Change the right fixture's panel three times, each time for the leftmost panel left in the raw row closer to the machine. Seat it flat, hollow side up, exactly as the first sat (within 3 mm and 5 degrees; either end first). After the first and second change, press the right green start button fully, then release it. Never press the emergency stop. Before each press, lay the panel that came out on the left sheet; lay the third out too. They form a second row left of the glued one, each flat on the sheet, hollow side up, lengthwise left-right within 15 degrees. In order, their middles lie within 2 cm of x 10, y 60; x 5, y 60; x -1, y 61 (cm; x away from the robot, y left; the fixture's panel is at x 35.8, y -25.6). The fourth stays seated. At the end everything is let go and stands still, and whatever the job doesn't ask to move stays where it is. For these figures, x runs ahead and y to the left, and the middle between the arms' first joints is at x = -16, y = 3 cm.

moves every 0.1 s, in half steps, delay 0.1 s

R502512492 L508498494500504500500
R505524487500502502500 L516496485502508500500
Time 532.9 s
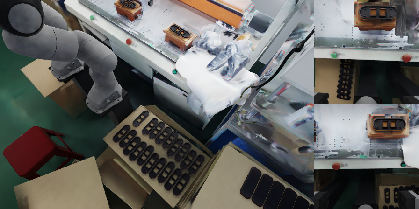C562 R486619451502600501575499434078e407562359 L416624507495600498576503435078e340562419

R511548472500504502500 L532494471504514499500
R516570461499506504500 L545492457504522499500
R518586451499506504500 L554490447507526498500
R519594445498506501500 L559488442505528497500
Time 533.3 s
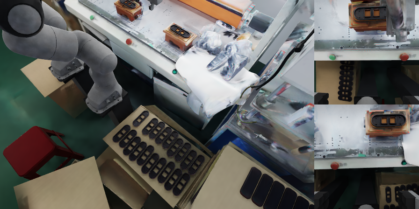C562 R487624448500600500573500432078e407562359 L420623504494600500571504430078e339562419

R518594443498504501500 L560488440505530497500
R518592443500504502500 L559488442505530497500
R518590443500504502500 L559488444505530497500
R518590443 L561488445505530497500
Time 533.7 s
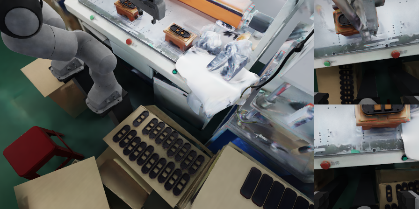C562 R490637441497600500570501429078e407562359 L429621495494600504561507421078e337562419

R516590442500500502500 L563492445505530497500
R516592444499500504500 L564494448503532497500
R516592444 L569500451500532498500
R516592444499496506500 L573504454500534500500
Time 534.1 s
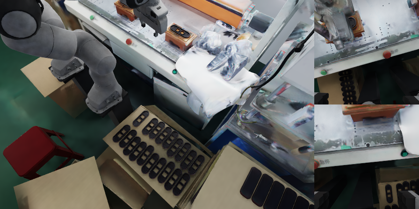C562 R493649434496600500568503427078e407562360 L437619487496600509549510414078e337562421

R516592444499494506500 L576508459498534501494
R516592444501492506500 L579512461496536501494
R516592444501490506500 L582518466494536501500
R514592444502490509500 L584522469494536501500
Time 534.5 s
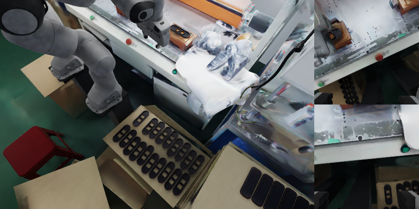C562 R495661426493600500569505428078e411560363 L447620481498599511534511407070e339560424

R512592443502486509500 L585526473491536502500
R512592443502484511500 L586530475491536502500
R512592443503482511500 L587532480489536502500
R512594443503480511500 L587536482487536501500
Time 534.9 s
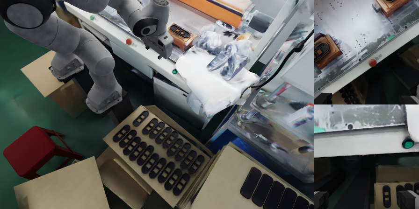C562 R497673419488599502572510431078e418557367 L458623477499600510518510402071e346557430

R510594441505478512500 L586540486487536501500
R507594438505478512500 L585542488485536501500
R502592439506478510500 L585544490486536499500
R500590442506478510500 L584544492486536499500
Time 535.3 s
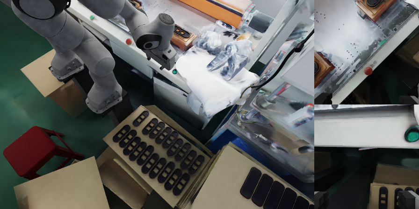C562 R499685410483598504577516439078e429554373 L469628475500600506501506400071e356554436

R495590445506480508500 L584544492488534499500
R493590445504482507500 L584544492488534499500
R487588441503484505500 L586546492488532499500
R486586437501484504500 L586546492488532499500
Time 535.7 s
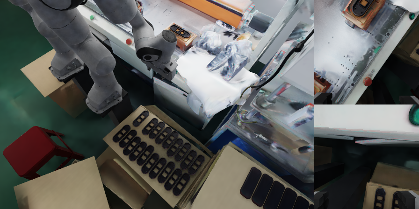C562 R499696402479597508581522446078e442554381 L479634474501600502484502401071e366553442

R481584434500486502460 L586546492490530498500
R480582431498488501460 L587548490492530498500
R476580428496488499460 L585548490492528498500
R477578426494488499461 L585548490494528499500
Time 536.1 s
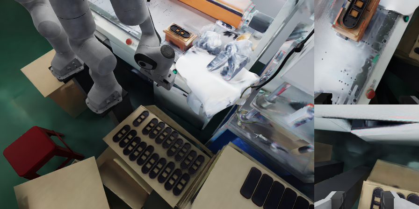C562 R496707394478597511583524450029e455556392 L490639473502600498471499404071e377554448

R475576426494490499482 L584546492496528499500
R475576424496492499500 L586546494498528500500
R473576426496496499500 L586548494500526500500
R470576427497498497500 L586548494502526500500
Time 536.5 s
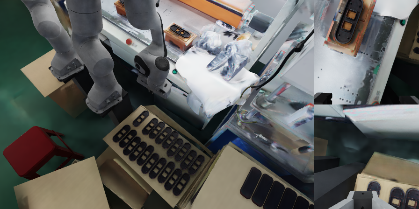C562 R492716384480598509585521451000e468563401 L500645472502600496459497409071e387556452

R467576430495500497500 L586550494504524501500
R466576434495500497500e612582488 L586550494504524501500
R464576438495504497500e606586486 L588550494503524503500
R463576442493506494500 L588550494503522503500
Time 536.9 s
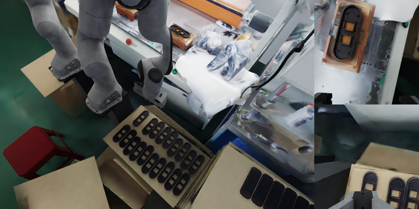C562 R487725375484598508584518449000e482571401 L511651471502600497450498413071e397560456

R458576445489510493500 L588552494503522503500
R453578446487514493500 L586552494503522503500
R453582449488516491500 L581552495503522503500
R456582452488516491500 L577550496501520502500
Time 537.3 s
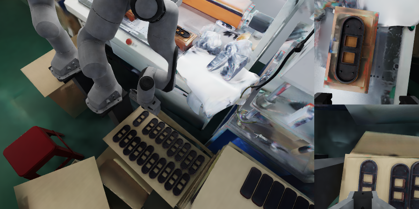C562 R480734368489599505580512441000e493582401 L522658469501600499442500419071e408567460

R468566461489510493500 L560540498501516502500
R478562472491504496500 L549538500501512504500
R488558481492500498500 L541534502501510504500
R491554486 L534530502501510504500
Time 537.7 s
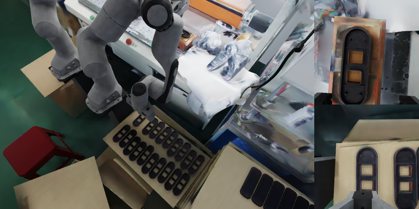C562 R475743363493600502576506435000e501594404 L530663469502600499437501422071e415572462

R493548488496498499500 L528528503501508504500
R493540488 L524524502503508505500
R493534488497498497500e513550530 L518522502503506505500
R494530490e512544528 L516520502501506504500
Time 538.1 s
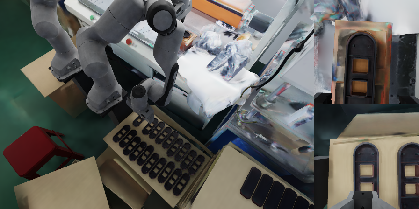C562 R474748363493600501575505434000e504601407 L533666469502600499436501423071e419576462

R496530493 L514520503501504504500
R497528495 L512520503501504504500
R498528493 L512520503503504505500
R498522493 L510516502503504505500
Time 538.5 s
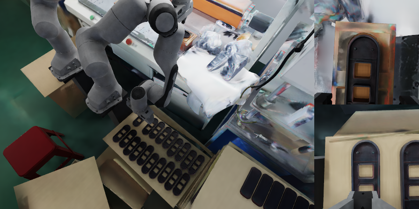C562 R474752362494600500575504434000e505605409 L535668469502600499436500424071e420577463

R495516495 L508512502503504505500
R497512495 L503510503503504505500
R497508497 L503508503503504505500
R497508497 L501508502503504505500
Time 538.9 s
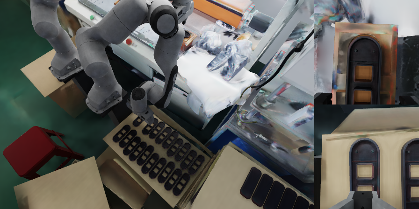C562 R474753362494600500575504434000e506607410 L536669469502600499435501424071e421578463

R497508497 L501508502
R497506497 L501508502
R499504498 L501506502
L501504502
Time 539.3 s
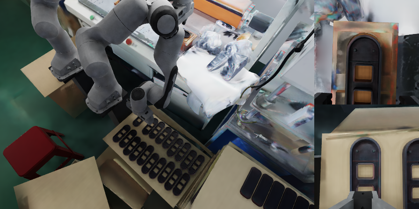C562 R473754362494600500576504435000e506608410 L536670469500600500434500425071e422579463

hold
hold
hold
hold
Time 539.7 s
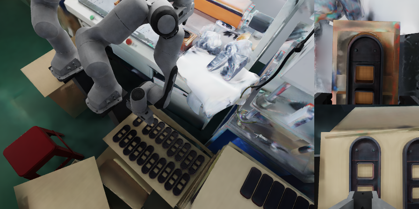C562 R473754361495600499576504435000e506608411 L536670469500600500434500425071e423580463

hold
R501504502500502500540 L500502500
R501508502500502500540 L500504498
R503512503500502500540 L504510499
R501516504500502500535 L507514498
R501518506500502500519 L508520500
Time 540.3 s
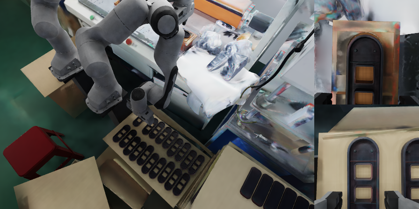C562 R474755361495600499576503435053e506609411 L536670469499600501434500425071e423580463

R498520508500500502507 L508522500
R498522508 L508520500
R500524510 L508518500
R498524510 L508514500
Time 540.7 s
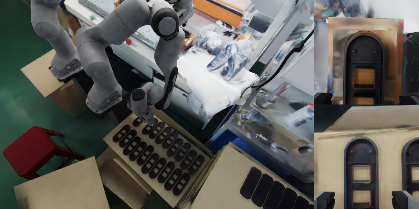C562 R475757361496600498576502435065e507611411 L536673469498600500434499425071e424581463

R498526510 L506512499
R496522507 L506510499
R496524507 L508510500
R494524507 L508510500499498494500
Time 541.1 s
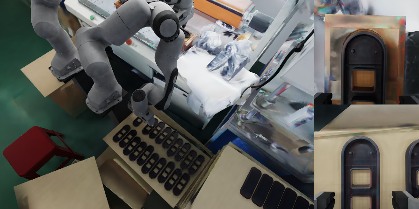C562 R475759362496600498576502435065e507614412 L536674469498600500433499425071e424582463

R494522507 L508510500499498494500
R494516507 L508508500499498494500
R496512507 L508506500499498494500
R496508507 L508504500499498494500
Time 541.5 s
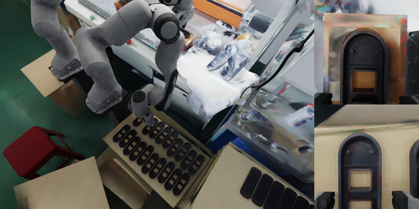C562 R475761362495600498576502435065e508616412 L536675469498600500433499425071e425582463

R498506508 L504504499
R498504510
R496504509
R496504507 L496502499
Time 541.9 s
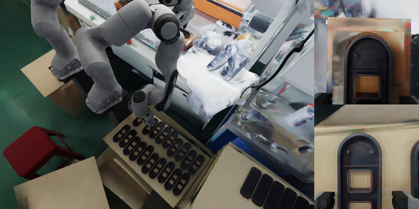C562 R475762362495600498576503435065e508617412 L538676469500600500433500425071e425582463

R497502503 L494500499
L494500499
L496498501
L496496501
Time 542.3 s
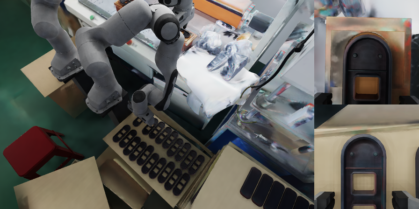C562 R474762363495600499576503435065e508617412 L537676469500600500434500425071e425582463

L496496501
L498496501
R500500500500502500460 L498496501500500500460
R500500500500502500460 L498496500500500500460
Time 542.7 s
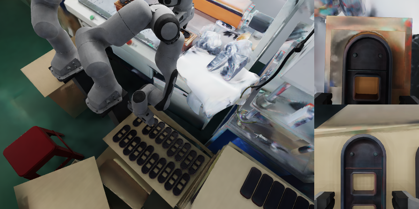C562 R474762363495600499576503435057e508617412 L537676469500600500434500425063e425582463

R500500500500502500460 L496496499500500500460
R500500500500502500460 L498496500500500500460
R500500500500502500460 L498498500500500500460
R500500500500502500460 L498498500500500500460
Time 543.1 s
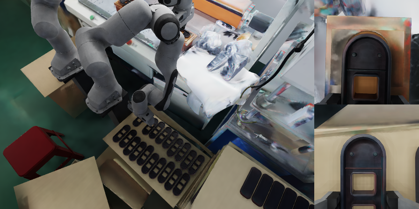C562 R474762363495600499576503435047e508617412 L537676469500600500434501425047e425582463

hold
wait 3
R500494500 L502492499
R500490500 L502482499
R500484500 L502470499
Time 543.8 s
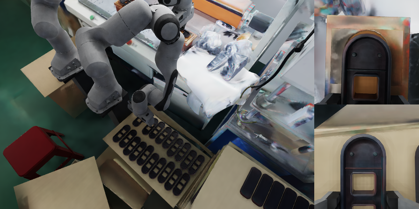C562 R474762362495600499575503434047e508617412 L537675469501600500434501425047e424582463

R502480500 L500460498
R501472502 L480450497500490502490
R503468503 L460446496499482504490
R501456502 L430456493499470506490
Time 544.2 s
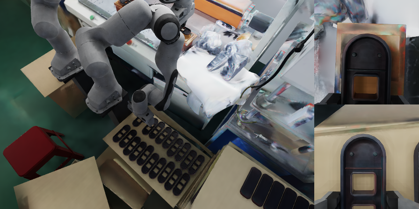C562 R474762362494600498575503434047e508616412 L537670469503600502436503423047e422579463

R501446502 L405468492499460506490
R501430502 L391482490499456504490
R503416503 L387488489501454502490
R514404510508500500490 L387494491502452499490
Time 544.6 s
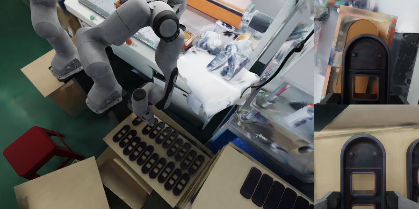C562 R474757362494600497575502434047e507611411 L526666469500600503452503413047e414571461

R522398518510500500490e450374476 L387496491500452498490
R535396525512502501490e442366466 L388496494501452496490
R540398530514504501490 L390494494501452496490
R539406534514504501490 L392494495503454497490
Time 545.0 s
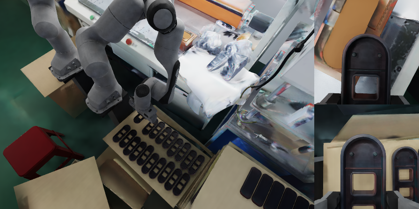C562 R479747363492600499575505434047e502599408 L511666468500600505474504403047e403564457

R535414535514504501490 L392494495503456497490
R529426534514502501490 L394494495501460494490
R524434530514502503490 L394492495501462494490
R518440529512502503490 L396492496501462494490
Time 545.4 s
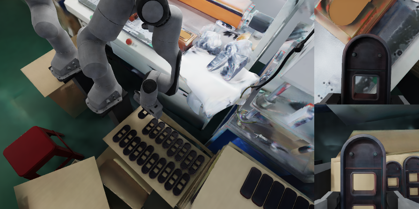C562 R486737366490599503573510432047e496585401 L495667468499600507496507400047e392558453

R514444528512502503490 L398492496501464494490
R511446529510502502490 L398492496501466494490
R507448531509502504490 L400492498503468495490
R507448532509502504490 L401492501503470495490
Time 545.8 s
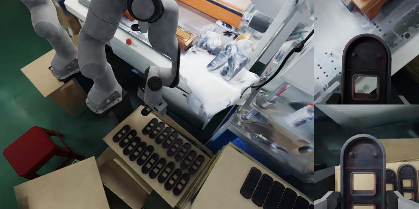C562 R492731369489599507572513431047e490578397 L480667468499600509514509401047e380554449

R504446534509502504490 L403490503501470494490
R504446536509502504490 L404490506502472492490
R501442539509504504490 L405490510499472494490
R500440543509506504490 L404490514498472493490
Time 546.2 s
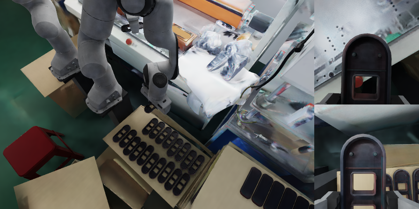C562 R497725371489599508570514430047e483572396 L465668469498599511529511405047e368553444

R497440547511506505490 L406490516495472495490
R494440550511506505490 L408490521493472494490
R490440549511506505490 L410488526493472496490
R488440551509508506490 L411488528490472498490
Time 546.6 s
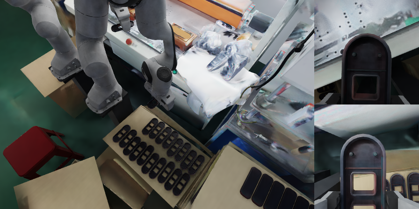C562 R502718374489599509568514428047e474565397 L450668472497600509542509410047e356554440

R486442550509508506490 L412488530488470499490
R483444552509508506490 L413488535485470503490
R479446553509508504490 L415486535485472503490
R477448552509510506490 L419486538483474504490
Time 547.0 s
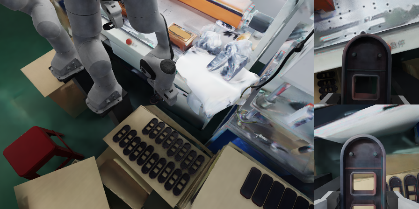C562 R506710378490599509564513425047e464560395 L437669478496600504556506417047e346556436

R473450551509510506490 L422486541481474504490
R473450553509510506490 L424486543478476505490
R473450553509510506490 L425488548478478505490
R472448555507510506490 L425492548478480507490
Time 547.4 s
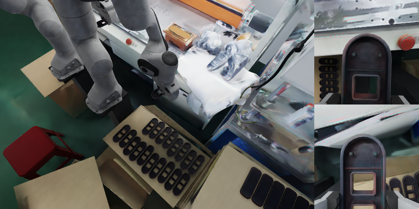C562 R509703382492599509560512421047e454556388 L424670484493600496569502428047e340558432

R473446553507512506490 L424496550478480507490
R475440554505514505490 L422500549482482508490
R476436556503516505490 L422504551484482508490
R479434563501518504490 L420510551486484509490
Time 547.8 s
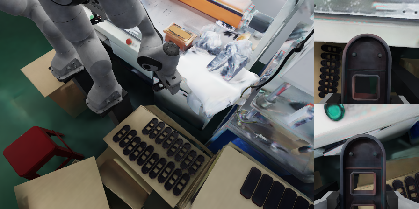C562 R511695388493599510554512417047e444554382 L412671491491599486579499438047e340558430

R480434565499520506490 L420514551486484509490
R483440564498522508490 L420520549485486511490
R485444560496522507490 L420526549487486511490
R487454552496520509490 L421530547487486511490
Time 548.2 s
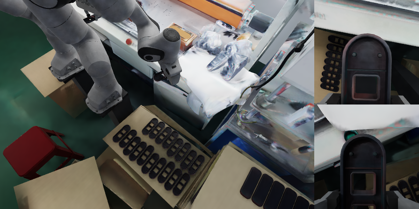C562 R513685398496599511543511411047e434553380 L400674497489597480586499448047e342558430

R487460546496520509490 L421536547489488510490
R486468542495520511490 L423540547492488508490
R486472540495520511490 L422546549494488507490
R488476542495520511490 L423552547496490507490
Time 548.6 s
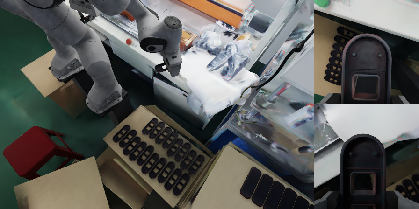C562 R516679406498599510532510406047e429553380 L388680501487596475590502457047e347556433

R487478544495520511490e493500496 L423556545499490506490
R489480547495520513490e497500497 L424560543501490506490
R488480549495520513490 L424564543501490506490
R488482551495520513490 L424566541502488507490
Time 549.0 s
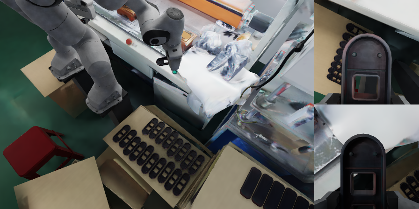C562 R518674412499600509521509403047e429553381 L377688506486596475594505465047e353554441

R489484553495522513490 L426570542502486507490
R489488553495522513490 L426574542504484507490
R491492553494522515490 L426578542504482507490
R493496554494522515490 L428582544506482508490
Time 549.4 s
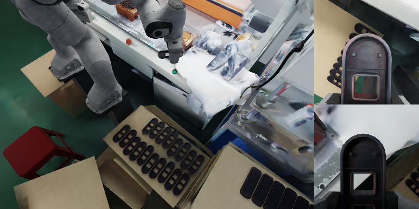C562 R520670419499600508508508401047e429553382 L368697509488597477596506474047e358553453

R493498554494524515490 L427584546508480510490
R495500554492524515490 L427588548508480510490
R496500552492522515490 L429590549510478511490
R496500552492522515490 L429596549510478511490
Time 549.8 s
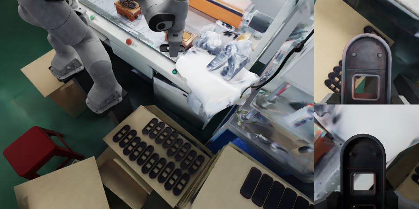C562 R523668427499600508495508400047e432553384 L360708512490598482599508485047e363556470

R496502552492522515490 L431598547510476509490
R498502553493524513490 L433604546511476507490
R498502553493524513490 L440608545511476505490
R498504553493524513490 L442610544511476505490
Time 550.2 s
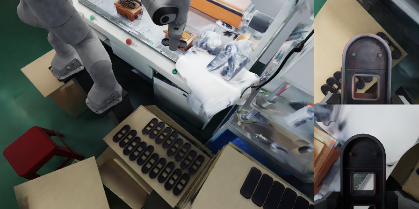C562 R526666435499600507482506402047e435553388 L351719515490599488599510500047e366564489

R498504553493522513490 L447614543512474503490
R498506553493522513490 L450616546514472501490
R498506553493522513490 L452618546515472499490
R498508551491522510490 L451618548513470499490
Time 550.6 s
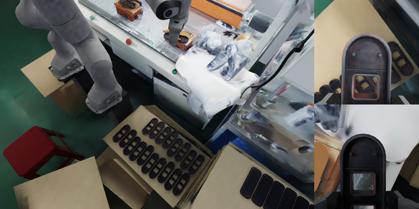C562 R529664443499600506470506405047e439553391 L344731519491599494599509514047e361577505

R500510551491522510490 L451618550513468497490
R500510549491522510490 L453618557514466495490
R500512549489522510490 L454616561514464495490
R503514548490522508490 L457612568512462493490
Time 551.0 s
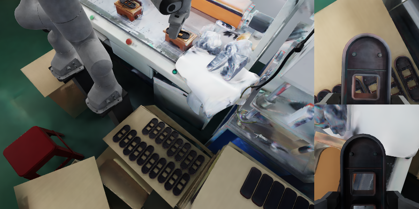C562 R531663451500600506458505409047e443554395 L338743523494600500595506531047e352591515

R503516548490522508490 L459608575512460493490
R505516547488520505490 L465596586509458490490
R506518545488520505490 L469586595507456489490
R506520545486520505490 L477574604503456488490
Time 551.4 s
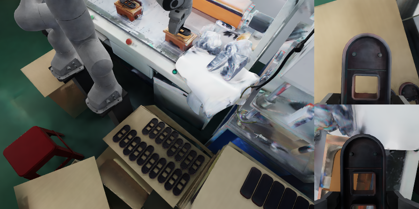C562 R534663459501600506447505415047e447555398 L333754532498600505586499550047e341602518

R508524545486520505490 L482566607499456487490
R506532543487518503490 L493564607497460489490
R503536538489516503490 L500564601497466489490
R500534525489512503490 L502558577496476491490
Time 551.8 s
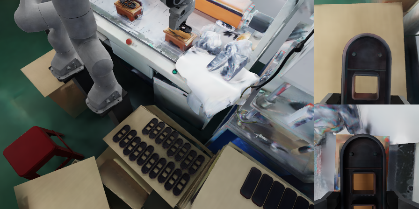C562 R537665466502600504438504422047e452556402 L331760546502600507573494568047e335608519

R497534514491506504490 L507560563496486493490
R493534502491502504490 L508558551498492493490
R492534498491500502490 L510556546497494495490
R490532498491498502490 L509554541497496495490
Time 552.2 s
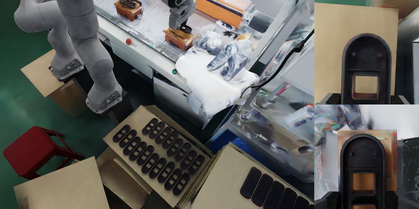C562 R538668469501600503434503425047e455558405 L332764554504600508568491573047e334612520

R488528497491498502490 L508548537497496495490
R486524497493498502490 L507544532
R486522497493498502490 L506540528
R486522497493498502490 L506540526
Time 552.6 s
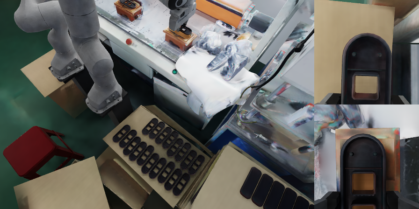C562 R539670469501600503434503425047e456559406 L334767557506599509567490573047e334616521

R487522495493498502490 L506538526
R487522495493496502490 L508538527
R485520494493496502490 L507534524
R485518494493496502490 L504530519
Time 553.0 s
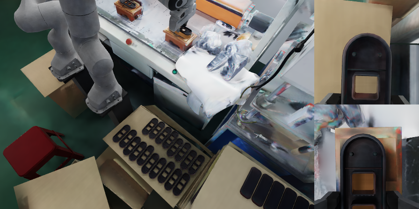C562 R539671469501600503434503425047e457559406 L334769559506599509567489574047e334618521

R485516494493496502490 L503528515
R485514494493496502490 L501526513
R485514494493496502490 L502526511
R485514494493498502490 L502524511
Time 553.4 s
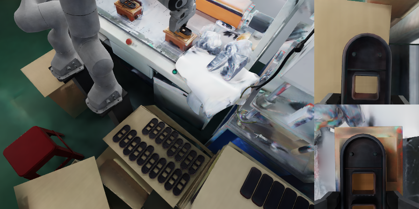C562 R539672469501600502434503425047e457559407 L335770560506599509566489574047e334619522

R487510493493498502490 L501522513
R490504491 L502516511
R494500490 L501508506
R496496493
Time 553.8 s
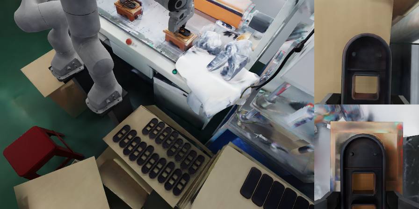C562 R537674469501600500435500424047e458559407 L335773561507600507566490575047e335621522

R497496495
R497496497 L497496497
R498494500 L497496497
R498494500 L497496497
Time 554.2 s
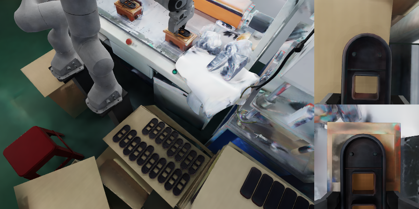C562 R537674469500600499435499424047e458559407 L335773562507600507566490575047e335622523

R498494500 L497496497
R498496500 L497496497
L497496497
L497496497
L499496498
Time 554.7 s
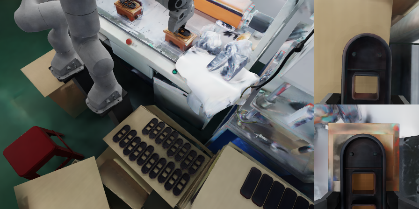C562 R537673469500600499435500424047e457559407 L335773562507600507566490574047e335622523

L499496498
L500496498
L500496498
L500496498
R502504500 L500502498
R502506500 L500508498
R502510500 L500514498
R503512503 L500518498
R503514503 L500524500
R505516503 L502528500
R507516506 L501528502
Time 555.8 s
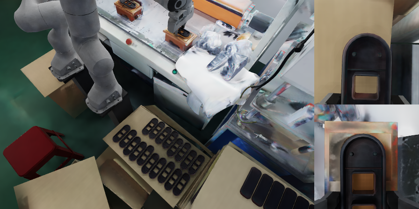C562 R536674468499600499435499424047e457559407 L335774561507600507566491574047e335622523

R507514506 L501526504
R509514506 L498522508
R509512506 L498520508
R509512506 L498518508
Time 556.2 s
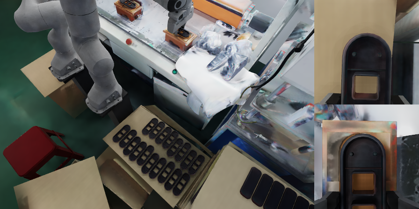C562 R536674468499600499435498424047e457559407 L335775561507600506566491574047e335623523

R511512507 L499516506
R509512506 L501512504
R509510506 L501508502
R507504504
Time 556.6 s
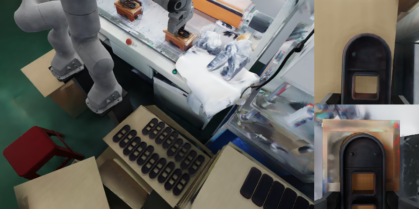C562 R536675468500600499435499424047e458559408 L335777562507600506566491574047e335625523

R505504503
R503502503 L501496502
L502496500
L502496500
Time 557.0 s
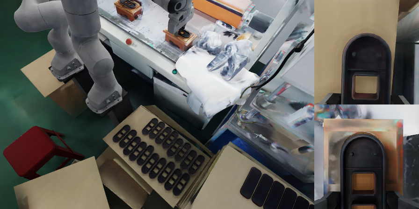C562 R537676469500600500435500424047e458560408 L335777562507600507566491574047e335626523

L502496500
L502496500
L502496500
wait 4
R498498500500500500526 L502496499502500500514
R498498500500500500526 L500496498502500500512
R498498500500500500525 L501498496500500500512
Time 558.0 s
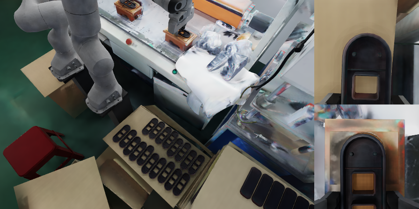C562 R537676469500600500435500424056e459560408 L335777562506600507566490574051e335626523

R499498498500500500506 L501498494
L501498496
hold
hold
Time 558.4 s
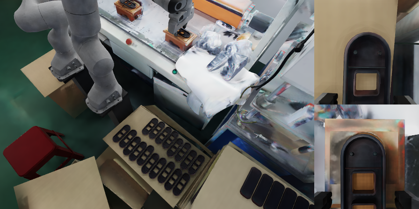C562 R537676469501600500435500424071e459560408 L335777562506600507566490574059e335626523

hold
R498490500 L500490500
R498480500 L500482500
R498468500 L500470500
R498458500 L500462500
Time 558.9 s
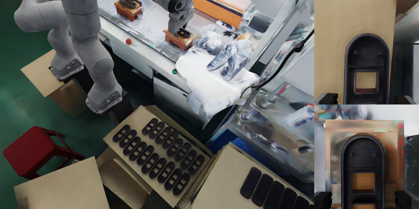C562 R537675469500600499435500424071e458560408 L335776562506600508567490574059e335625523

R491446486501494502500 L498452481502504499500
R482438473503486503500 L496444464502508499500
R469450449507470506500 L492450438507514498500
R455464432510458509500 L489458419509518496500
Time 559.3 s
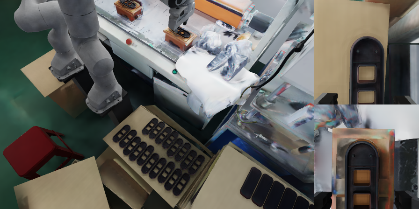C562 R537668468500600499437499422071e455558405 L335770560506599509568490572059e334619522

R444484415514452510500 L488468406510520494500
R438496407514450510500 L487476402512522495500
R434508406515450508500 L490480403512524495500
R433516410515450506500 L491482407511524497500
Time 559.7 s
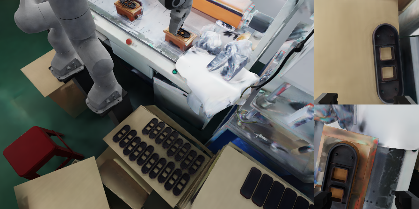C562 R532665457495600502456499410071e448555399 L332765547508599513575486565059e327615518

R432526416516452504460 L497476411509526498500
R435534419516454502460 L500468414508530502500
R444542427516458500460 L511454418503534505500
R448546434515462497466 L520442425499536506500
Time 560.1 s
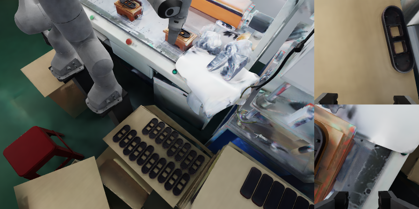C562 R523669445489599504479502402023e442554393 L332763533509598516583483553059e322614514

R461538449514472495488 L520446443499530506500
R464540454512474495500 L528436453494532509500
R465540457512474493500 L535430459491534510500
R469538460512478493500 L535432465489532510500
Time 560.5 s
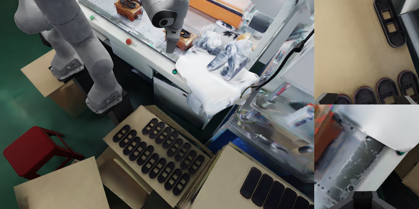C562 R518676437487599505494505400000e440553391 L335755523508599513591487540059e326607514

R469544458510478494500 L540424471487532511500
R470548456510478494500 L540420472483534512500
R472544460510480494500 L535426474481530512500
R473548459510478492500 L538422478479530511500
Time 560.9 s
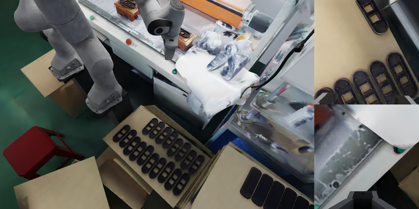C562 R513682432487599506505507400000e441553390 L342746519505600507597493525059e339596514

R475552457508478492500 L540416481479530511500
R479552458508480492500 L537420484479528511500
R484554455509480490500 L538416487479528511500
R489554452509480488500 L542414489477528511500
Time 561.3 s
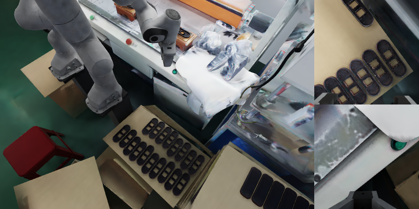C562 R510688426488599508515510402000e442553391 L349735516501600497600500510059e353582509

R493552453507480487500 L542416489479526509500
R503546451506482483500 L545412492480526507500
R513538454507484481500 L547410491480526507500
R520532451507486479500 L547408491480528506500
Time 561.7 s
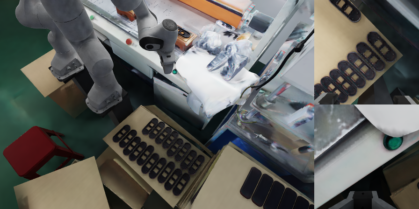C562 R510694420493599511525512404000e446554392 L357725515495599487600504495059e364569496

R515524463504490483500 L534428494486520505500
R523514464504494483500 L534428494489520503500
R533506467503496480500 L537428490487520503500
R545500466506498477500 L544420490485524503500
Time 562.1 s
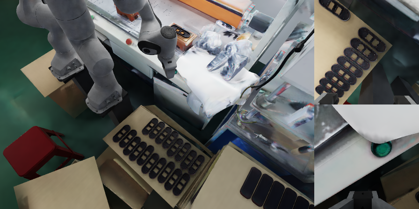C562 R513697415499599515529514405000e449555394 L364715513492598480598505483059e367560481

R540500471503500480500 L536432496489520502500
R544502471502500482500 L542430496492518500500
R546506472500500482500 L547428493494518499500
R550506471500500482500 L558422489492520498500
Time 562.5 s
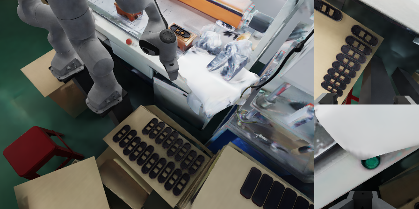C562 R519696413508598519530516406000e451555395 L371706512489596475596504473059e367556468

R540508472497500485500 L547436493494516499500
R536518478495498486500 L551434492499514498500
R534526479495498488500 L554434490501514496500
R531532481494498490500 L558432489503514495500
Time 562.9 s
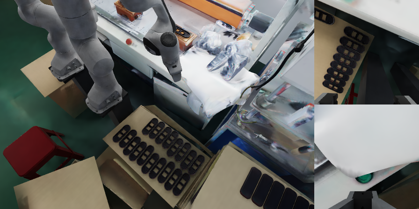C562 R524696412514596522531517406000e454556398 L379697510488596474593502464059e365553456

R527540484491498494500 L565428487508514494500
R522544487490498498500 L567426485510512494500
R515542487488498497500 L559434485510510494500e452506416
R512536486490498498500 L553440486510508494500e454508427
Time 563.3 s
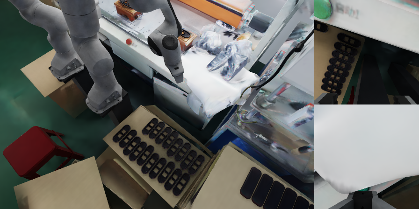C562 R527700412515596522532517407000e460559402 L389688509490597479590500457059e362553445

R508528485490498498500 L544448488509504496500
R506522483492500498500 L535454490507500498500
R506516483493500496500 L529460492506498499500
R506514483493500496500 L524466493504498499500
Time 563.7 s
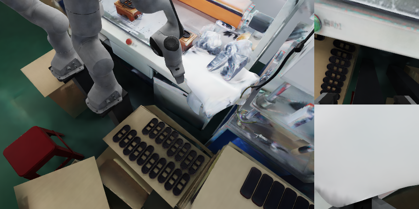C562 R528703413515597521533515407000e463561404 L396682507492598484588499452059e357554437

R506512483493500496500 L520474494
R506512483493502496500 L517478496
R506514485493502496500 L515478496501496502500
R506514485493500496500 L517478496
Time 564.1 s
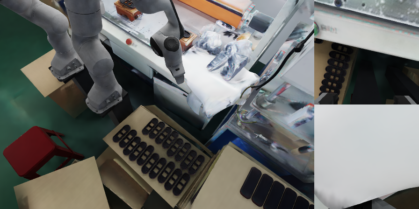C562 R528704413514597521533515407000e464561405 L399679506494599485587498450059e354554434

R506516485493500496500 L517476496503496503500
R506516485493500496500 L517476498503496503500
R506516485493500496500 L513480499503494503500
R506514485492500498500 L508484500501494502500
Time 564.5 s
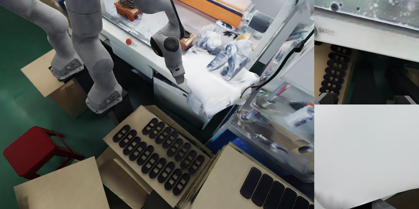C562 R528704413515597521533515407000e465562405 L401678506494599487586498449059e353555432

R506514485492502498500 L504488499499494504500
R506512485492502498500 L502490499499494504500
R506512485492502498500 L502490499499494504500
R506512485494502499500 L502490500499494504500
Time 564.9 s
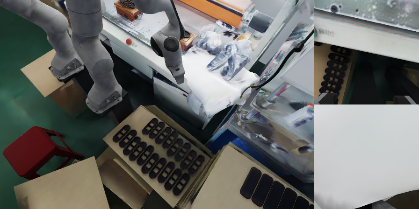C562 R528704413515597520534514407000e465562406 L401677506495599487586498449059e353555432

R506512485 L504490501499494504500
R506512485 L503490503
R506512485 L503492505
R506512485 L502496507
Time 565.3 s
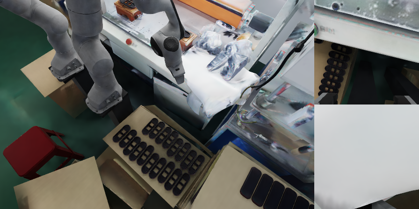C562 R528704413515597520534514407000e465562406 L401676505494599487588499452059e352555431

R506512485 L501498504
R506512485
R506512485
R506512485 L498504501
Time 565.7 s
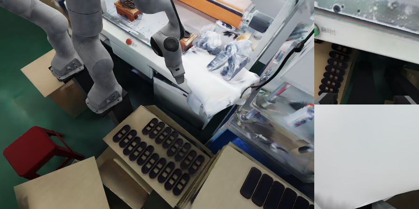C562 R528704413515597520534514407000e465562406 L402676505494599487588499452059e352555431

R506512485 L500504502
R506512485 L500504502
R506512485 L500504502
R506512485 L500502502
R506512485
R506512485
R506512485
R506512485
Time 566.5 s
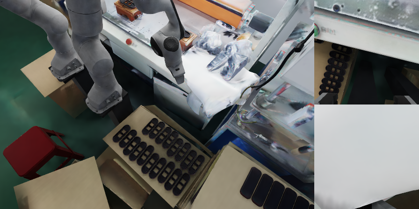C562 R528704413515597520534514407000e465562406 L402676506493599486588500452059e353555431

R506512485
R506512485
R504506483 L508496492502504499500
R503500480 L519492482502508499500
R501494480 L538482464502514499500
R497486477 L552474447502518499500
R494478474 L561466434501522496500
R490468473 L564460429501522494500
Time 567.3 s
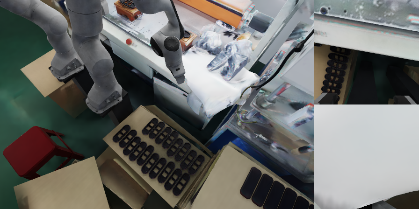C562 R529704413515597520535514407000e465562405 L407675501491599488583501445059e351555431

R474466463494502501500 L562458429499522494500
R462468454493498502500 L561458428499520494500
R447482446490496506500 L561460428499520494500
R438494442487492509500 L561462428497522495500
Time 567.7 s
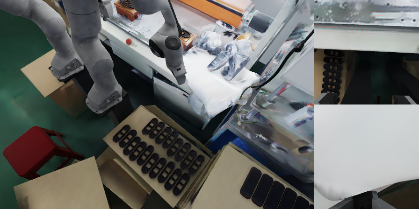C562 R528702408513598517536511407000e462560403 L417670492490599491575502434059e347557428

R434508441487490513500 L562464429497522495500
R434516443487490513500 L564464431497522495500
R437520446488490514500 L567466434497524495513
R438522448488490516500 L569468436495526495513
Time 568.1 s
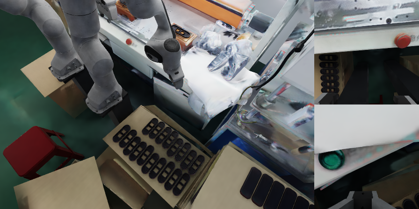C562 R522703400506599510541507409000e461559400 L427665482490599493566502425061e344558428

R442526449488488516500 L572472439495526495508
R445532448488488516500 L575476444495528495500
R447536448488486514500 L580480449493532494500
R449540447489484512500 L585484453493534494500
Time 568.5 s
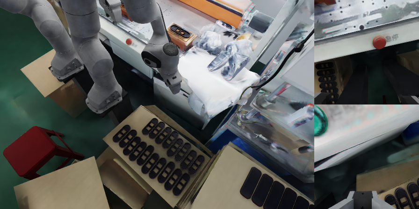C562 R515707393499600505547505412000e462559399 L438660474491600496555502417072e345557430

R454542444489482510500 L592488460491538494500
R457542438490480508500 L597494466492540492500
R462544437490480506500 L601500475492542490500
R464546438491480504500 L605504482495544488500
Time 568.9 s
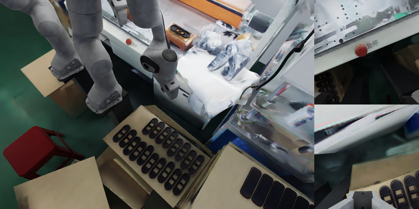C562 R510713386493600500553504416000e468562400 L450657467492600497539501408072e351555434

R468548437492478500500 L605510490495544488500
R472548438492478500500 L607512499497546489500
R476550439492478498500e574544456 L607514507498548489500
R480550440494480499500 L606514511501548488500
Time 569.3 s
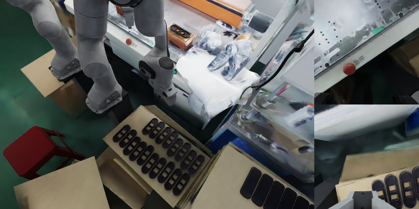C562 R506719377493600496562501421000e476567397 L465658464497600497520498402072e362553440

R479550441494480499500 L608516512500548490500
R479552441496482499500 L608516512500546490500
R475552441496484499500 L608514512500546492500
R475552442498484500500 L610514512502546492500
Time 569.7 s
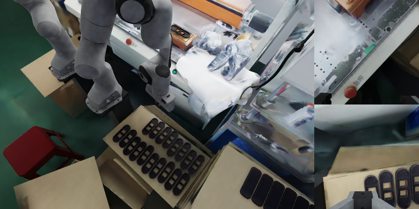C562 R503725369494600493569499427000e485573386 L479659465501600499498499400072e374554446

R472550444500486498500 L610512514502544492500
R471550448500488498500 L610512514501544494500
R469548449502490499500 L610512514501544496500
R467546451502490499500 L611510517500542498500
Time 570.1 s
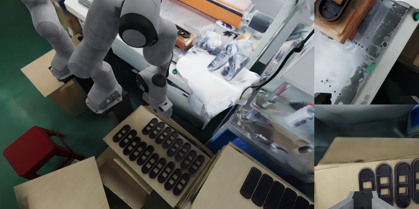C562 R499732361495600493573499431000e490580371 L494660465503600500477501403072e386556451

R466546453504492499500 L611510517500542500500
R466546455504492499500 L609510516500542502500
R468548455504494499500 L607510518499540504500
R468550455504494499500 L607508518499540506500
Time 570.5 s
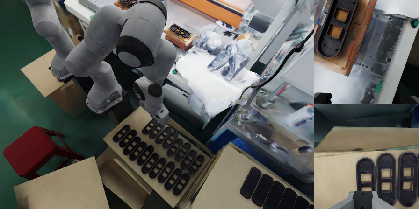C562 R494739354494600496574502433000e491587358 L509661466504600501459503409072e398561456

R471554460504494499500 L607510518499540506500
R472556462 L601510518499538506500
R480546473 L580510517499528506500
R486542482 L568514516497524503500
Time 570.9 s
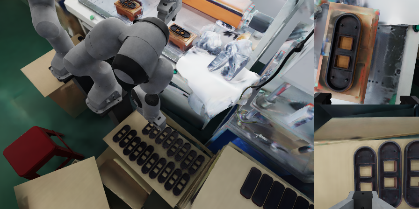C562 R490746349494600499575504434000e491594348 L522663467502600501445502417072e409568460

R492538490 L558514514497520503500
R494534492 L550514514499518504500
R494530492 L544512513500516502500
R494524492 L538508513500516502500
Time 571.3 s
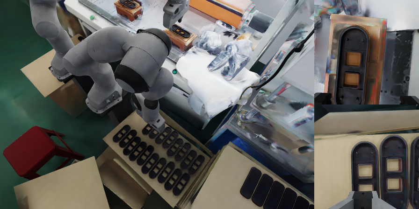C562 R490751349494600500575504434000e492600344 L530665468501600501439501421072e416573462

R494518490 L528508513500512502500
R494514490 L521508513500510502500
R494512490 L518510512498508501500
R494512490 L518512512498508501500
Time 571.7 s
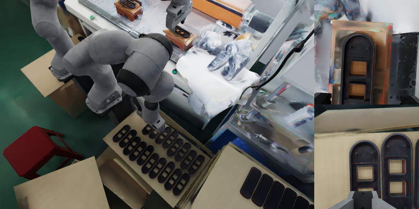C562 R490754349494600500575504434000e493604343 L534667468500600501437501423072e420577463

R492512490 L516512512500508500500
R492508490 L512506511500506500500
R492506490e502508499 L510502511500506500500
R494502490e500504498 L507496512500506500500
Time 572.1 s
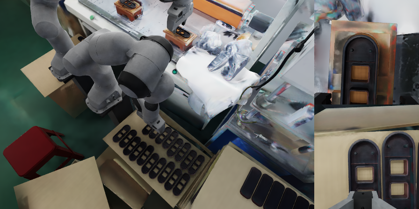C562 R490756349494600500575504435000e493605343 L535670468500600500436500423072e422579463

R494500492 L505494514500506500500
R495498497 L505494514500506500500
R497498497 L503496513500506500500
R496498499 L501498513
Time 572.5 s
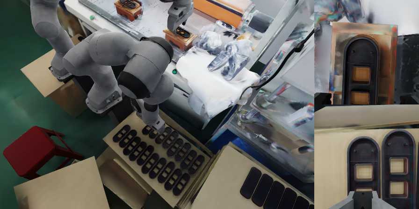C562 R489756348494600500576504435000e493606342 L536669468500600500436501424072e422579463

R496498499 L500498510
R496498501 L501500506
R496496501
R497496503
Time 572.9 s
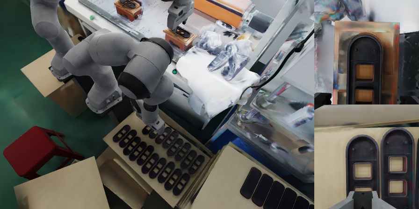C562 R489756347495600499576503435000e493606342 L536669469500600501434501425072e422579464

R497496503
hold
hold
hold
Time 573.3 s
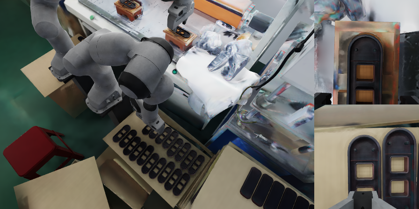C562 R489756348495600498576503435000e494607343 L536669469500600501434501425072e422579464

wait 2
R503512503
R509524506
R508538508
R509552506
R507556506
R503554503
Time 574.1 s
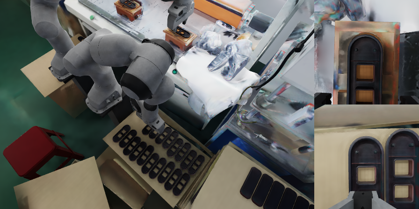C562 R489758349495600499576503435000e495609343 L536669469500600501434501425072e422579464

R499542504
R495530505
R492522506502500500500
R487522511e508522502
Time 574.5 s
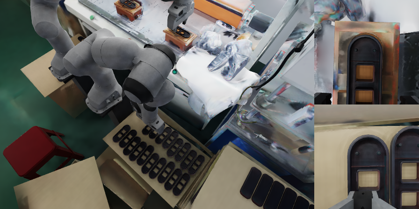C562 R489761350495600498576502436000e496613342 L536669469500600500434500425072e422579464

R482520514e508522502
R477520517
R473518520503500505500
R470518524505500505500
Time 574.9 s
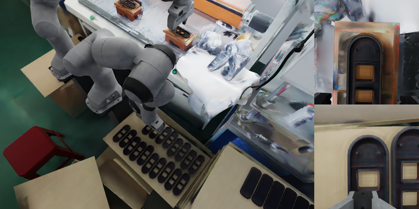C562 R488761350496600498577502436000e496613342 L536669469500600500434500425072e422579464

R470518524505500505500
R470518524505500505500
R470516522505500505500
R470516522503502505500
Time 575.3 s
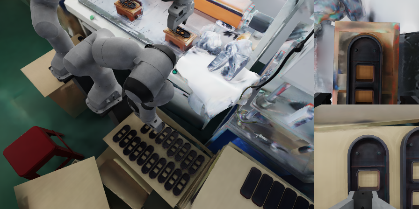C562 R486761352495600499577503436000e496614343 L536669469500600500434500425072e422579464

R475514519
R480510516
R485506513
R489504510e508504508
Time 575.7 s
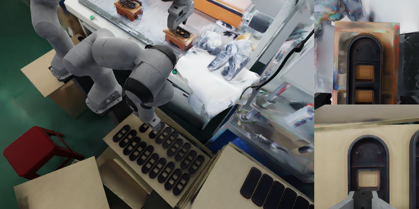C562 R483761353494600499576504435000e497614343 L536669469500600500434500425072e422579464

R494496509e507496512
R497488505
R497482505500500500500
R499476504
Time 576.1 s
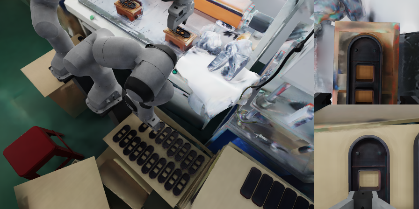C562 R482761354494600499576504435000e497614343 L536669469500600500434500425072e422579464

R502478500
R505484497
R507490496499498498500
R509494496
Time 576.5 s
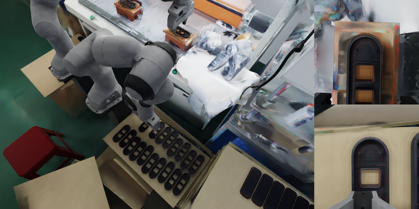C562 R482758354494600499576504435000e497612344 L536669469500600500434500425072e422579464

R510498494500500500540
R512500493500500500540
R510500492500500500540
R510502492500500500535e505494512
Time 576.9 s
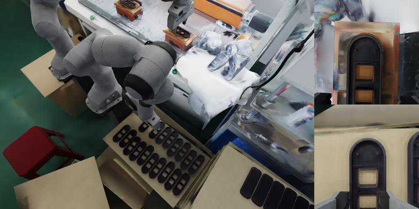C562 R483758354495600499576503435039e497611344 L536669469500600500434500425072e422579464

R510502494500500500518e505496512
R507502496500500500507
R507502498
R507502498
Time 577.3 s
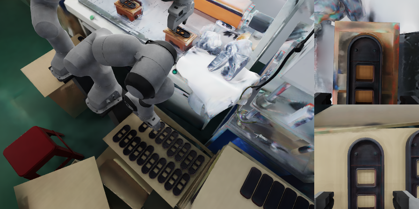C562 R483758354495600498576502435066e497611345 L536669469500600500434500425072e422579464

R507502496
R505502495
R503502497
hold
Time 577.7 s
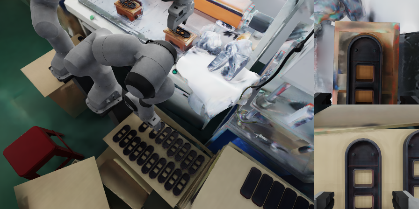C562 R484758353496600498576502435066e497611345 L536669469500600500434500425072e422579464

hold
hold
hold
hold
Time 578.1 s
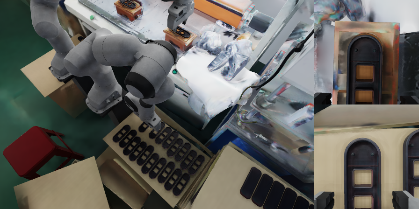C562 R484758353495600498576503435066e497611345 L536669469500600500434500425072e422579464

R500506502 L502508499
R497512503 L507516498
R497512503 L507516498
R497516503 L507522496
R495520503 L509528496
R495524503 L509530496
R495524503 L511530497
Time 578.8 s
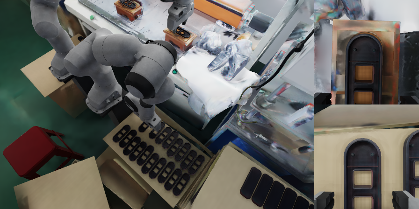C562 R484759353495600499576503435066e498611345 L536671469499600500434500425072e423580464

R495526503 L513530497
R496528501 L513530497
R496524501 L513526497
R496520501e511524505 L513520497
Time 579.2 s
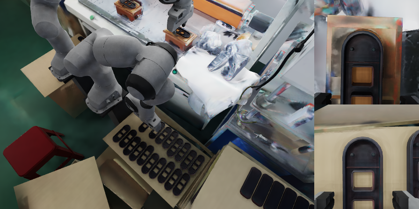C562 R484761353495600499576503435066e498613345 L535673469499600499434499425072e423581464

R497516503e511520507 L513516499
R497514503 L513512499
R497512503 L513512499
R497512503 L513512499
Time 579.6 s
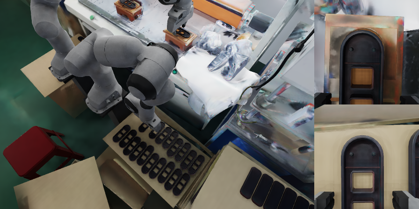C562 R484762353495600499576503435066e499614346 L536674469499600499434498425072e424581464

R496510501 L511512498
R498508500 L508510502
R500504498 L505506503
L503500505
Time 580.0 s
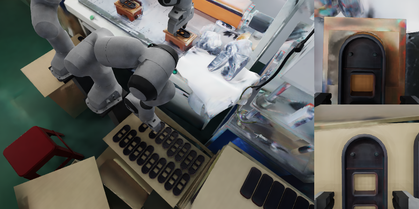C562 R484763353494600499576504435066e499616346 L537676468500600499434499425072e424582464

L503498503
L501496502
hold
hold
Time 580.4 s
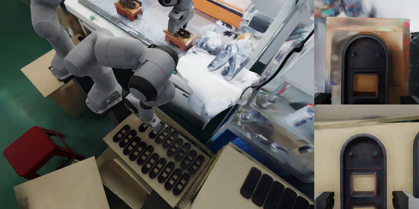C562 R484763353495600498576503435066e499617346 L537675469501600500434501425072e425582464

hold
hold
R500498502500500500460 L498500500500500502460
R500498502500500500460 L498500500500500502460
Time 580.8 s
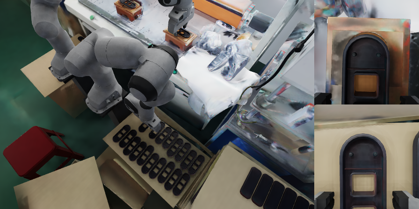C562 R484763353495600498576503435057e499617346 L537675469501600500434501425064e425582464

R500498502500500500460 L498500500500500502460
R500498502500500500460 L498500500500500502460
R498498501500500500460 L498500500500500502460
R498498501500500500460 L498500500500500502460
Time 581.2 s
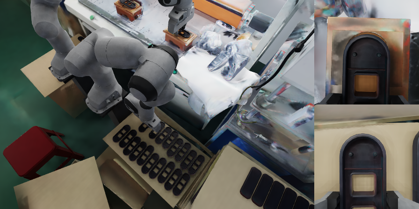C562 R484763353495600498576503435047e499617346 L537675469501600500434501425046e425582464

hold
hold
hold
hold
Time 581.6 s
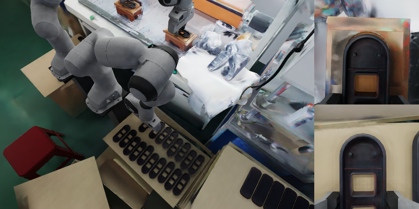C562 R484763353495600498576502435047e499617346 L537675469500600500434500425046e425582464

R498494501 L500492500
R500490502 L500484500
R500486500 L500470498
R502480500 L500458498
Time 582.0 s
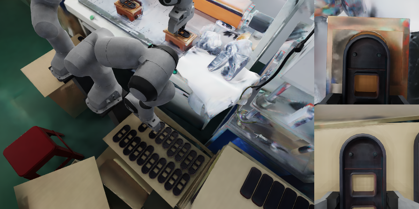C562 R483763353495600498576503435047e499616346 L537675469499600500434500425046e425582464

R502476499 L480448497500492498490
R504472499 L458440494500482498490
R504464499 L426448492500470498490
R504458499 L400460490500460498490
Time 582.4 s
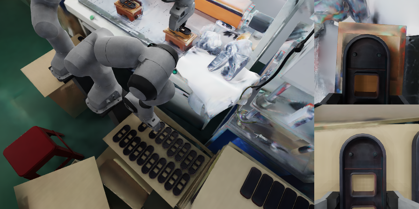C562 R483761353496600498576502435047e499615346 L537669469500600501438501421046e423580463

R502446500 L381474492500454498490
R502436500 L371484496503452497490
R507424506501504504490 L369490497501452494490
R511416513503506505490 L369492495502450492490
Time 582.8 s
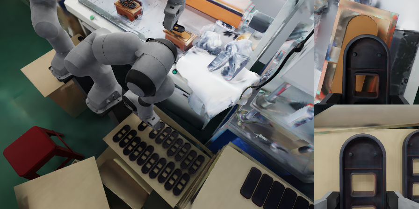C562 R484756353497600497576501435047e498609347 L525666468498600503457502410046e414571460

R519410523502512507490 L369494495502452490490
R524406530502516509490e470372583 L369494495502452490490
R528406538500518508490e464372596 L369494497502454490490
R529406540500520510490 L369494497502456490490
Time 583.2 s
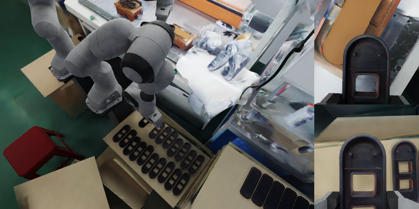C562 R487746356495600498573502431047e495596354 L510666468497600505479504402046e404564457

R529408540498522510490 L369494499502458490490
R531410542500524510490 L370494500505460489490
R530412544500524508490 L372496500505460489490
R528416546501522506490 L372496500505462489490
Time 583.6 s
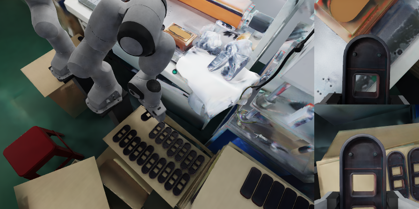C562 R492735362491600497565504424047e491582369 L495666467497600507500507400046e392558453

R525420543501522506490 L372498502503464488490
R521424540503522505490 L372498502503466488490
R519428540505522505490 L373498504503468488490
R517432541505522503490 L373498506503468488490
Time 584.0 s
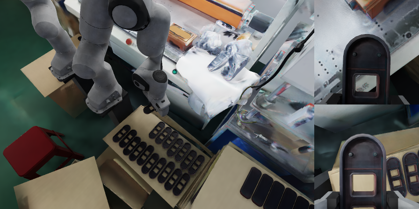C562 R497725367488599497557504418047e483571383 L480666467496600509517510402046e380555449

R515434541505520503490 L374500509503470488490
R514434545508520502490 L375500513503470488490
R513434548508520500490 L376502518500470490490
R511434550510520500490 L377502522498470489490
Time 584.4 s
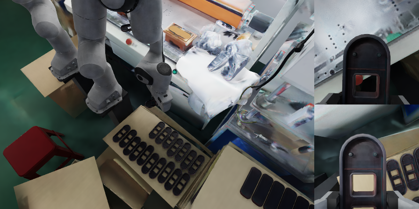C562 R500717372487599498548504413047e473564391 L465667469496599510531511406046e368553444

R509434549510520500490 L380502527496470491490
R507434549512520501490 L382502529496468491490
R506434551514522501490 L383504533494468492490
R504432550515522499490 L382504535493468496490
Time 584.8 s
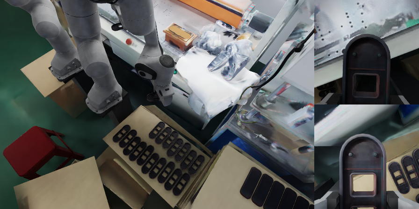C562 R503710378488599501540506408047e462559391 L451667473496600507544508411046e356554440

R505428555515522499490 L384504538490468498490
R505424557517524498490 L386504538488468499490
R506422561517526498490 L389504541485470501490
R507420563515526497490 L393506542484472500490
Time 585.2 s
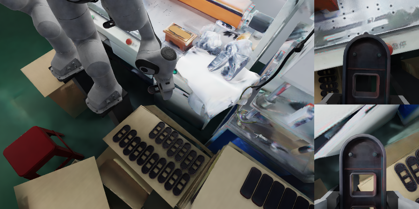C562 R506701385489599507529509405047e450555386 L437667479493600502558505419046e347555436

R507424565513524499490 L397508543484474500490
R507428565511522498490 L399510544481474502490
R506434559508520500490 L399514542483476502490
R507440555506520499490 L401516542483476502490
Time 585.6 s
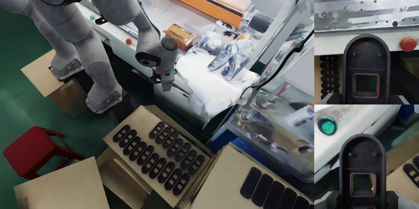C562 R508692394492599512517514402047e438553382 L424667487490599492571501429046e342557434

R507446549504518501490 L402522540487478503490
R509450547501518502490 L402526538488480505490
R512454544501516502490 L401532536490482506490
R514456543500516502490e471502491 L403536534490482506490
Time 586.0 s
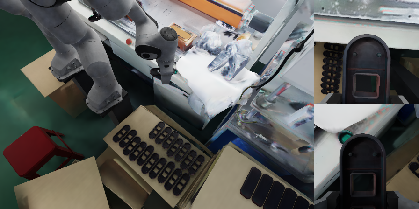C562 R510686402495599514507514401047e432553381 L411669495489598483580499440046e343557432

R516458543500516502490e479502495 L404542532490482506490
R516460545497514503490 L406546531490484506490
R516460545495514503490 L407552527492484506490
R518462545493514502490 L410556526494486507490
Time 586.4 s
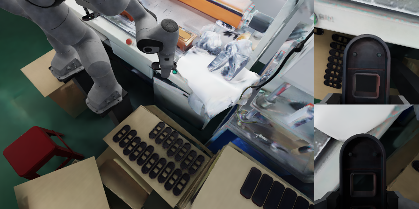C562 R512682408496599513499513401047e429553381 L398673501487596477587500450047e346556433

R518464545493514502490 L414562525497488505490
R518464545493514504490 L416566523499488504490
R518466545491512504490 L419570520501488502490
R520468546489512503490 L420572518502488500490
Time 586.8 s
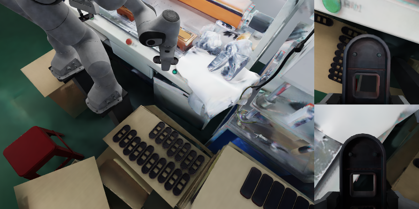C562 R514678415498599510491510401047e429553382 L385680506484595474591504458047e351554438

R522472546489512503490 L422576516504488501490
R522474546489514503490 L424578515506488501490
R524478545488514505490 L427580513506488499490
R524480545488514505490 L432582510508486500490
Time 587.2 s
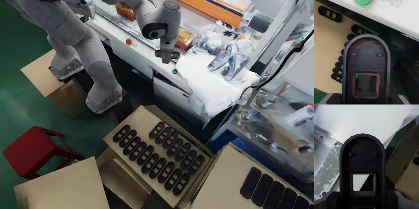C562 R516674422500600506484506402047e429553384 L374689511483595474594507466047e356553447

R526480547490514506490 L434584511508484500490
R526482547491514504490 L436586509510482500490
R526482547491514504490 L438588510512480503490
R526482547491514504490 L439590512512480503490
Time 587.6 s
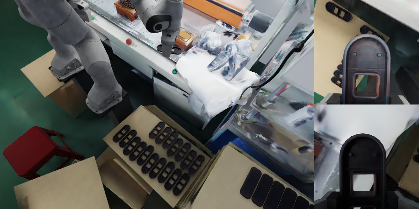C562 R519672428500600502476502403047e432553387 L364699514485596476596509475047e361554461

R525484549491514504490 L443590513514478503490
R525484549491516504490 L445592516514476501490
R525484549493516504490 L447594516516476502490
R527486550493516504490 L449596514516474500490
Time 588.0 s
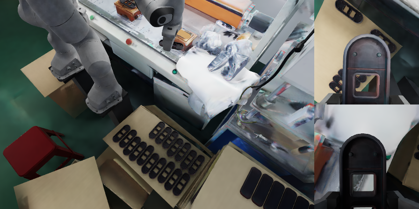C562 R522670435501600499468500405047e435553390 L356711517486597481598512487047e365559478

R527486550495516505490 L452598513516472500490
R527488552495516505490 L456600512517472498490
R527488552495514505490 L462600513517470498490
R527490552495514505490 L464600514519470496490
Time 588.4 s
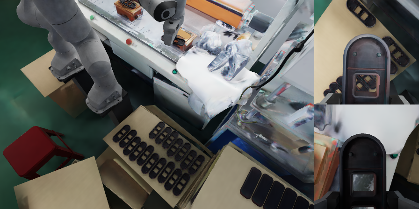C562 R525669442502600498460499408047e438553393 L347723520487598487599513501047e366569496

R527490552497516505490 L465600516520468494490
R527490552497516505490 L465600518520468494490
R527492552499516506490 L464598522520466494490
R527492552499516504490 L465596526520464493490
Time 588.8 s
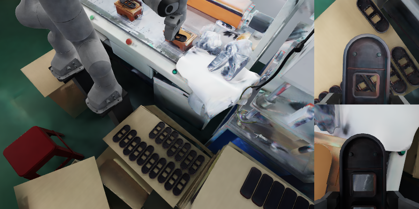C562 R528668450502600498452499412047e443554396 L341737523489599493598512516047e361583510

R526494554499516504490 L466592531520462493490
R526494554499516504490 L465590535520460493490
R526496554499516506490 L463584541518456492490
R528496554499516506490 L464580549517452490490
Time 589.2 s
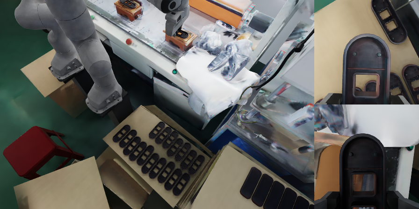C562 R531667457502600499445500417047e447555399 L334750527492600498594508533047e351597519

R528498554499516506490 L465566561513448491490
R528502554501516506490 L466552572511444490490
R525510549501514506490 L469544579504444491490
R522516544499512506490 L475536578500448490490
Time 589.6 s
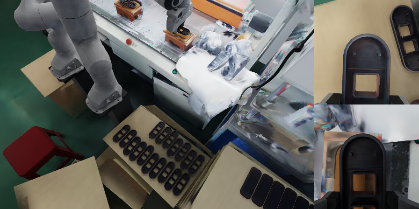C562 R534668464502600500438501422047e451556402 L328760535496600501583503555047e341607521

R519514533499510504490 L484526560500460492490
R515514524499506504490 L491528545501472494490
R513514515 L496532532501478496490
R510512511 L498536524501482496490
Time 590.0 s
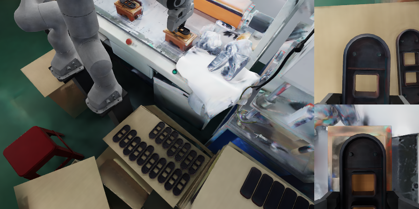C562 R536671468501600500434500425047e455558405 L325764545498600500572502569047e337611520

R510510509 L501534521501486496490
R510508509 L500528516503488497490
R510506509 L501522515503490497490
R510504509 L502518511503492497490
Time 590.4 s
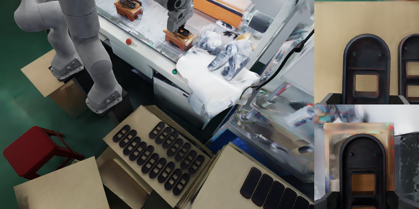C562 R536673468500600499434500425047e457559406 L324769548498600499569502572047e336616522

R510502509 L502516509503494497490
R508502508 L502516509503494497490
R509502506 L502516509503494497490
R509502506 L502510507503494497490
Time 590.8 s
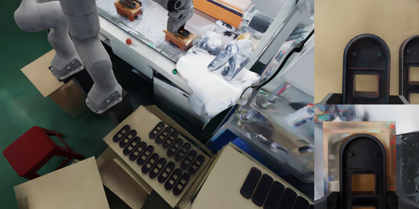C562 R536674468500600499434500425047e457559406 L324772549498600499569502572047e336619522

R509500506 L501504504503494497490
R509498506 L501498502503494497490
R509498506 L502496500503494497490
R509496506 L502494500501494496490
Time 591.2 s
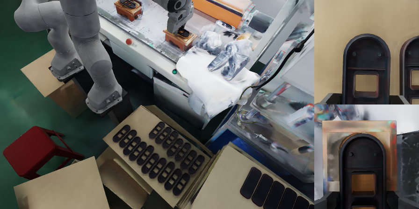C562 R536674468500600499434500425047e458559406 L324774550498600499569502572047e336620523

R509498506 L502494499501494496490
R507498506 L502494499501494496490
R503500503 L502494500
L500494498
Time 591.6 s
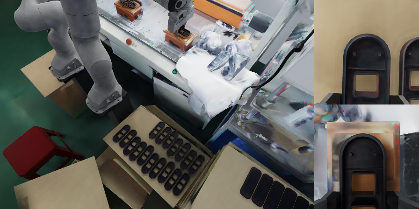C562 R537674469501600500434500425047e458559406 L324774550500600500567500575047e335620522

L500494498
L500494498
R499498496 L500494498
R499498496 L500494498
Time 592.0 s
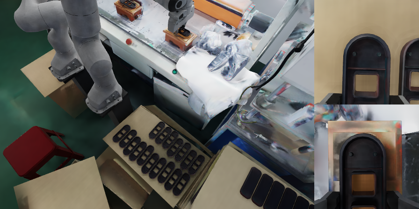C562 R537674469500600500434500425047e458559407 L324774550500600500566500575047e334620522

L500494498
L500496498
L501496496
L501498496
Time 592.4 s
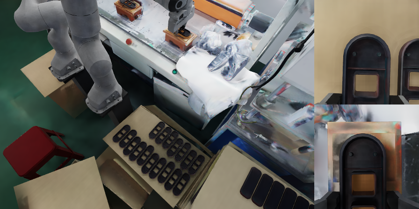C562 R537674469500600500434500425047e459559407 L324773550500600500566500575047e334620522

hold
hold
hold
hold
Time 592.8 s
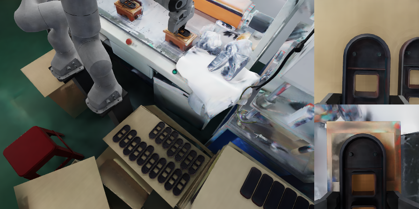C562 R537674469500600499434500425047e459559407 L324773549500600500567500575047e334620522

hold
R500502500 L500506500
R500504500 L500512500
R500508500 L500516500
R500512500 L500522500
R500514500 L500528502
R500518500 L500532502
R500518500 L499530504
R500516500 L496528507
R501512502 L496524509
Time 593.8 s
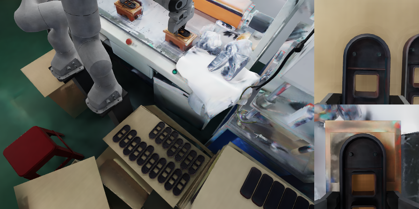C562 R537675469500600499434499425047e459560407 L325774548501600499566501575047e334621522

R501510502 L496522509
R501510502 L496522509
R503508503 L496520509
R501504502 L498520508
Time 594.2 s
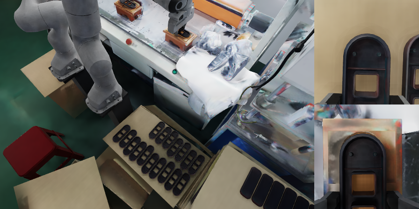C562 R537676469499600499434499425047e459560407 L325775549500600499566500575047e334621522

L499514506
L499508504
hold
hold
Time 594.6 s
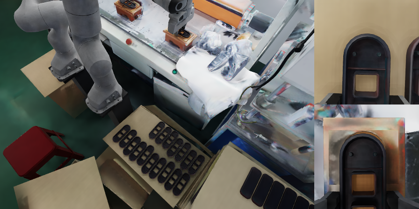C562 R537676469500600499434499425047e460560407 L324777549500600499566500575047e334624522

hold
hold
hold
R500498500500500500526 L500500498501500502514
R500498500500500500526 L500498498501500502507
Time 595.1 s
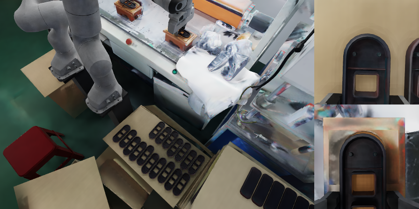C562 R537677469500600499434500425047e460560407 L324777550500600500566500575047e334624523

R500498500500500500525 L500498498501500502506
R499498498500500500506
hold
L499496498
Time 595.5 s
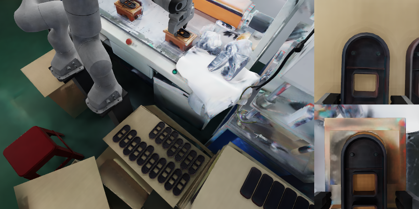C562 R537676469500600500434500425072e460560407 L325777550500600500566500575053e335624523

L497496497
L499496498
L499496498
L500496498
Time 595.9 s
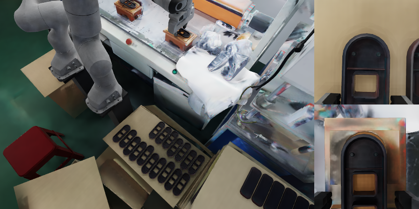C562 R537676469500600500434500425071e460560407 L324777550499600500567500575053e335624523

L500496498
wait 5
R500492502 L500488500
R500484502 L500480500
R500472502 L500472500
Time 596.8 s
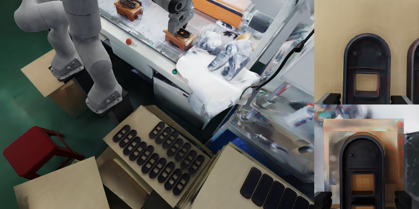C562 R537676469500600500434500425071e459560407 L324777550499600500567500574053e335624523

R498462500 L500466498
R491448487499492504500 L503454488500504498500
R483440475501484506500 L506442477503506497500
R470450454504470509500 L509446455508516494500
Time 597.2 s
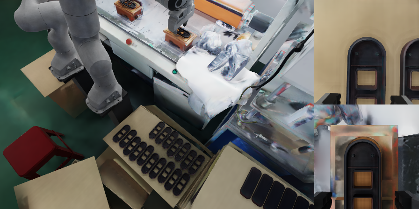C562 R537671468501600500435500424071e456558405 L324772549499600501567500575053e335619522

R458464434508462510500 L510452432513524491500
R449482420510456511500 L512464416515530487500
R445492411512452511500 L515472411518532486500
R443502412512450509500 L523472415520534486500
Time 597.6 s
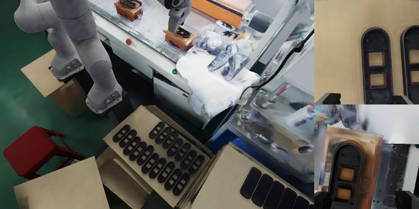C562 R532666460497600502451501413071e449555400 L325766540501600506574495567053e331614519

R443510414512450509500 L527468422519536488500
R445520421511454507460 L539456433512540493500
R449528428511458505460 L548444439507542498500
R463522450510470502460 L538450460504534501500
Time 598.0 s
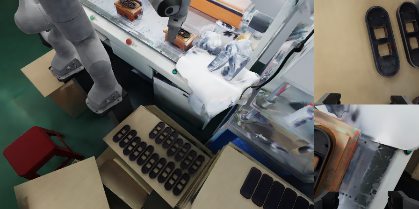C562 R524668447491599506474503404044e442554395 L328762527507599513583487554053e323613515

R470526456508472500467 L543440467499536504500
R471532458509472498488 L546432472495538505500e555428501
R476530461509476498500 L543436475495536505500e554430499
R477536459507476498500 L545428476490536508500
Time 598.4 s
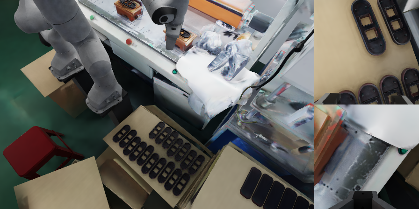C562 R519673440489599507489505401000e439553392 L335755522507599512591489540053e329607515

R475540459507476496500 L545422476487536509500
R480536464507478496500 L538430478486532509500
R478542464507478496500 L544426480481532510500
R478544464507478496500 L544422482479534509500
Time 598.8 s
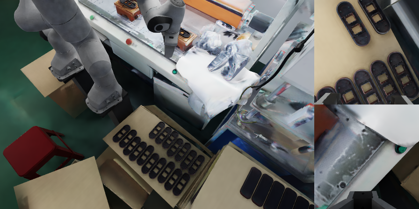C562 R514679434489599507501507400000e438553391 L342745519504600507597494525053e340596515

R483540469507482498500 L539428485481530510500
R484544465505480497500 L542422488479530509500
R486548464505480495500 L545418486477532509500
R489548469505482495500 L540424489480528507500
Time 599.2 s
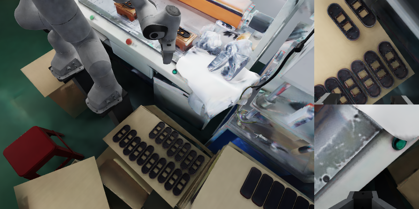C562 R510685428489599508511509401000e439553391 L349736517500600498599500512053e353583509

R494550464506482493500 L542418489480530507500
R499552463506480491500 L544416488480530507500
R503550462504480491500 L544418490480530506500
R514544460505482489500 L548414489481530504500
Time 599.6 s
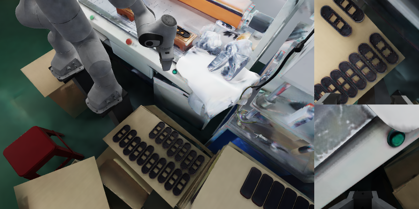C562 R508691422492599510521512403000e442553391 L356726515495599488600505498053e364570498

R524538461506486485500 L550412489481530502500
R532534460506488483500 L550410487481530502500
R546522464507492481500 L552410488484530500500
R555514466507494481500 L552410488485530501500
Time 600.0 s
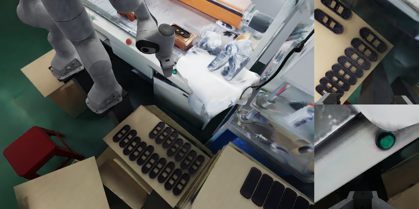C562 R510696416498599514528514405000e446554393 L365715514491597480599506485053e368561482

R563506470505498479500 L554412488486530499500
R569502478505498479500 L559412487490528498500
R572504482505500481500 L561414486493526496500
R574506485504500483500 L561416486493524494500
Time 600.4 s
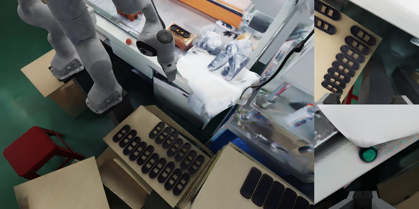C562 R516696411509598518530514406000e449555394 L373704512488596475596505472053e367555466

R568520492501498486500 L563418484498522493500
R565530495500498490500 L565420485502520492500
R556536499498498493500 L557430485503518495500
R546542505497496497500 L558432483508516494500
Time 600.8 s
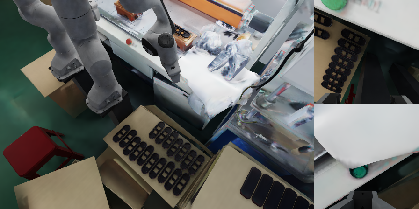C562 R523696409516597520531515406000e454556397 L384693510489596476593502463053e364553452

R539544509496496499500 L556436483508516494500
R533542510 L549442485508512494500
R529536509 L545446486507512496500
R527530507 L536452488507510496500
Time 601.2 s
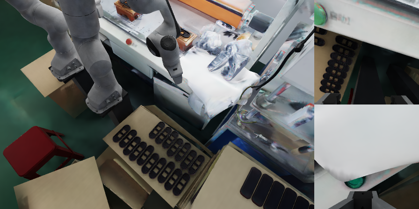C562 R525700410516597520533514406000e460559400 L393686508491598481590500457053e360553442

R525524506 L531458489507508498500
R523520506496500499500 L525464492504506499500
R521518505 L520470493
R521516505 L514476493502502500500
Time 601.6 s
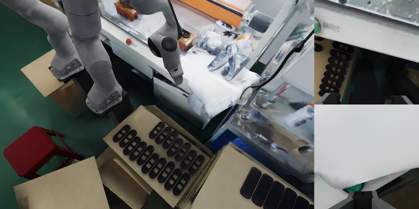C562 R526703410515597519533513406000e463560402 L398681507493599485588499453053e357554436

R521518505 L514478495
R521518507 L512478495501502502500
R521520507 L514478495503502503500
R521520507 L514478495
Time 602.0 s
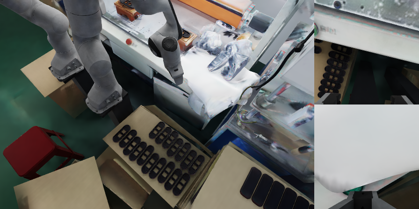C562 R527703410515597519533513406000e464561403 L400679506494599486588498452053e356554433

R519518505 L511480497
R519516505 L505484497
R519514505 L502486499
R519512505 L500488498
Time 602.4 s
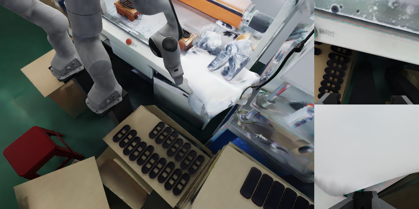C562 R527704411515597518533513406000e465561403 L402678506494599488587499451053e355555432

R519512505 L500490498
R516512502 L500490498
R512510501 L500490500
R500500500 L500500500500500500500
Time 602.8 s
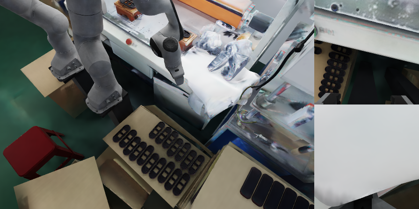C562 R528705411516597518533512406000e466562404 L402677505493599487587500451053e355555431

L500500500
hold
hold
R499494498 L508498492500504500500
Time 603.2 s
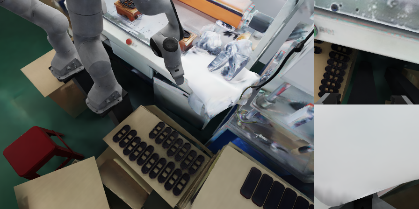C562 R528705411516597518533512406000e466562404 L402677505493599487587500451053e354555430

R497488497 L519492482500508500500
R495482495 L538484464500514500500
R493476494 L551476449500520498500
R488466491 L560470440502524499500
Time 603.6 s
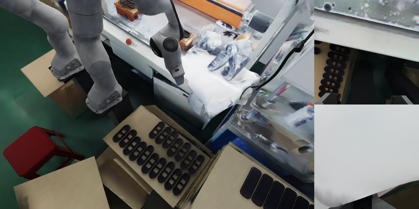C562 R528705411516597518534512407000e466562404 L405676502493599487585500448053e353556429

R482458488 L563466437502524499500
R469466474499498504500 L563466437502524499500
R453474464496494509500 L564466437502524499500
R440490457492492515500 L564464439500524498500
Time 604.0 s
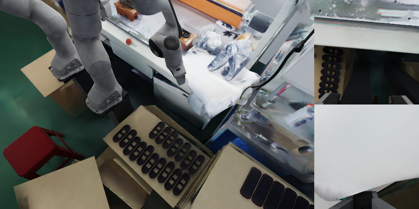C562 R529702408516597516535510407000e463560401 L415671492492599489578500437053e348557425

R433504455492490517500 L566464440500524498500
R430512456491490519500 L567466442500524498500
R432518459491488520500 L569468443500526500500
R434520459491488520500 L573470446500526500519
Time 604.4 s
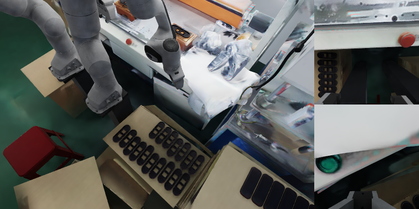C562 R523703399509599510541505409000e462559399 L424666483491599491569499428053e344559424

R436524460493488521500 L576472448498528500519
R438528460493488519500 L582476452499528498510
R442532459491488519500 L585480453497530497500
R445536456492486517500 L590486458496534499500
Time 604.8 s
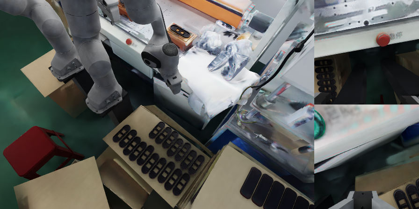C562 R517707392501600505546504412000e463559397 L434661474492599494559500419072e344558426

R448538452490484516500 L595490463496536499500
R453540448491482512500 L600494471497540497500
R456542444491480510500 L605498476495542495500
R460544443492478508500 L610506485496546493500
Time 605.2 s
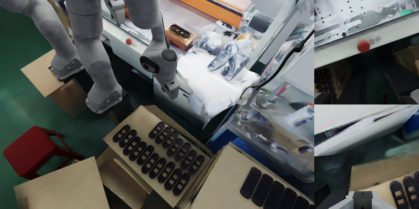C562 R511712386495600500553503415000e468562398 L446658467493600495545499411071e349556430

R462544444492478506500 L615510493498546491500
R468546447493478502500 L617518501500548490500
R471546450494480501500 L617522508500548490500
R475548449496480501500e565542452 L618524514502550490500
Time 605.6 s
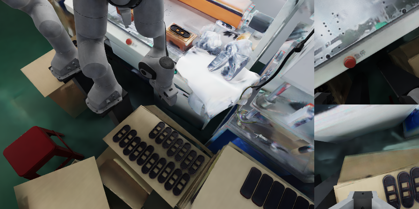C562 R507718377494600495562500421000e476566395 L460657464497600496525497403071e358554435

R477548449496482501500 L618526516502550490500
R482550448498482501500 L619526518504550493500
R486550447500484500500 L619528516504548493500
R488550448500486500500 L621528517504548493500
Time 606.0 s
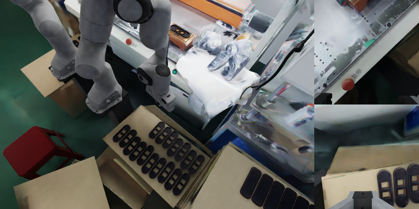C562 R504725369495600492569498427000e485572387 L474658464500600498503498400071e369553442

R490550446502486500500 L623528517503546495500
R492548447502488500500 L623528519503546495500
R494548447504488501500 L622530521503546497500
R494546447506490501500 L622530521503546497500
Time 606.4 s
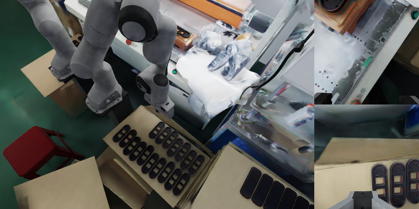C562 R502731360495600492573498431000e490579375 L489658464503600499483500402071e381555448

R494546447506492501500 L622530521502544499500
R494546447506494499500 L622530521502544500500
R497546446506496499500 L622530523501542502500
R496548448506496499500 L620532525501542506500
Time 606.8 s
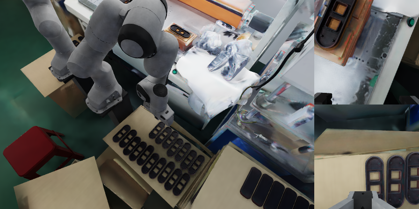C562 R501738352495600494575500433000e492585365 L504659465505600500464502407071e393559454

R496550450508496500500 L620532525501540506500
R496556456506494501500 L619534527501540506500
R497558462506496501500 L613538525501538506500
R498548475504496501500 L589536523501530506500
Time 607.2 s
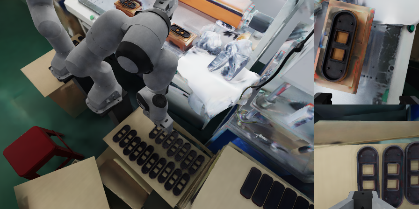C562 R500744344495600497575502434000e493591355 L518660466503600500448501415071e405565460

R497544485 L578542525501524506500
R498538491 L568542525503520505500
R499534496 L562542525503518505500
R499530498 L554542523503516503500
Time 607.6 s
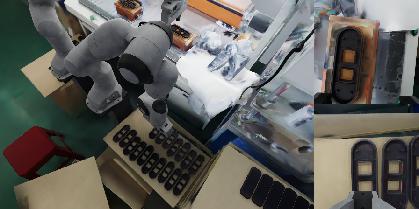C562 R500751342495600498575503434000e494597350 L527662466501600499440500420071e413571463

R499524498 L546540523503514503500
R499518498 L538540523503512503500
R499514498 L532542522503510503500
R499512498 L527542523503508503500
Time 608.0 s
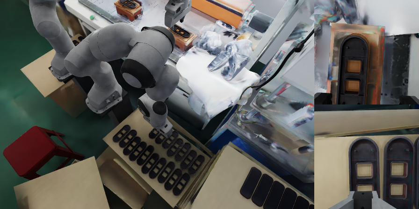C562 R500754342495600498575503434000e496601349 L532664466501600499437500423071e417575465

R499512498 L525544523503508503500
R499512498 L523544524503508503500
R499508498 L519538523503508503500
R499504498 L517534523503506503500
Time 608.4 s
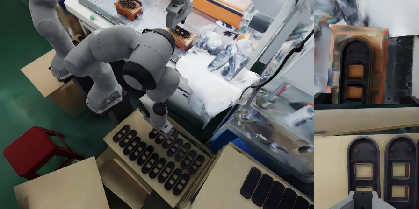C562 R500756342495600498575503434000e496603349 L534666466501600498436499423071e419577465

L515530522505506503500
L513528522506506501500
L511528521506506501500
L511528523506506501500
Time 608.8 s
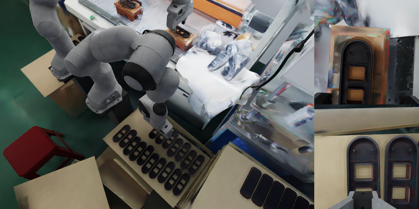C562 R500756342495600498576503435000e496603348 L535667467500600498436499423071e420578466

L509526521504506501500
L509518514
L506510508
L504500501
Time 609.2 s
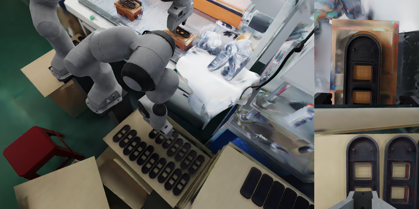C562 R500756341495600499576503435000e496603348 L535670469499600500434500425071e422580466

L502496499
L500494498
L498496500
L496498501
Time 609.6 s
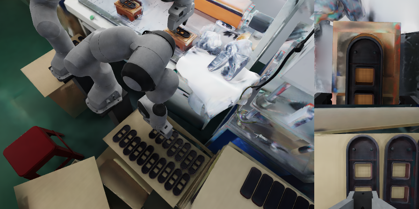C562 R500756341495600498576503435000e496603348 L536670469500600500434500425071e422581466

L496500501
L496498501
L496498501
L496498501
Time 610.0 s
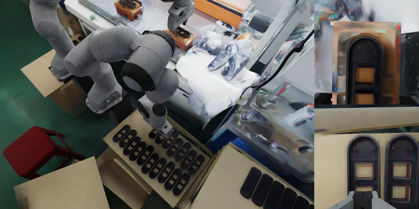C562 R500756341495600499576503435000e496604348 L536670469500600500434500425071e422581466

L496498501
R505512505 L496498499
R508524508 L496498499
R508538508 L496498499
R509550506 L496500499
R510552502 L496500499
R508552500 L496500499
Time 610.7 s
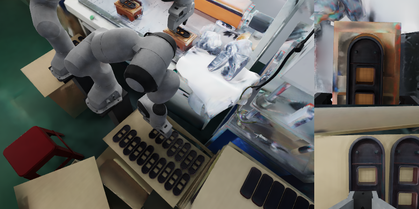C562 R500759343494600498576503435000e497606348 L536670469500600500434500425071e422580466

R504538501
R500526502
R497522505
R491522510
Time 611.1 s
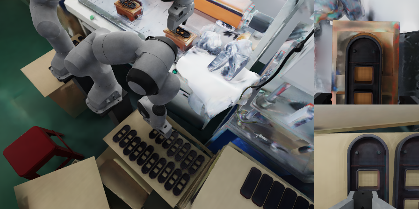C562 R500762343495600498576502435000e498610348 L536670469500600500434500425071e422580466

R487520513
R482520516
R477520519
R474518523
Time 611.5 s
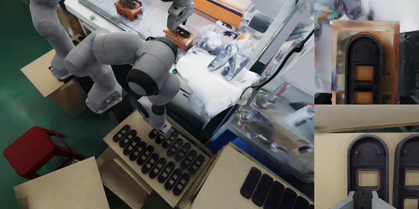C562 R499762343496600496576501435000e499610348 L536670469500600500434500425071e422580466

R471518526505500503500
R469518527505500503500
R471516526505500503500
R474516524505500503500
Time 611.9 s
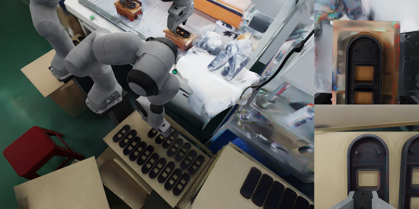C562 R497762345496600496577500436000e499610348 L536670469500600500434500425071e422580466

R478512522507502504500
R483508519506502501500
R488506516506502501500
R490502514506502501500
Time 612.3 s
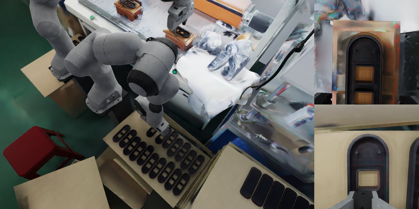C562 R495761346495600496577501436000e499611348 L536670469500600500434500425071e422580466

R493494513506502501500
R495484511
R498480510
R500476508
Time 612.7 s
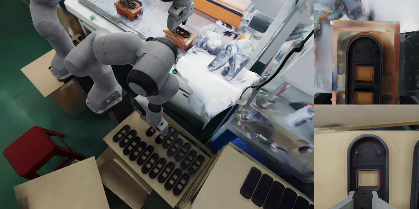C562 R494761347495600496577502436000e499610348 L536670469500600500434500425071e422580466

R505478505
R507482504
R510486502
R510490502
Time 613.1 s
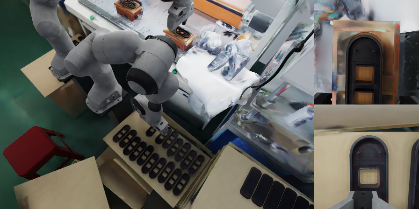C562 R494760347495600496577501436000e498609348 L536670469500600500434500425071e422580466

R510494500506502501540
R513496499506502501540
R513496499506502501540
R513496499506502501535
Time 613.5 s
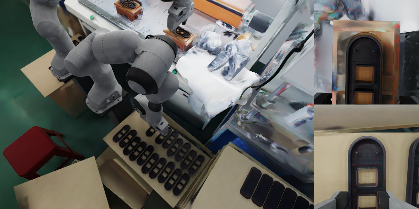C562 R495759346495600496577501436039e498608348 L536670469500600500434500425071e422580466

R513498499506502501518
R511498498506502501507
R511498498
R506498499e498494501
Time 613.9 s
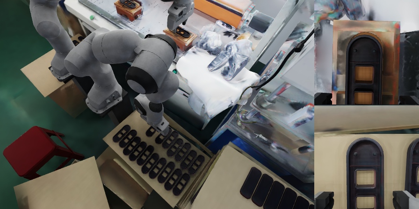C562 R496759346495600497577502436066e498608348 L536670469500600500434500425071e422580466

hold
hold
R494500499
R494500499
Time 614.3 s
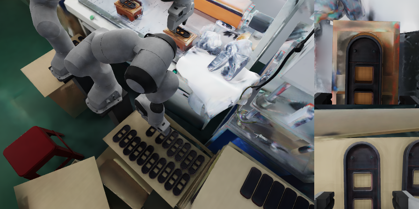C562 R497759346495600499576503435065e497607348 L536670469500600500434500425071e422580466

R496500499
hold
hold
R497500503
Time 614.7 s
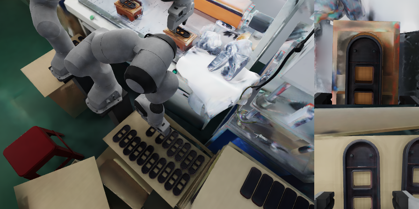C562 R497759346495600499576503435065e497607348 L536670469500600500434500425071e422580466

R497500503
hold
hold
hold
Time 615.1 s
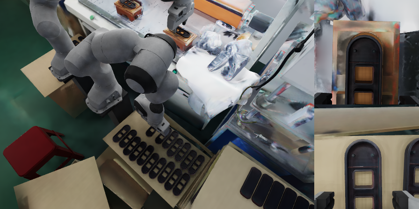C562 R496759346495600499576504435065e497607348 L536670469500600500434500425071e422580466

hold
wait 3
R498506500 L504510499
R496512501498498500500 L506516499
R496512501 L506516499
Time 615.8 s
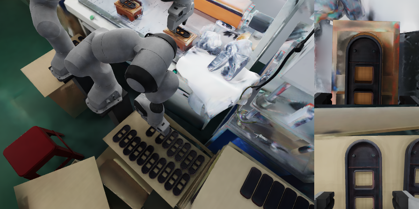C562 R496759346494600499576504436065e498607348 L536670469500600500434500425071e422580466

R496516501 L508520500
R498518500 L508522500
R500522498 L508522500
R503520497 L508518500
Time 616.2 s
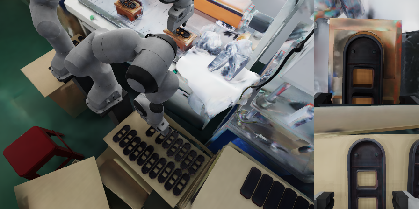C562 R495760347494600499577504436065e498608349 L536673469500600499434499425071e423581467

R505524495 L508520502
R505526495 L508520502
R507524496 L506516501
R507522496 L505512503
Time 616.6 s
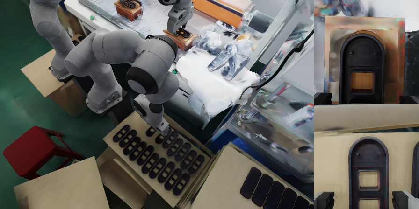C562 R495761347493600499577504436065e498609348 L536675469500600499434499425071e424582467

R508518494 L505506503
R508516494 L505504503
R508514494 L505504503
R507514496 L505504503
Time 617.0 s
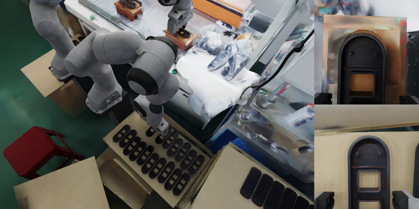C562 R495762347493600499577504436065e499610348 L536676468500600499434499425071e424582467

R505514495 L505504503
R503510497 L503502503
R502506499 L503500503
L504500501
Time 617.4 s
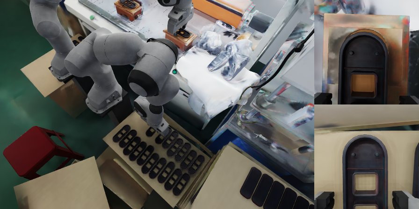C562 R495763346494600498577503436065e499612348 L536676469500600500434500425071e424583467

L504500501
hold
L503498503
hold
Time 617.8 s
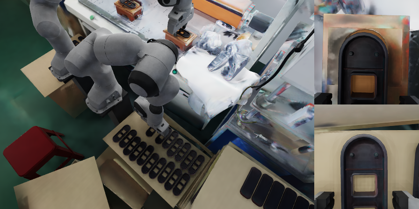C562 R496764346495600498577503436065e499612348 L537676469500600500434500425071e424583467

hold
hold
hold
hold
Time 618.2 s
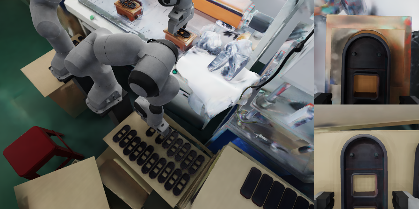C562 R496764346495600498577503436065e499612348 L537676469500600500434500425071e424583467

hold
R500496500502498500460 L498500500500500500460
R500496500502498500460 L498500500500500500460
R500496500502498500460 L498500500500500500460
R498496500502500500460 L498500500500500500460
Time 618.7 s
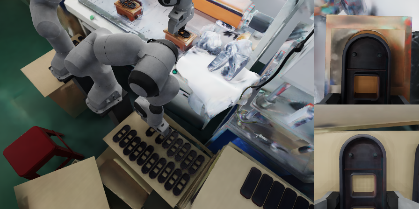C562 R496764346495600498577503436047e499612348 L537676469500600500434500425047e424583467

R498498500502500500460 L498500500500500500460
R496498501502500500460 L498500500500500500460
R496498501
R498498501
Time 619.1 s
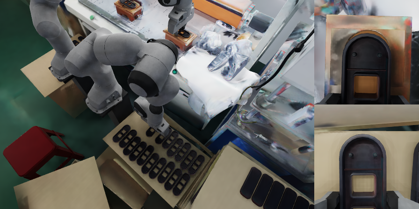C562 R496763346495600498577503437047e499612348 L537676469500600500434500425047e424583467

R497498503
R499498504
R499498504
hold
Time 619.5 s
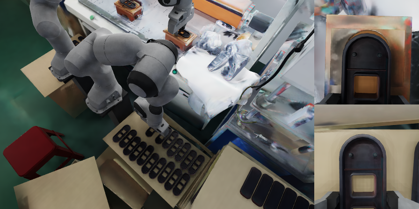C562 R495763346495600498577503437047e499612347 L537676469500600500434500425047e424583467

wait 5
R500498500 L498490500
R500492500 L498482500
R500488500 L498468500
R500484500 L498454500
R500480500 L478444499500490502490
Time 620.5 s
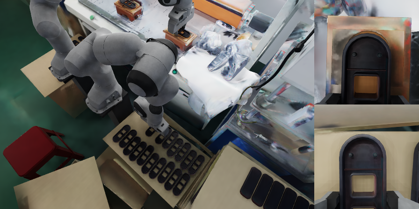C562 R496762346495600499577503437047e498611347 L537675469501600501434501425047e424582467

R500478500 L456438496500480502490
R500472500 L426448492500466502490
R500468500 L399460492499458504490
R500456500 L384474495500454502490
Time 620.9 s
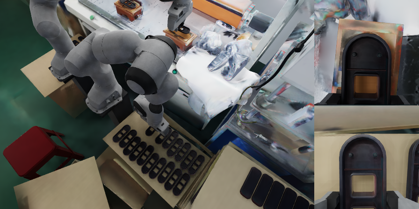C562 R496759346495600499577503437047e498607348 L534669469501600502442502419047e420578465

R500446500 L378482495500452500490
R500434508498504501490 L378488495502450499490
R503424515498506501490 L376490495503450497490
R504418528497512503490 L378490495503450495490
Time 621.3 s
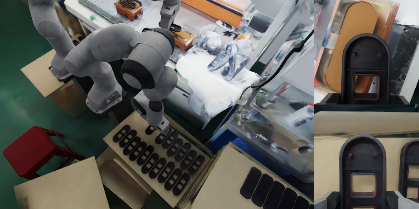C562 R496753346495600499577503437047e495600350 L519667468499600503463503407047e410569462

R507414539497516505490 L378490495503452495490
R509414549497520505490 L377488497503454495490
R511416556495524505490 L379488498503456495490
R512418561495526505490 L381490498503458495490
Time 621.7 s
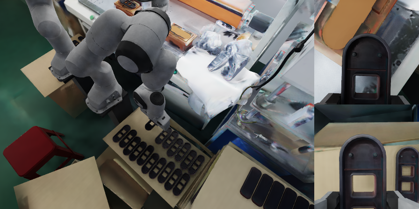C562 R496742351493600500574505432047e492588358 L504667468499600506486505401047e399561457

R512420561494528507490 L381490498503460495490
R512422561494528507490 L383492499503460495490
R511424556493528504490 L385492501504462493490
R512426552493526502490 L385492501504464493490
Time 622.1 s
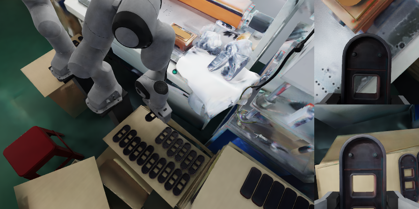C562 R498732360489599500565507425047e488577372 L489667467498600508505508400047e387556452

R511430550495526503490 L386492503504466493490
R511432548496528501490 L386492505504468493490
R513434548498528500490 L385492507504470493490
R513436550498528500490 L387494508504470493490
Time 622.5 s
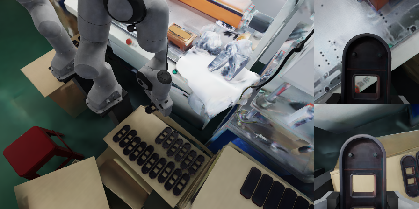C562 R499723367486599500557508418047e480568386 L474667468498600509522509403047e376554446

R513436550500526498490 L388494512501470494490
R513438550500526498490 L391494517501470494490
R513438548501526496490 L392494521499470494490
R513440548503524497490 L395494526497470495490
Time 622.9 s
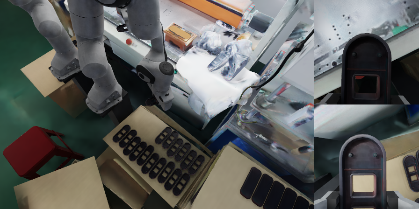C562 R501714374485599502548509413047e469562392 L459668470497600509536509407047e363553439

R513442546503524497490 L396494530495470497490e403516460
R513440548505526495490 L397494535492470498490e410518464
R515440549505526495490 L397494533489470502490
R516436553508528494490 L400494531487470503490
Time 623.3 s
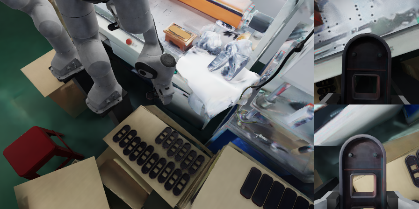C562 R502707380485599504540510409047e457557389 L445668475497600506549507413047e353555435

R517432558510530494490 L401494534487470503490
R520428562510530492490 L404494541485470504490
R521426565510532492490 L405496543482472506490
R521428565508530494490 L409496546480474506490
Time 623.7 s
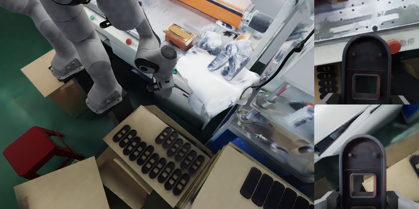C562 R504698387487599510528513405047e444554383 L431669481494600499563503422047e345557432

R522432563507530496490 L410498548480476506490
R521440559503528497490 L412502549482478506490
R522446555501528496490 L412504549484478508490
R523452551499526496490 L411510546485480511490
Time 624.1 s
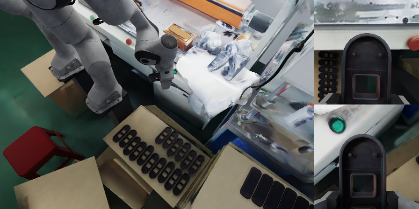C562 R507689396490598514517516403047e434553379 L419670489492599489574498433047e343558430

R524458547499524498490 L409512546485480511490
R526460545498524500490 L409520544485482511490
R529462544496522499490 L409524544487482511490
R530464546496522499490 L412532541487484509490
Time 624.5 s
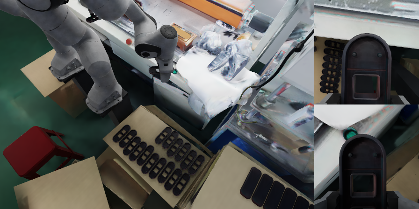C562 R508684403493599514509515402047e429553378 L406672496490598482582498443047e345557429

R530466546496522499490 L413534539489484510490
R530468548494522499490 L413540537491486510490
R531468551494522499490 L415544537494486509490
R532470553492522500490 L417550538496488507490
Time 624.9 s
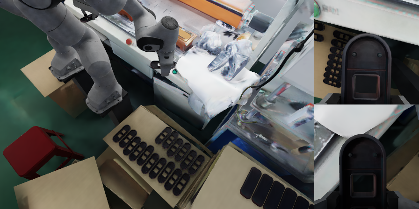C562 R510680409495599512501512401047e427553379 L394677501487596477588500453047e349556432

R532470553492522500490 L417554536496488507490
R532472553492522500490 L418560534497488505490
R533476551490522500490 L420562532499488506490
R535480552490522500490 L421566530501488506490
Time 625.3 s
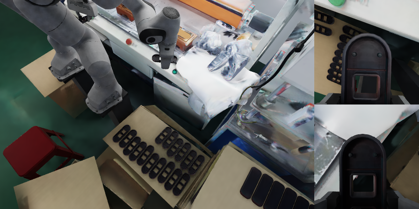C562 R513676416496599509493509401047e427553381 L382684506486596475592503461047e354554438

R537482552488520499490 L423570529503488505490
R536484554488520499490 L425572529503486505490
R538486554488520499490 L427576528505484505490
R538488556490520500490 L429578528505482505490
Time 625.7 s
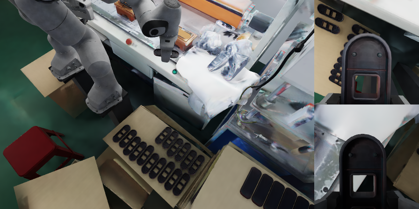C562 R515673422497600505485504401047e427553384 L371693510486596476595506468047e359553449

R538488556490522500490 L430580526506480508490
R540490557490522500490 L433582529506480508490
R539490559492522500490 L435586532509478506490
R539492561492520500490 L436588534511478507490
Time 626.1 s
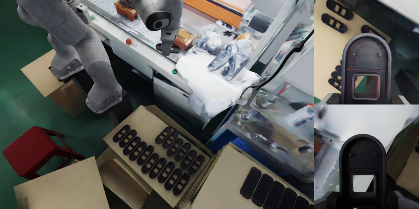C562 R518670429498600501477500403047e430553387 L362703512487597479597509479047e362555464

R538492563494520501490 L436592534511476507490
R538494563494520499490 L439596533511476507490
R538494563494522499490 L439598531511476505490
R538496565496522499490 L442602529512474503490
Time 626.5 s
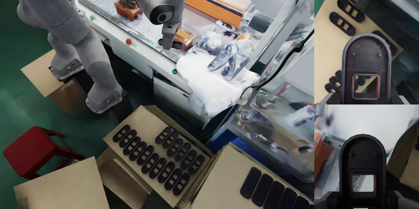C562 R521668435499600498469498405047e433553390 L354714516488598484599511492047e365561482

R538496565496522499490 L443604530514474503490
R539498567498522500490 L448606529514472501490
R539500567498522500490 L454610530515472499490
R539500569498522500490 L458610529513470497490
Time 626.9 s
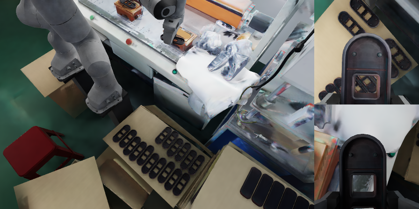C562 R524667442500600497461497408047e437553393 L346726519489599491599512506047e364572500

R536502571500522500490 L458612531513468497490
R536502571500520500490 L455610532515466496490
R536504572502520500490 L455608534515466496490
R536506572502522500490 L453606534514464493490
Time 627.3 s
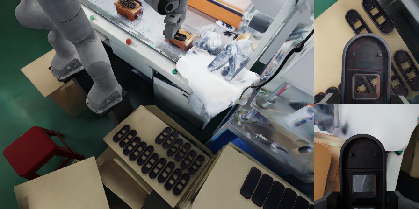C562 R528666449500600497453498412047e441554395 L339739522491600497597510522047e358587513

R534506574502522500490 L452604536514462493490
R533508576501522502490 L447600541513458491490
R533508576501522502490 L444594544513456491490
R533512578504522501490 L438582551508452492490
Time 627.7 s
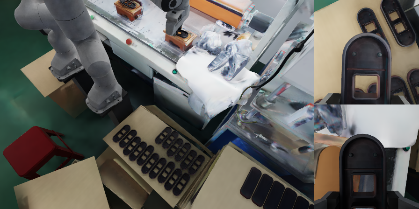C562 R531666456500600498446498416047e446555398 L331751525494600501591506540047e347600519

R533514578504522501490 L435570556504448491490
R529524575504520501490 L433564558500446490490
R526528570504518501490 L437556557496450491490
R522528561502514500490 L452546546498462493490
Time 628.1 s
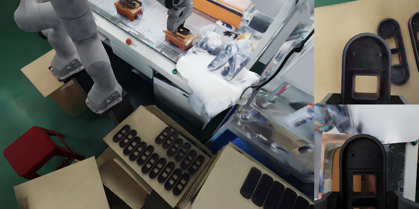C562 R534666462500600499439499421047e451556401 L321759532496600502579502561047e334607518

R519530550502510500490 L466548537498472493490
R515530541502508499490 L481552528497480495490
R514528536502506499490 L486554523497484495490
R512526534503506497490 L489550520497486495490
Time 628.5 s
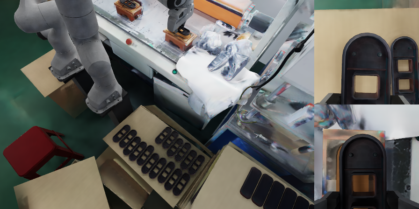C562 R535669465498600499436498423047e454557403 L314764536497600501570501571047e328611517

R512522534503506497490 L489544518497488495490
R512520534503504497490 L492538515497490495490
R512518534503504497490 L495534513499492496490
R512518534503504495490 L495534511499494496490
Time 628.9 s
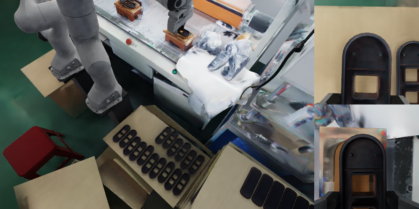C562 R535671465498600499436498423047e455558404 L312769537497600500568502573047e326616517

R512518534503504495490 L497534512499494496490
R513518532503504497490 L497534512499496496490
R511518531503504497490 L499528512499496496490
R511516531503504497490 L500522510499496496490
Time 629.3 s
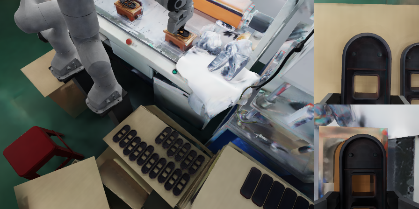C562 R535672465498600499436498423047e456558404 L311772537497600500568501574047e326618517

R511514531503504497490 L502516511499496496490
R511512531503504495490 L502512509499496496490
R511512531503504495490 L502512509499496496490
R511512531503504495490 L502512509499496496490
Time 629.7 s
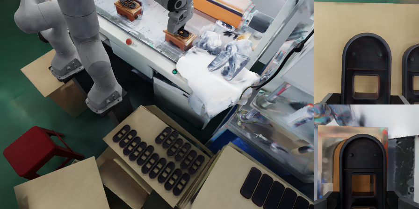C562 R535672465498600499436498423047e456558404 L311773537498600500567501574047e325620518

R510510527 L502510507
R507508520 L501508504
R508504510 L500504502
R506500501
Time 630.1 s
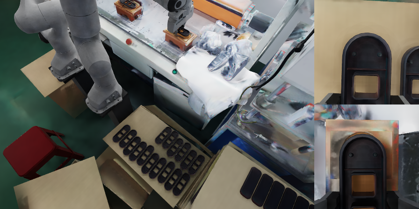C562 R536674469500600500435500424047e458559406 L312774539499600500566500576047e324620517

R503498497
R501496496
R499498498
R497498497
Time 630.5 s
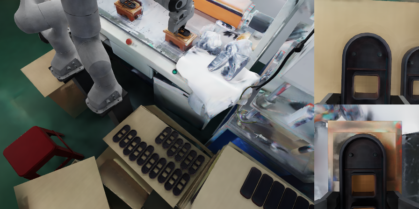C562 R537674469500600500434500424047e459559406 L311774539499600500566500575047e324621517

R497498497
R497498497
R497498497
R497498497
R497498497
R497502497 L500504498
R497504497 L500510498
R499508498 L500516498
R499512498 L500520500
R499514498 L500524502
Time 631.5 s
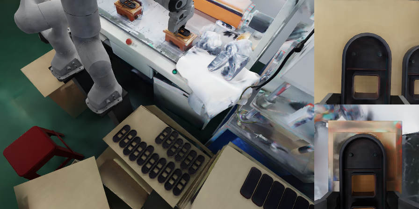C562 R537674469500600500435500424047e459559406 L312775538500600500566501575047e324621517

R499518498 L499526504500498500490
R498516500 L499520504
R498514500 L499516504
R498512500 L499510504
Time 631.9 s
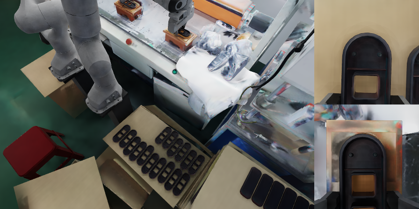C562 R537675469500600500435500424047e459560406 L312777538500600499566501575047e324623517

R500510500 L499508504
R500510500 L499506504
R500510500 L500506502
R500508500 L500506502
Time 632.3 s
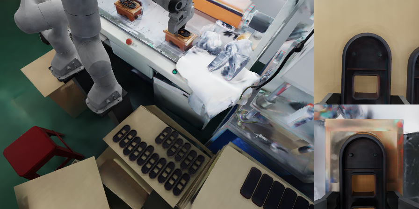C562 R537676469500600500435500424047e459560407 L312777538500600499566501575047e324624517

L500504502
hold
hold
hold
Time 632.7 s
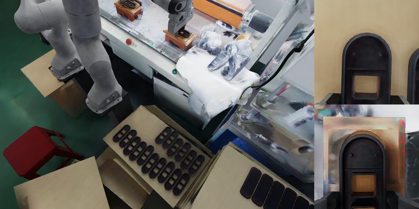C562 R537677469500600500435500424047e460560407 L311778539500600500566501575047e324624518

R500498500500502500526 L500502500500500500514
R500498500500502500526 L500502500500500500506
R500498500500502500525 L500500500500500500506
R500498500500500500505
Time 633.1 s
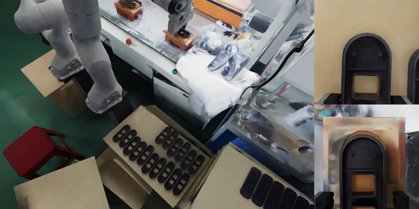C562 R537677469500600500435500424070e460560407 L311778539500600500566501575052e324625518

hold
hold
hold
hold
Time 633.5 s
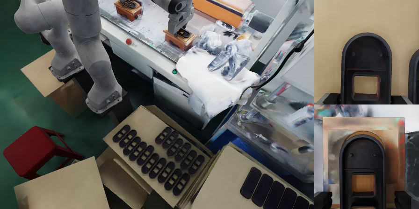C562 R537677469500600500434500424070e460560407 L311778539500600500566501575052e324625518

R500490500 L500490498
R500484500 L500482498
R500474500 L500470498
R498468500 L500460498
R496452499 L507434498
R494440499 L514412493
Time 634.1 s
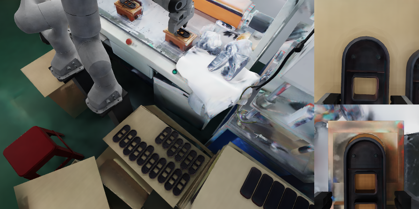C562 R537674469501600501435502424070e458559406 L311777539499600500566500575052e324623517

R482418500 L542388488
R470400503 L566370483
R459396507 L581370478496502499500
R451400509501500506500 L588376478
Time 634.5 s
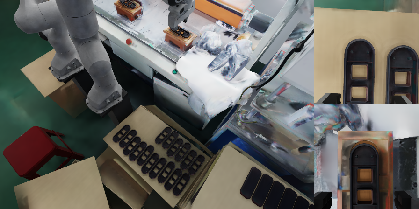C562 R537664469502600500435501424070e453557403 L315765540500600501566499575052e327612516

R453422507501502506500 L574398477496500501520
R459442507501502506500 L557418477496500501520
R470468503501502506500 L534444477496498501509
R479486501500502508500 L517464479
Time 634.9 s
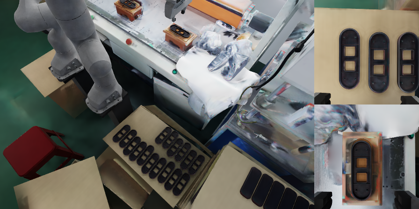C562 R532652470503600500435502424070e445555400 L325753540500600501568499573073e334600515

R484496500500502508500 L508476483
R485498501500500508500 L506482485
R487498503501500506500 L505484487
R487498503501500506500 L505484489
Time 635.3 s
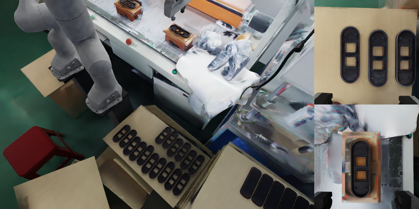C562 R531651470502600500435501424070e444554399 L326751538500600500568500573070e335598514

R489498502 L504484491
R494496501 L501488494
R498496500 L499492498
R500496498
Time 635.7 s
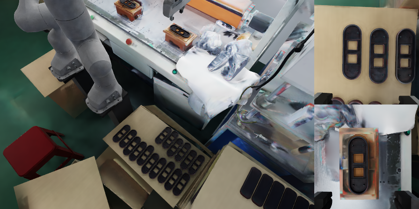C562 R529652470500600500434500425070e444554399 L327749537500600499567500574070e336596514

R502496499
R502498499
L500504500
L500504500
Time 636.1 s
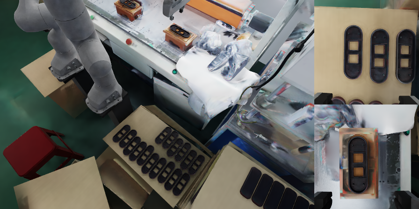C562 R529651470500600500434500425070e444554399 L327749537500600499567501574070e337595513

L500504500
L500504500
L500504500
L500504500
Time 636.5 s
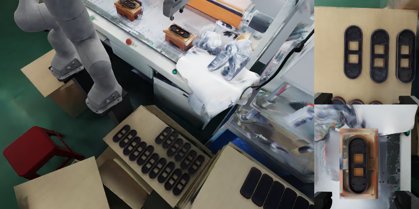C562 R529651470500600500435500424070e444554399 L327749537500600499567501574070e337595513

L500504500
L500504500
L500504500
L500504500
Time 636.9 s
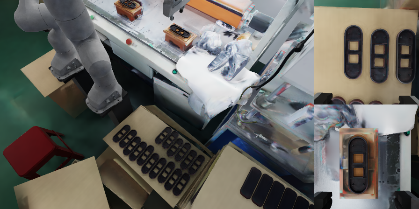C562 R529651470500600500435500424070e444554399 L327749537500600499567501574070e337595513

hold
hold
hold
L499502504
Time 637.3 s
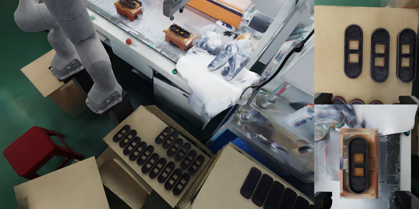C562 R529651470500600500435500424070e444554399 L327749537500600499567501574070e337595514

L499502504
L499502504
L499502504
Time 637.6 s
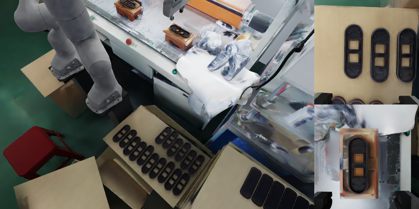C562 R529651470500600500435500424070e444554399 L327749537500600499567501574070e337595514

done
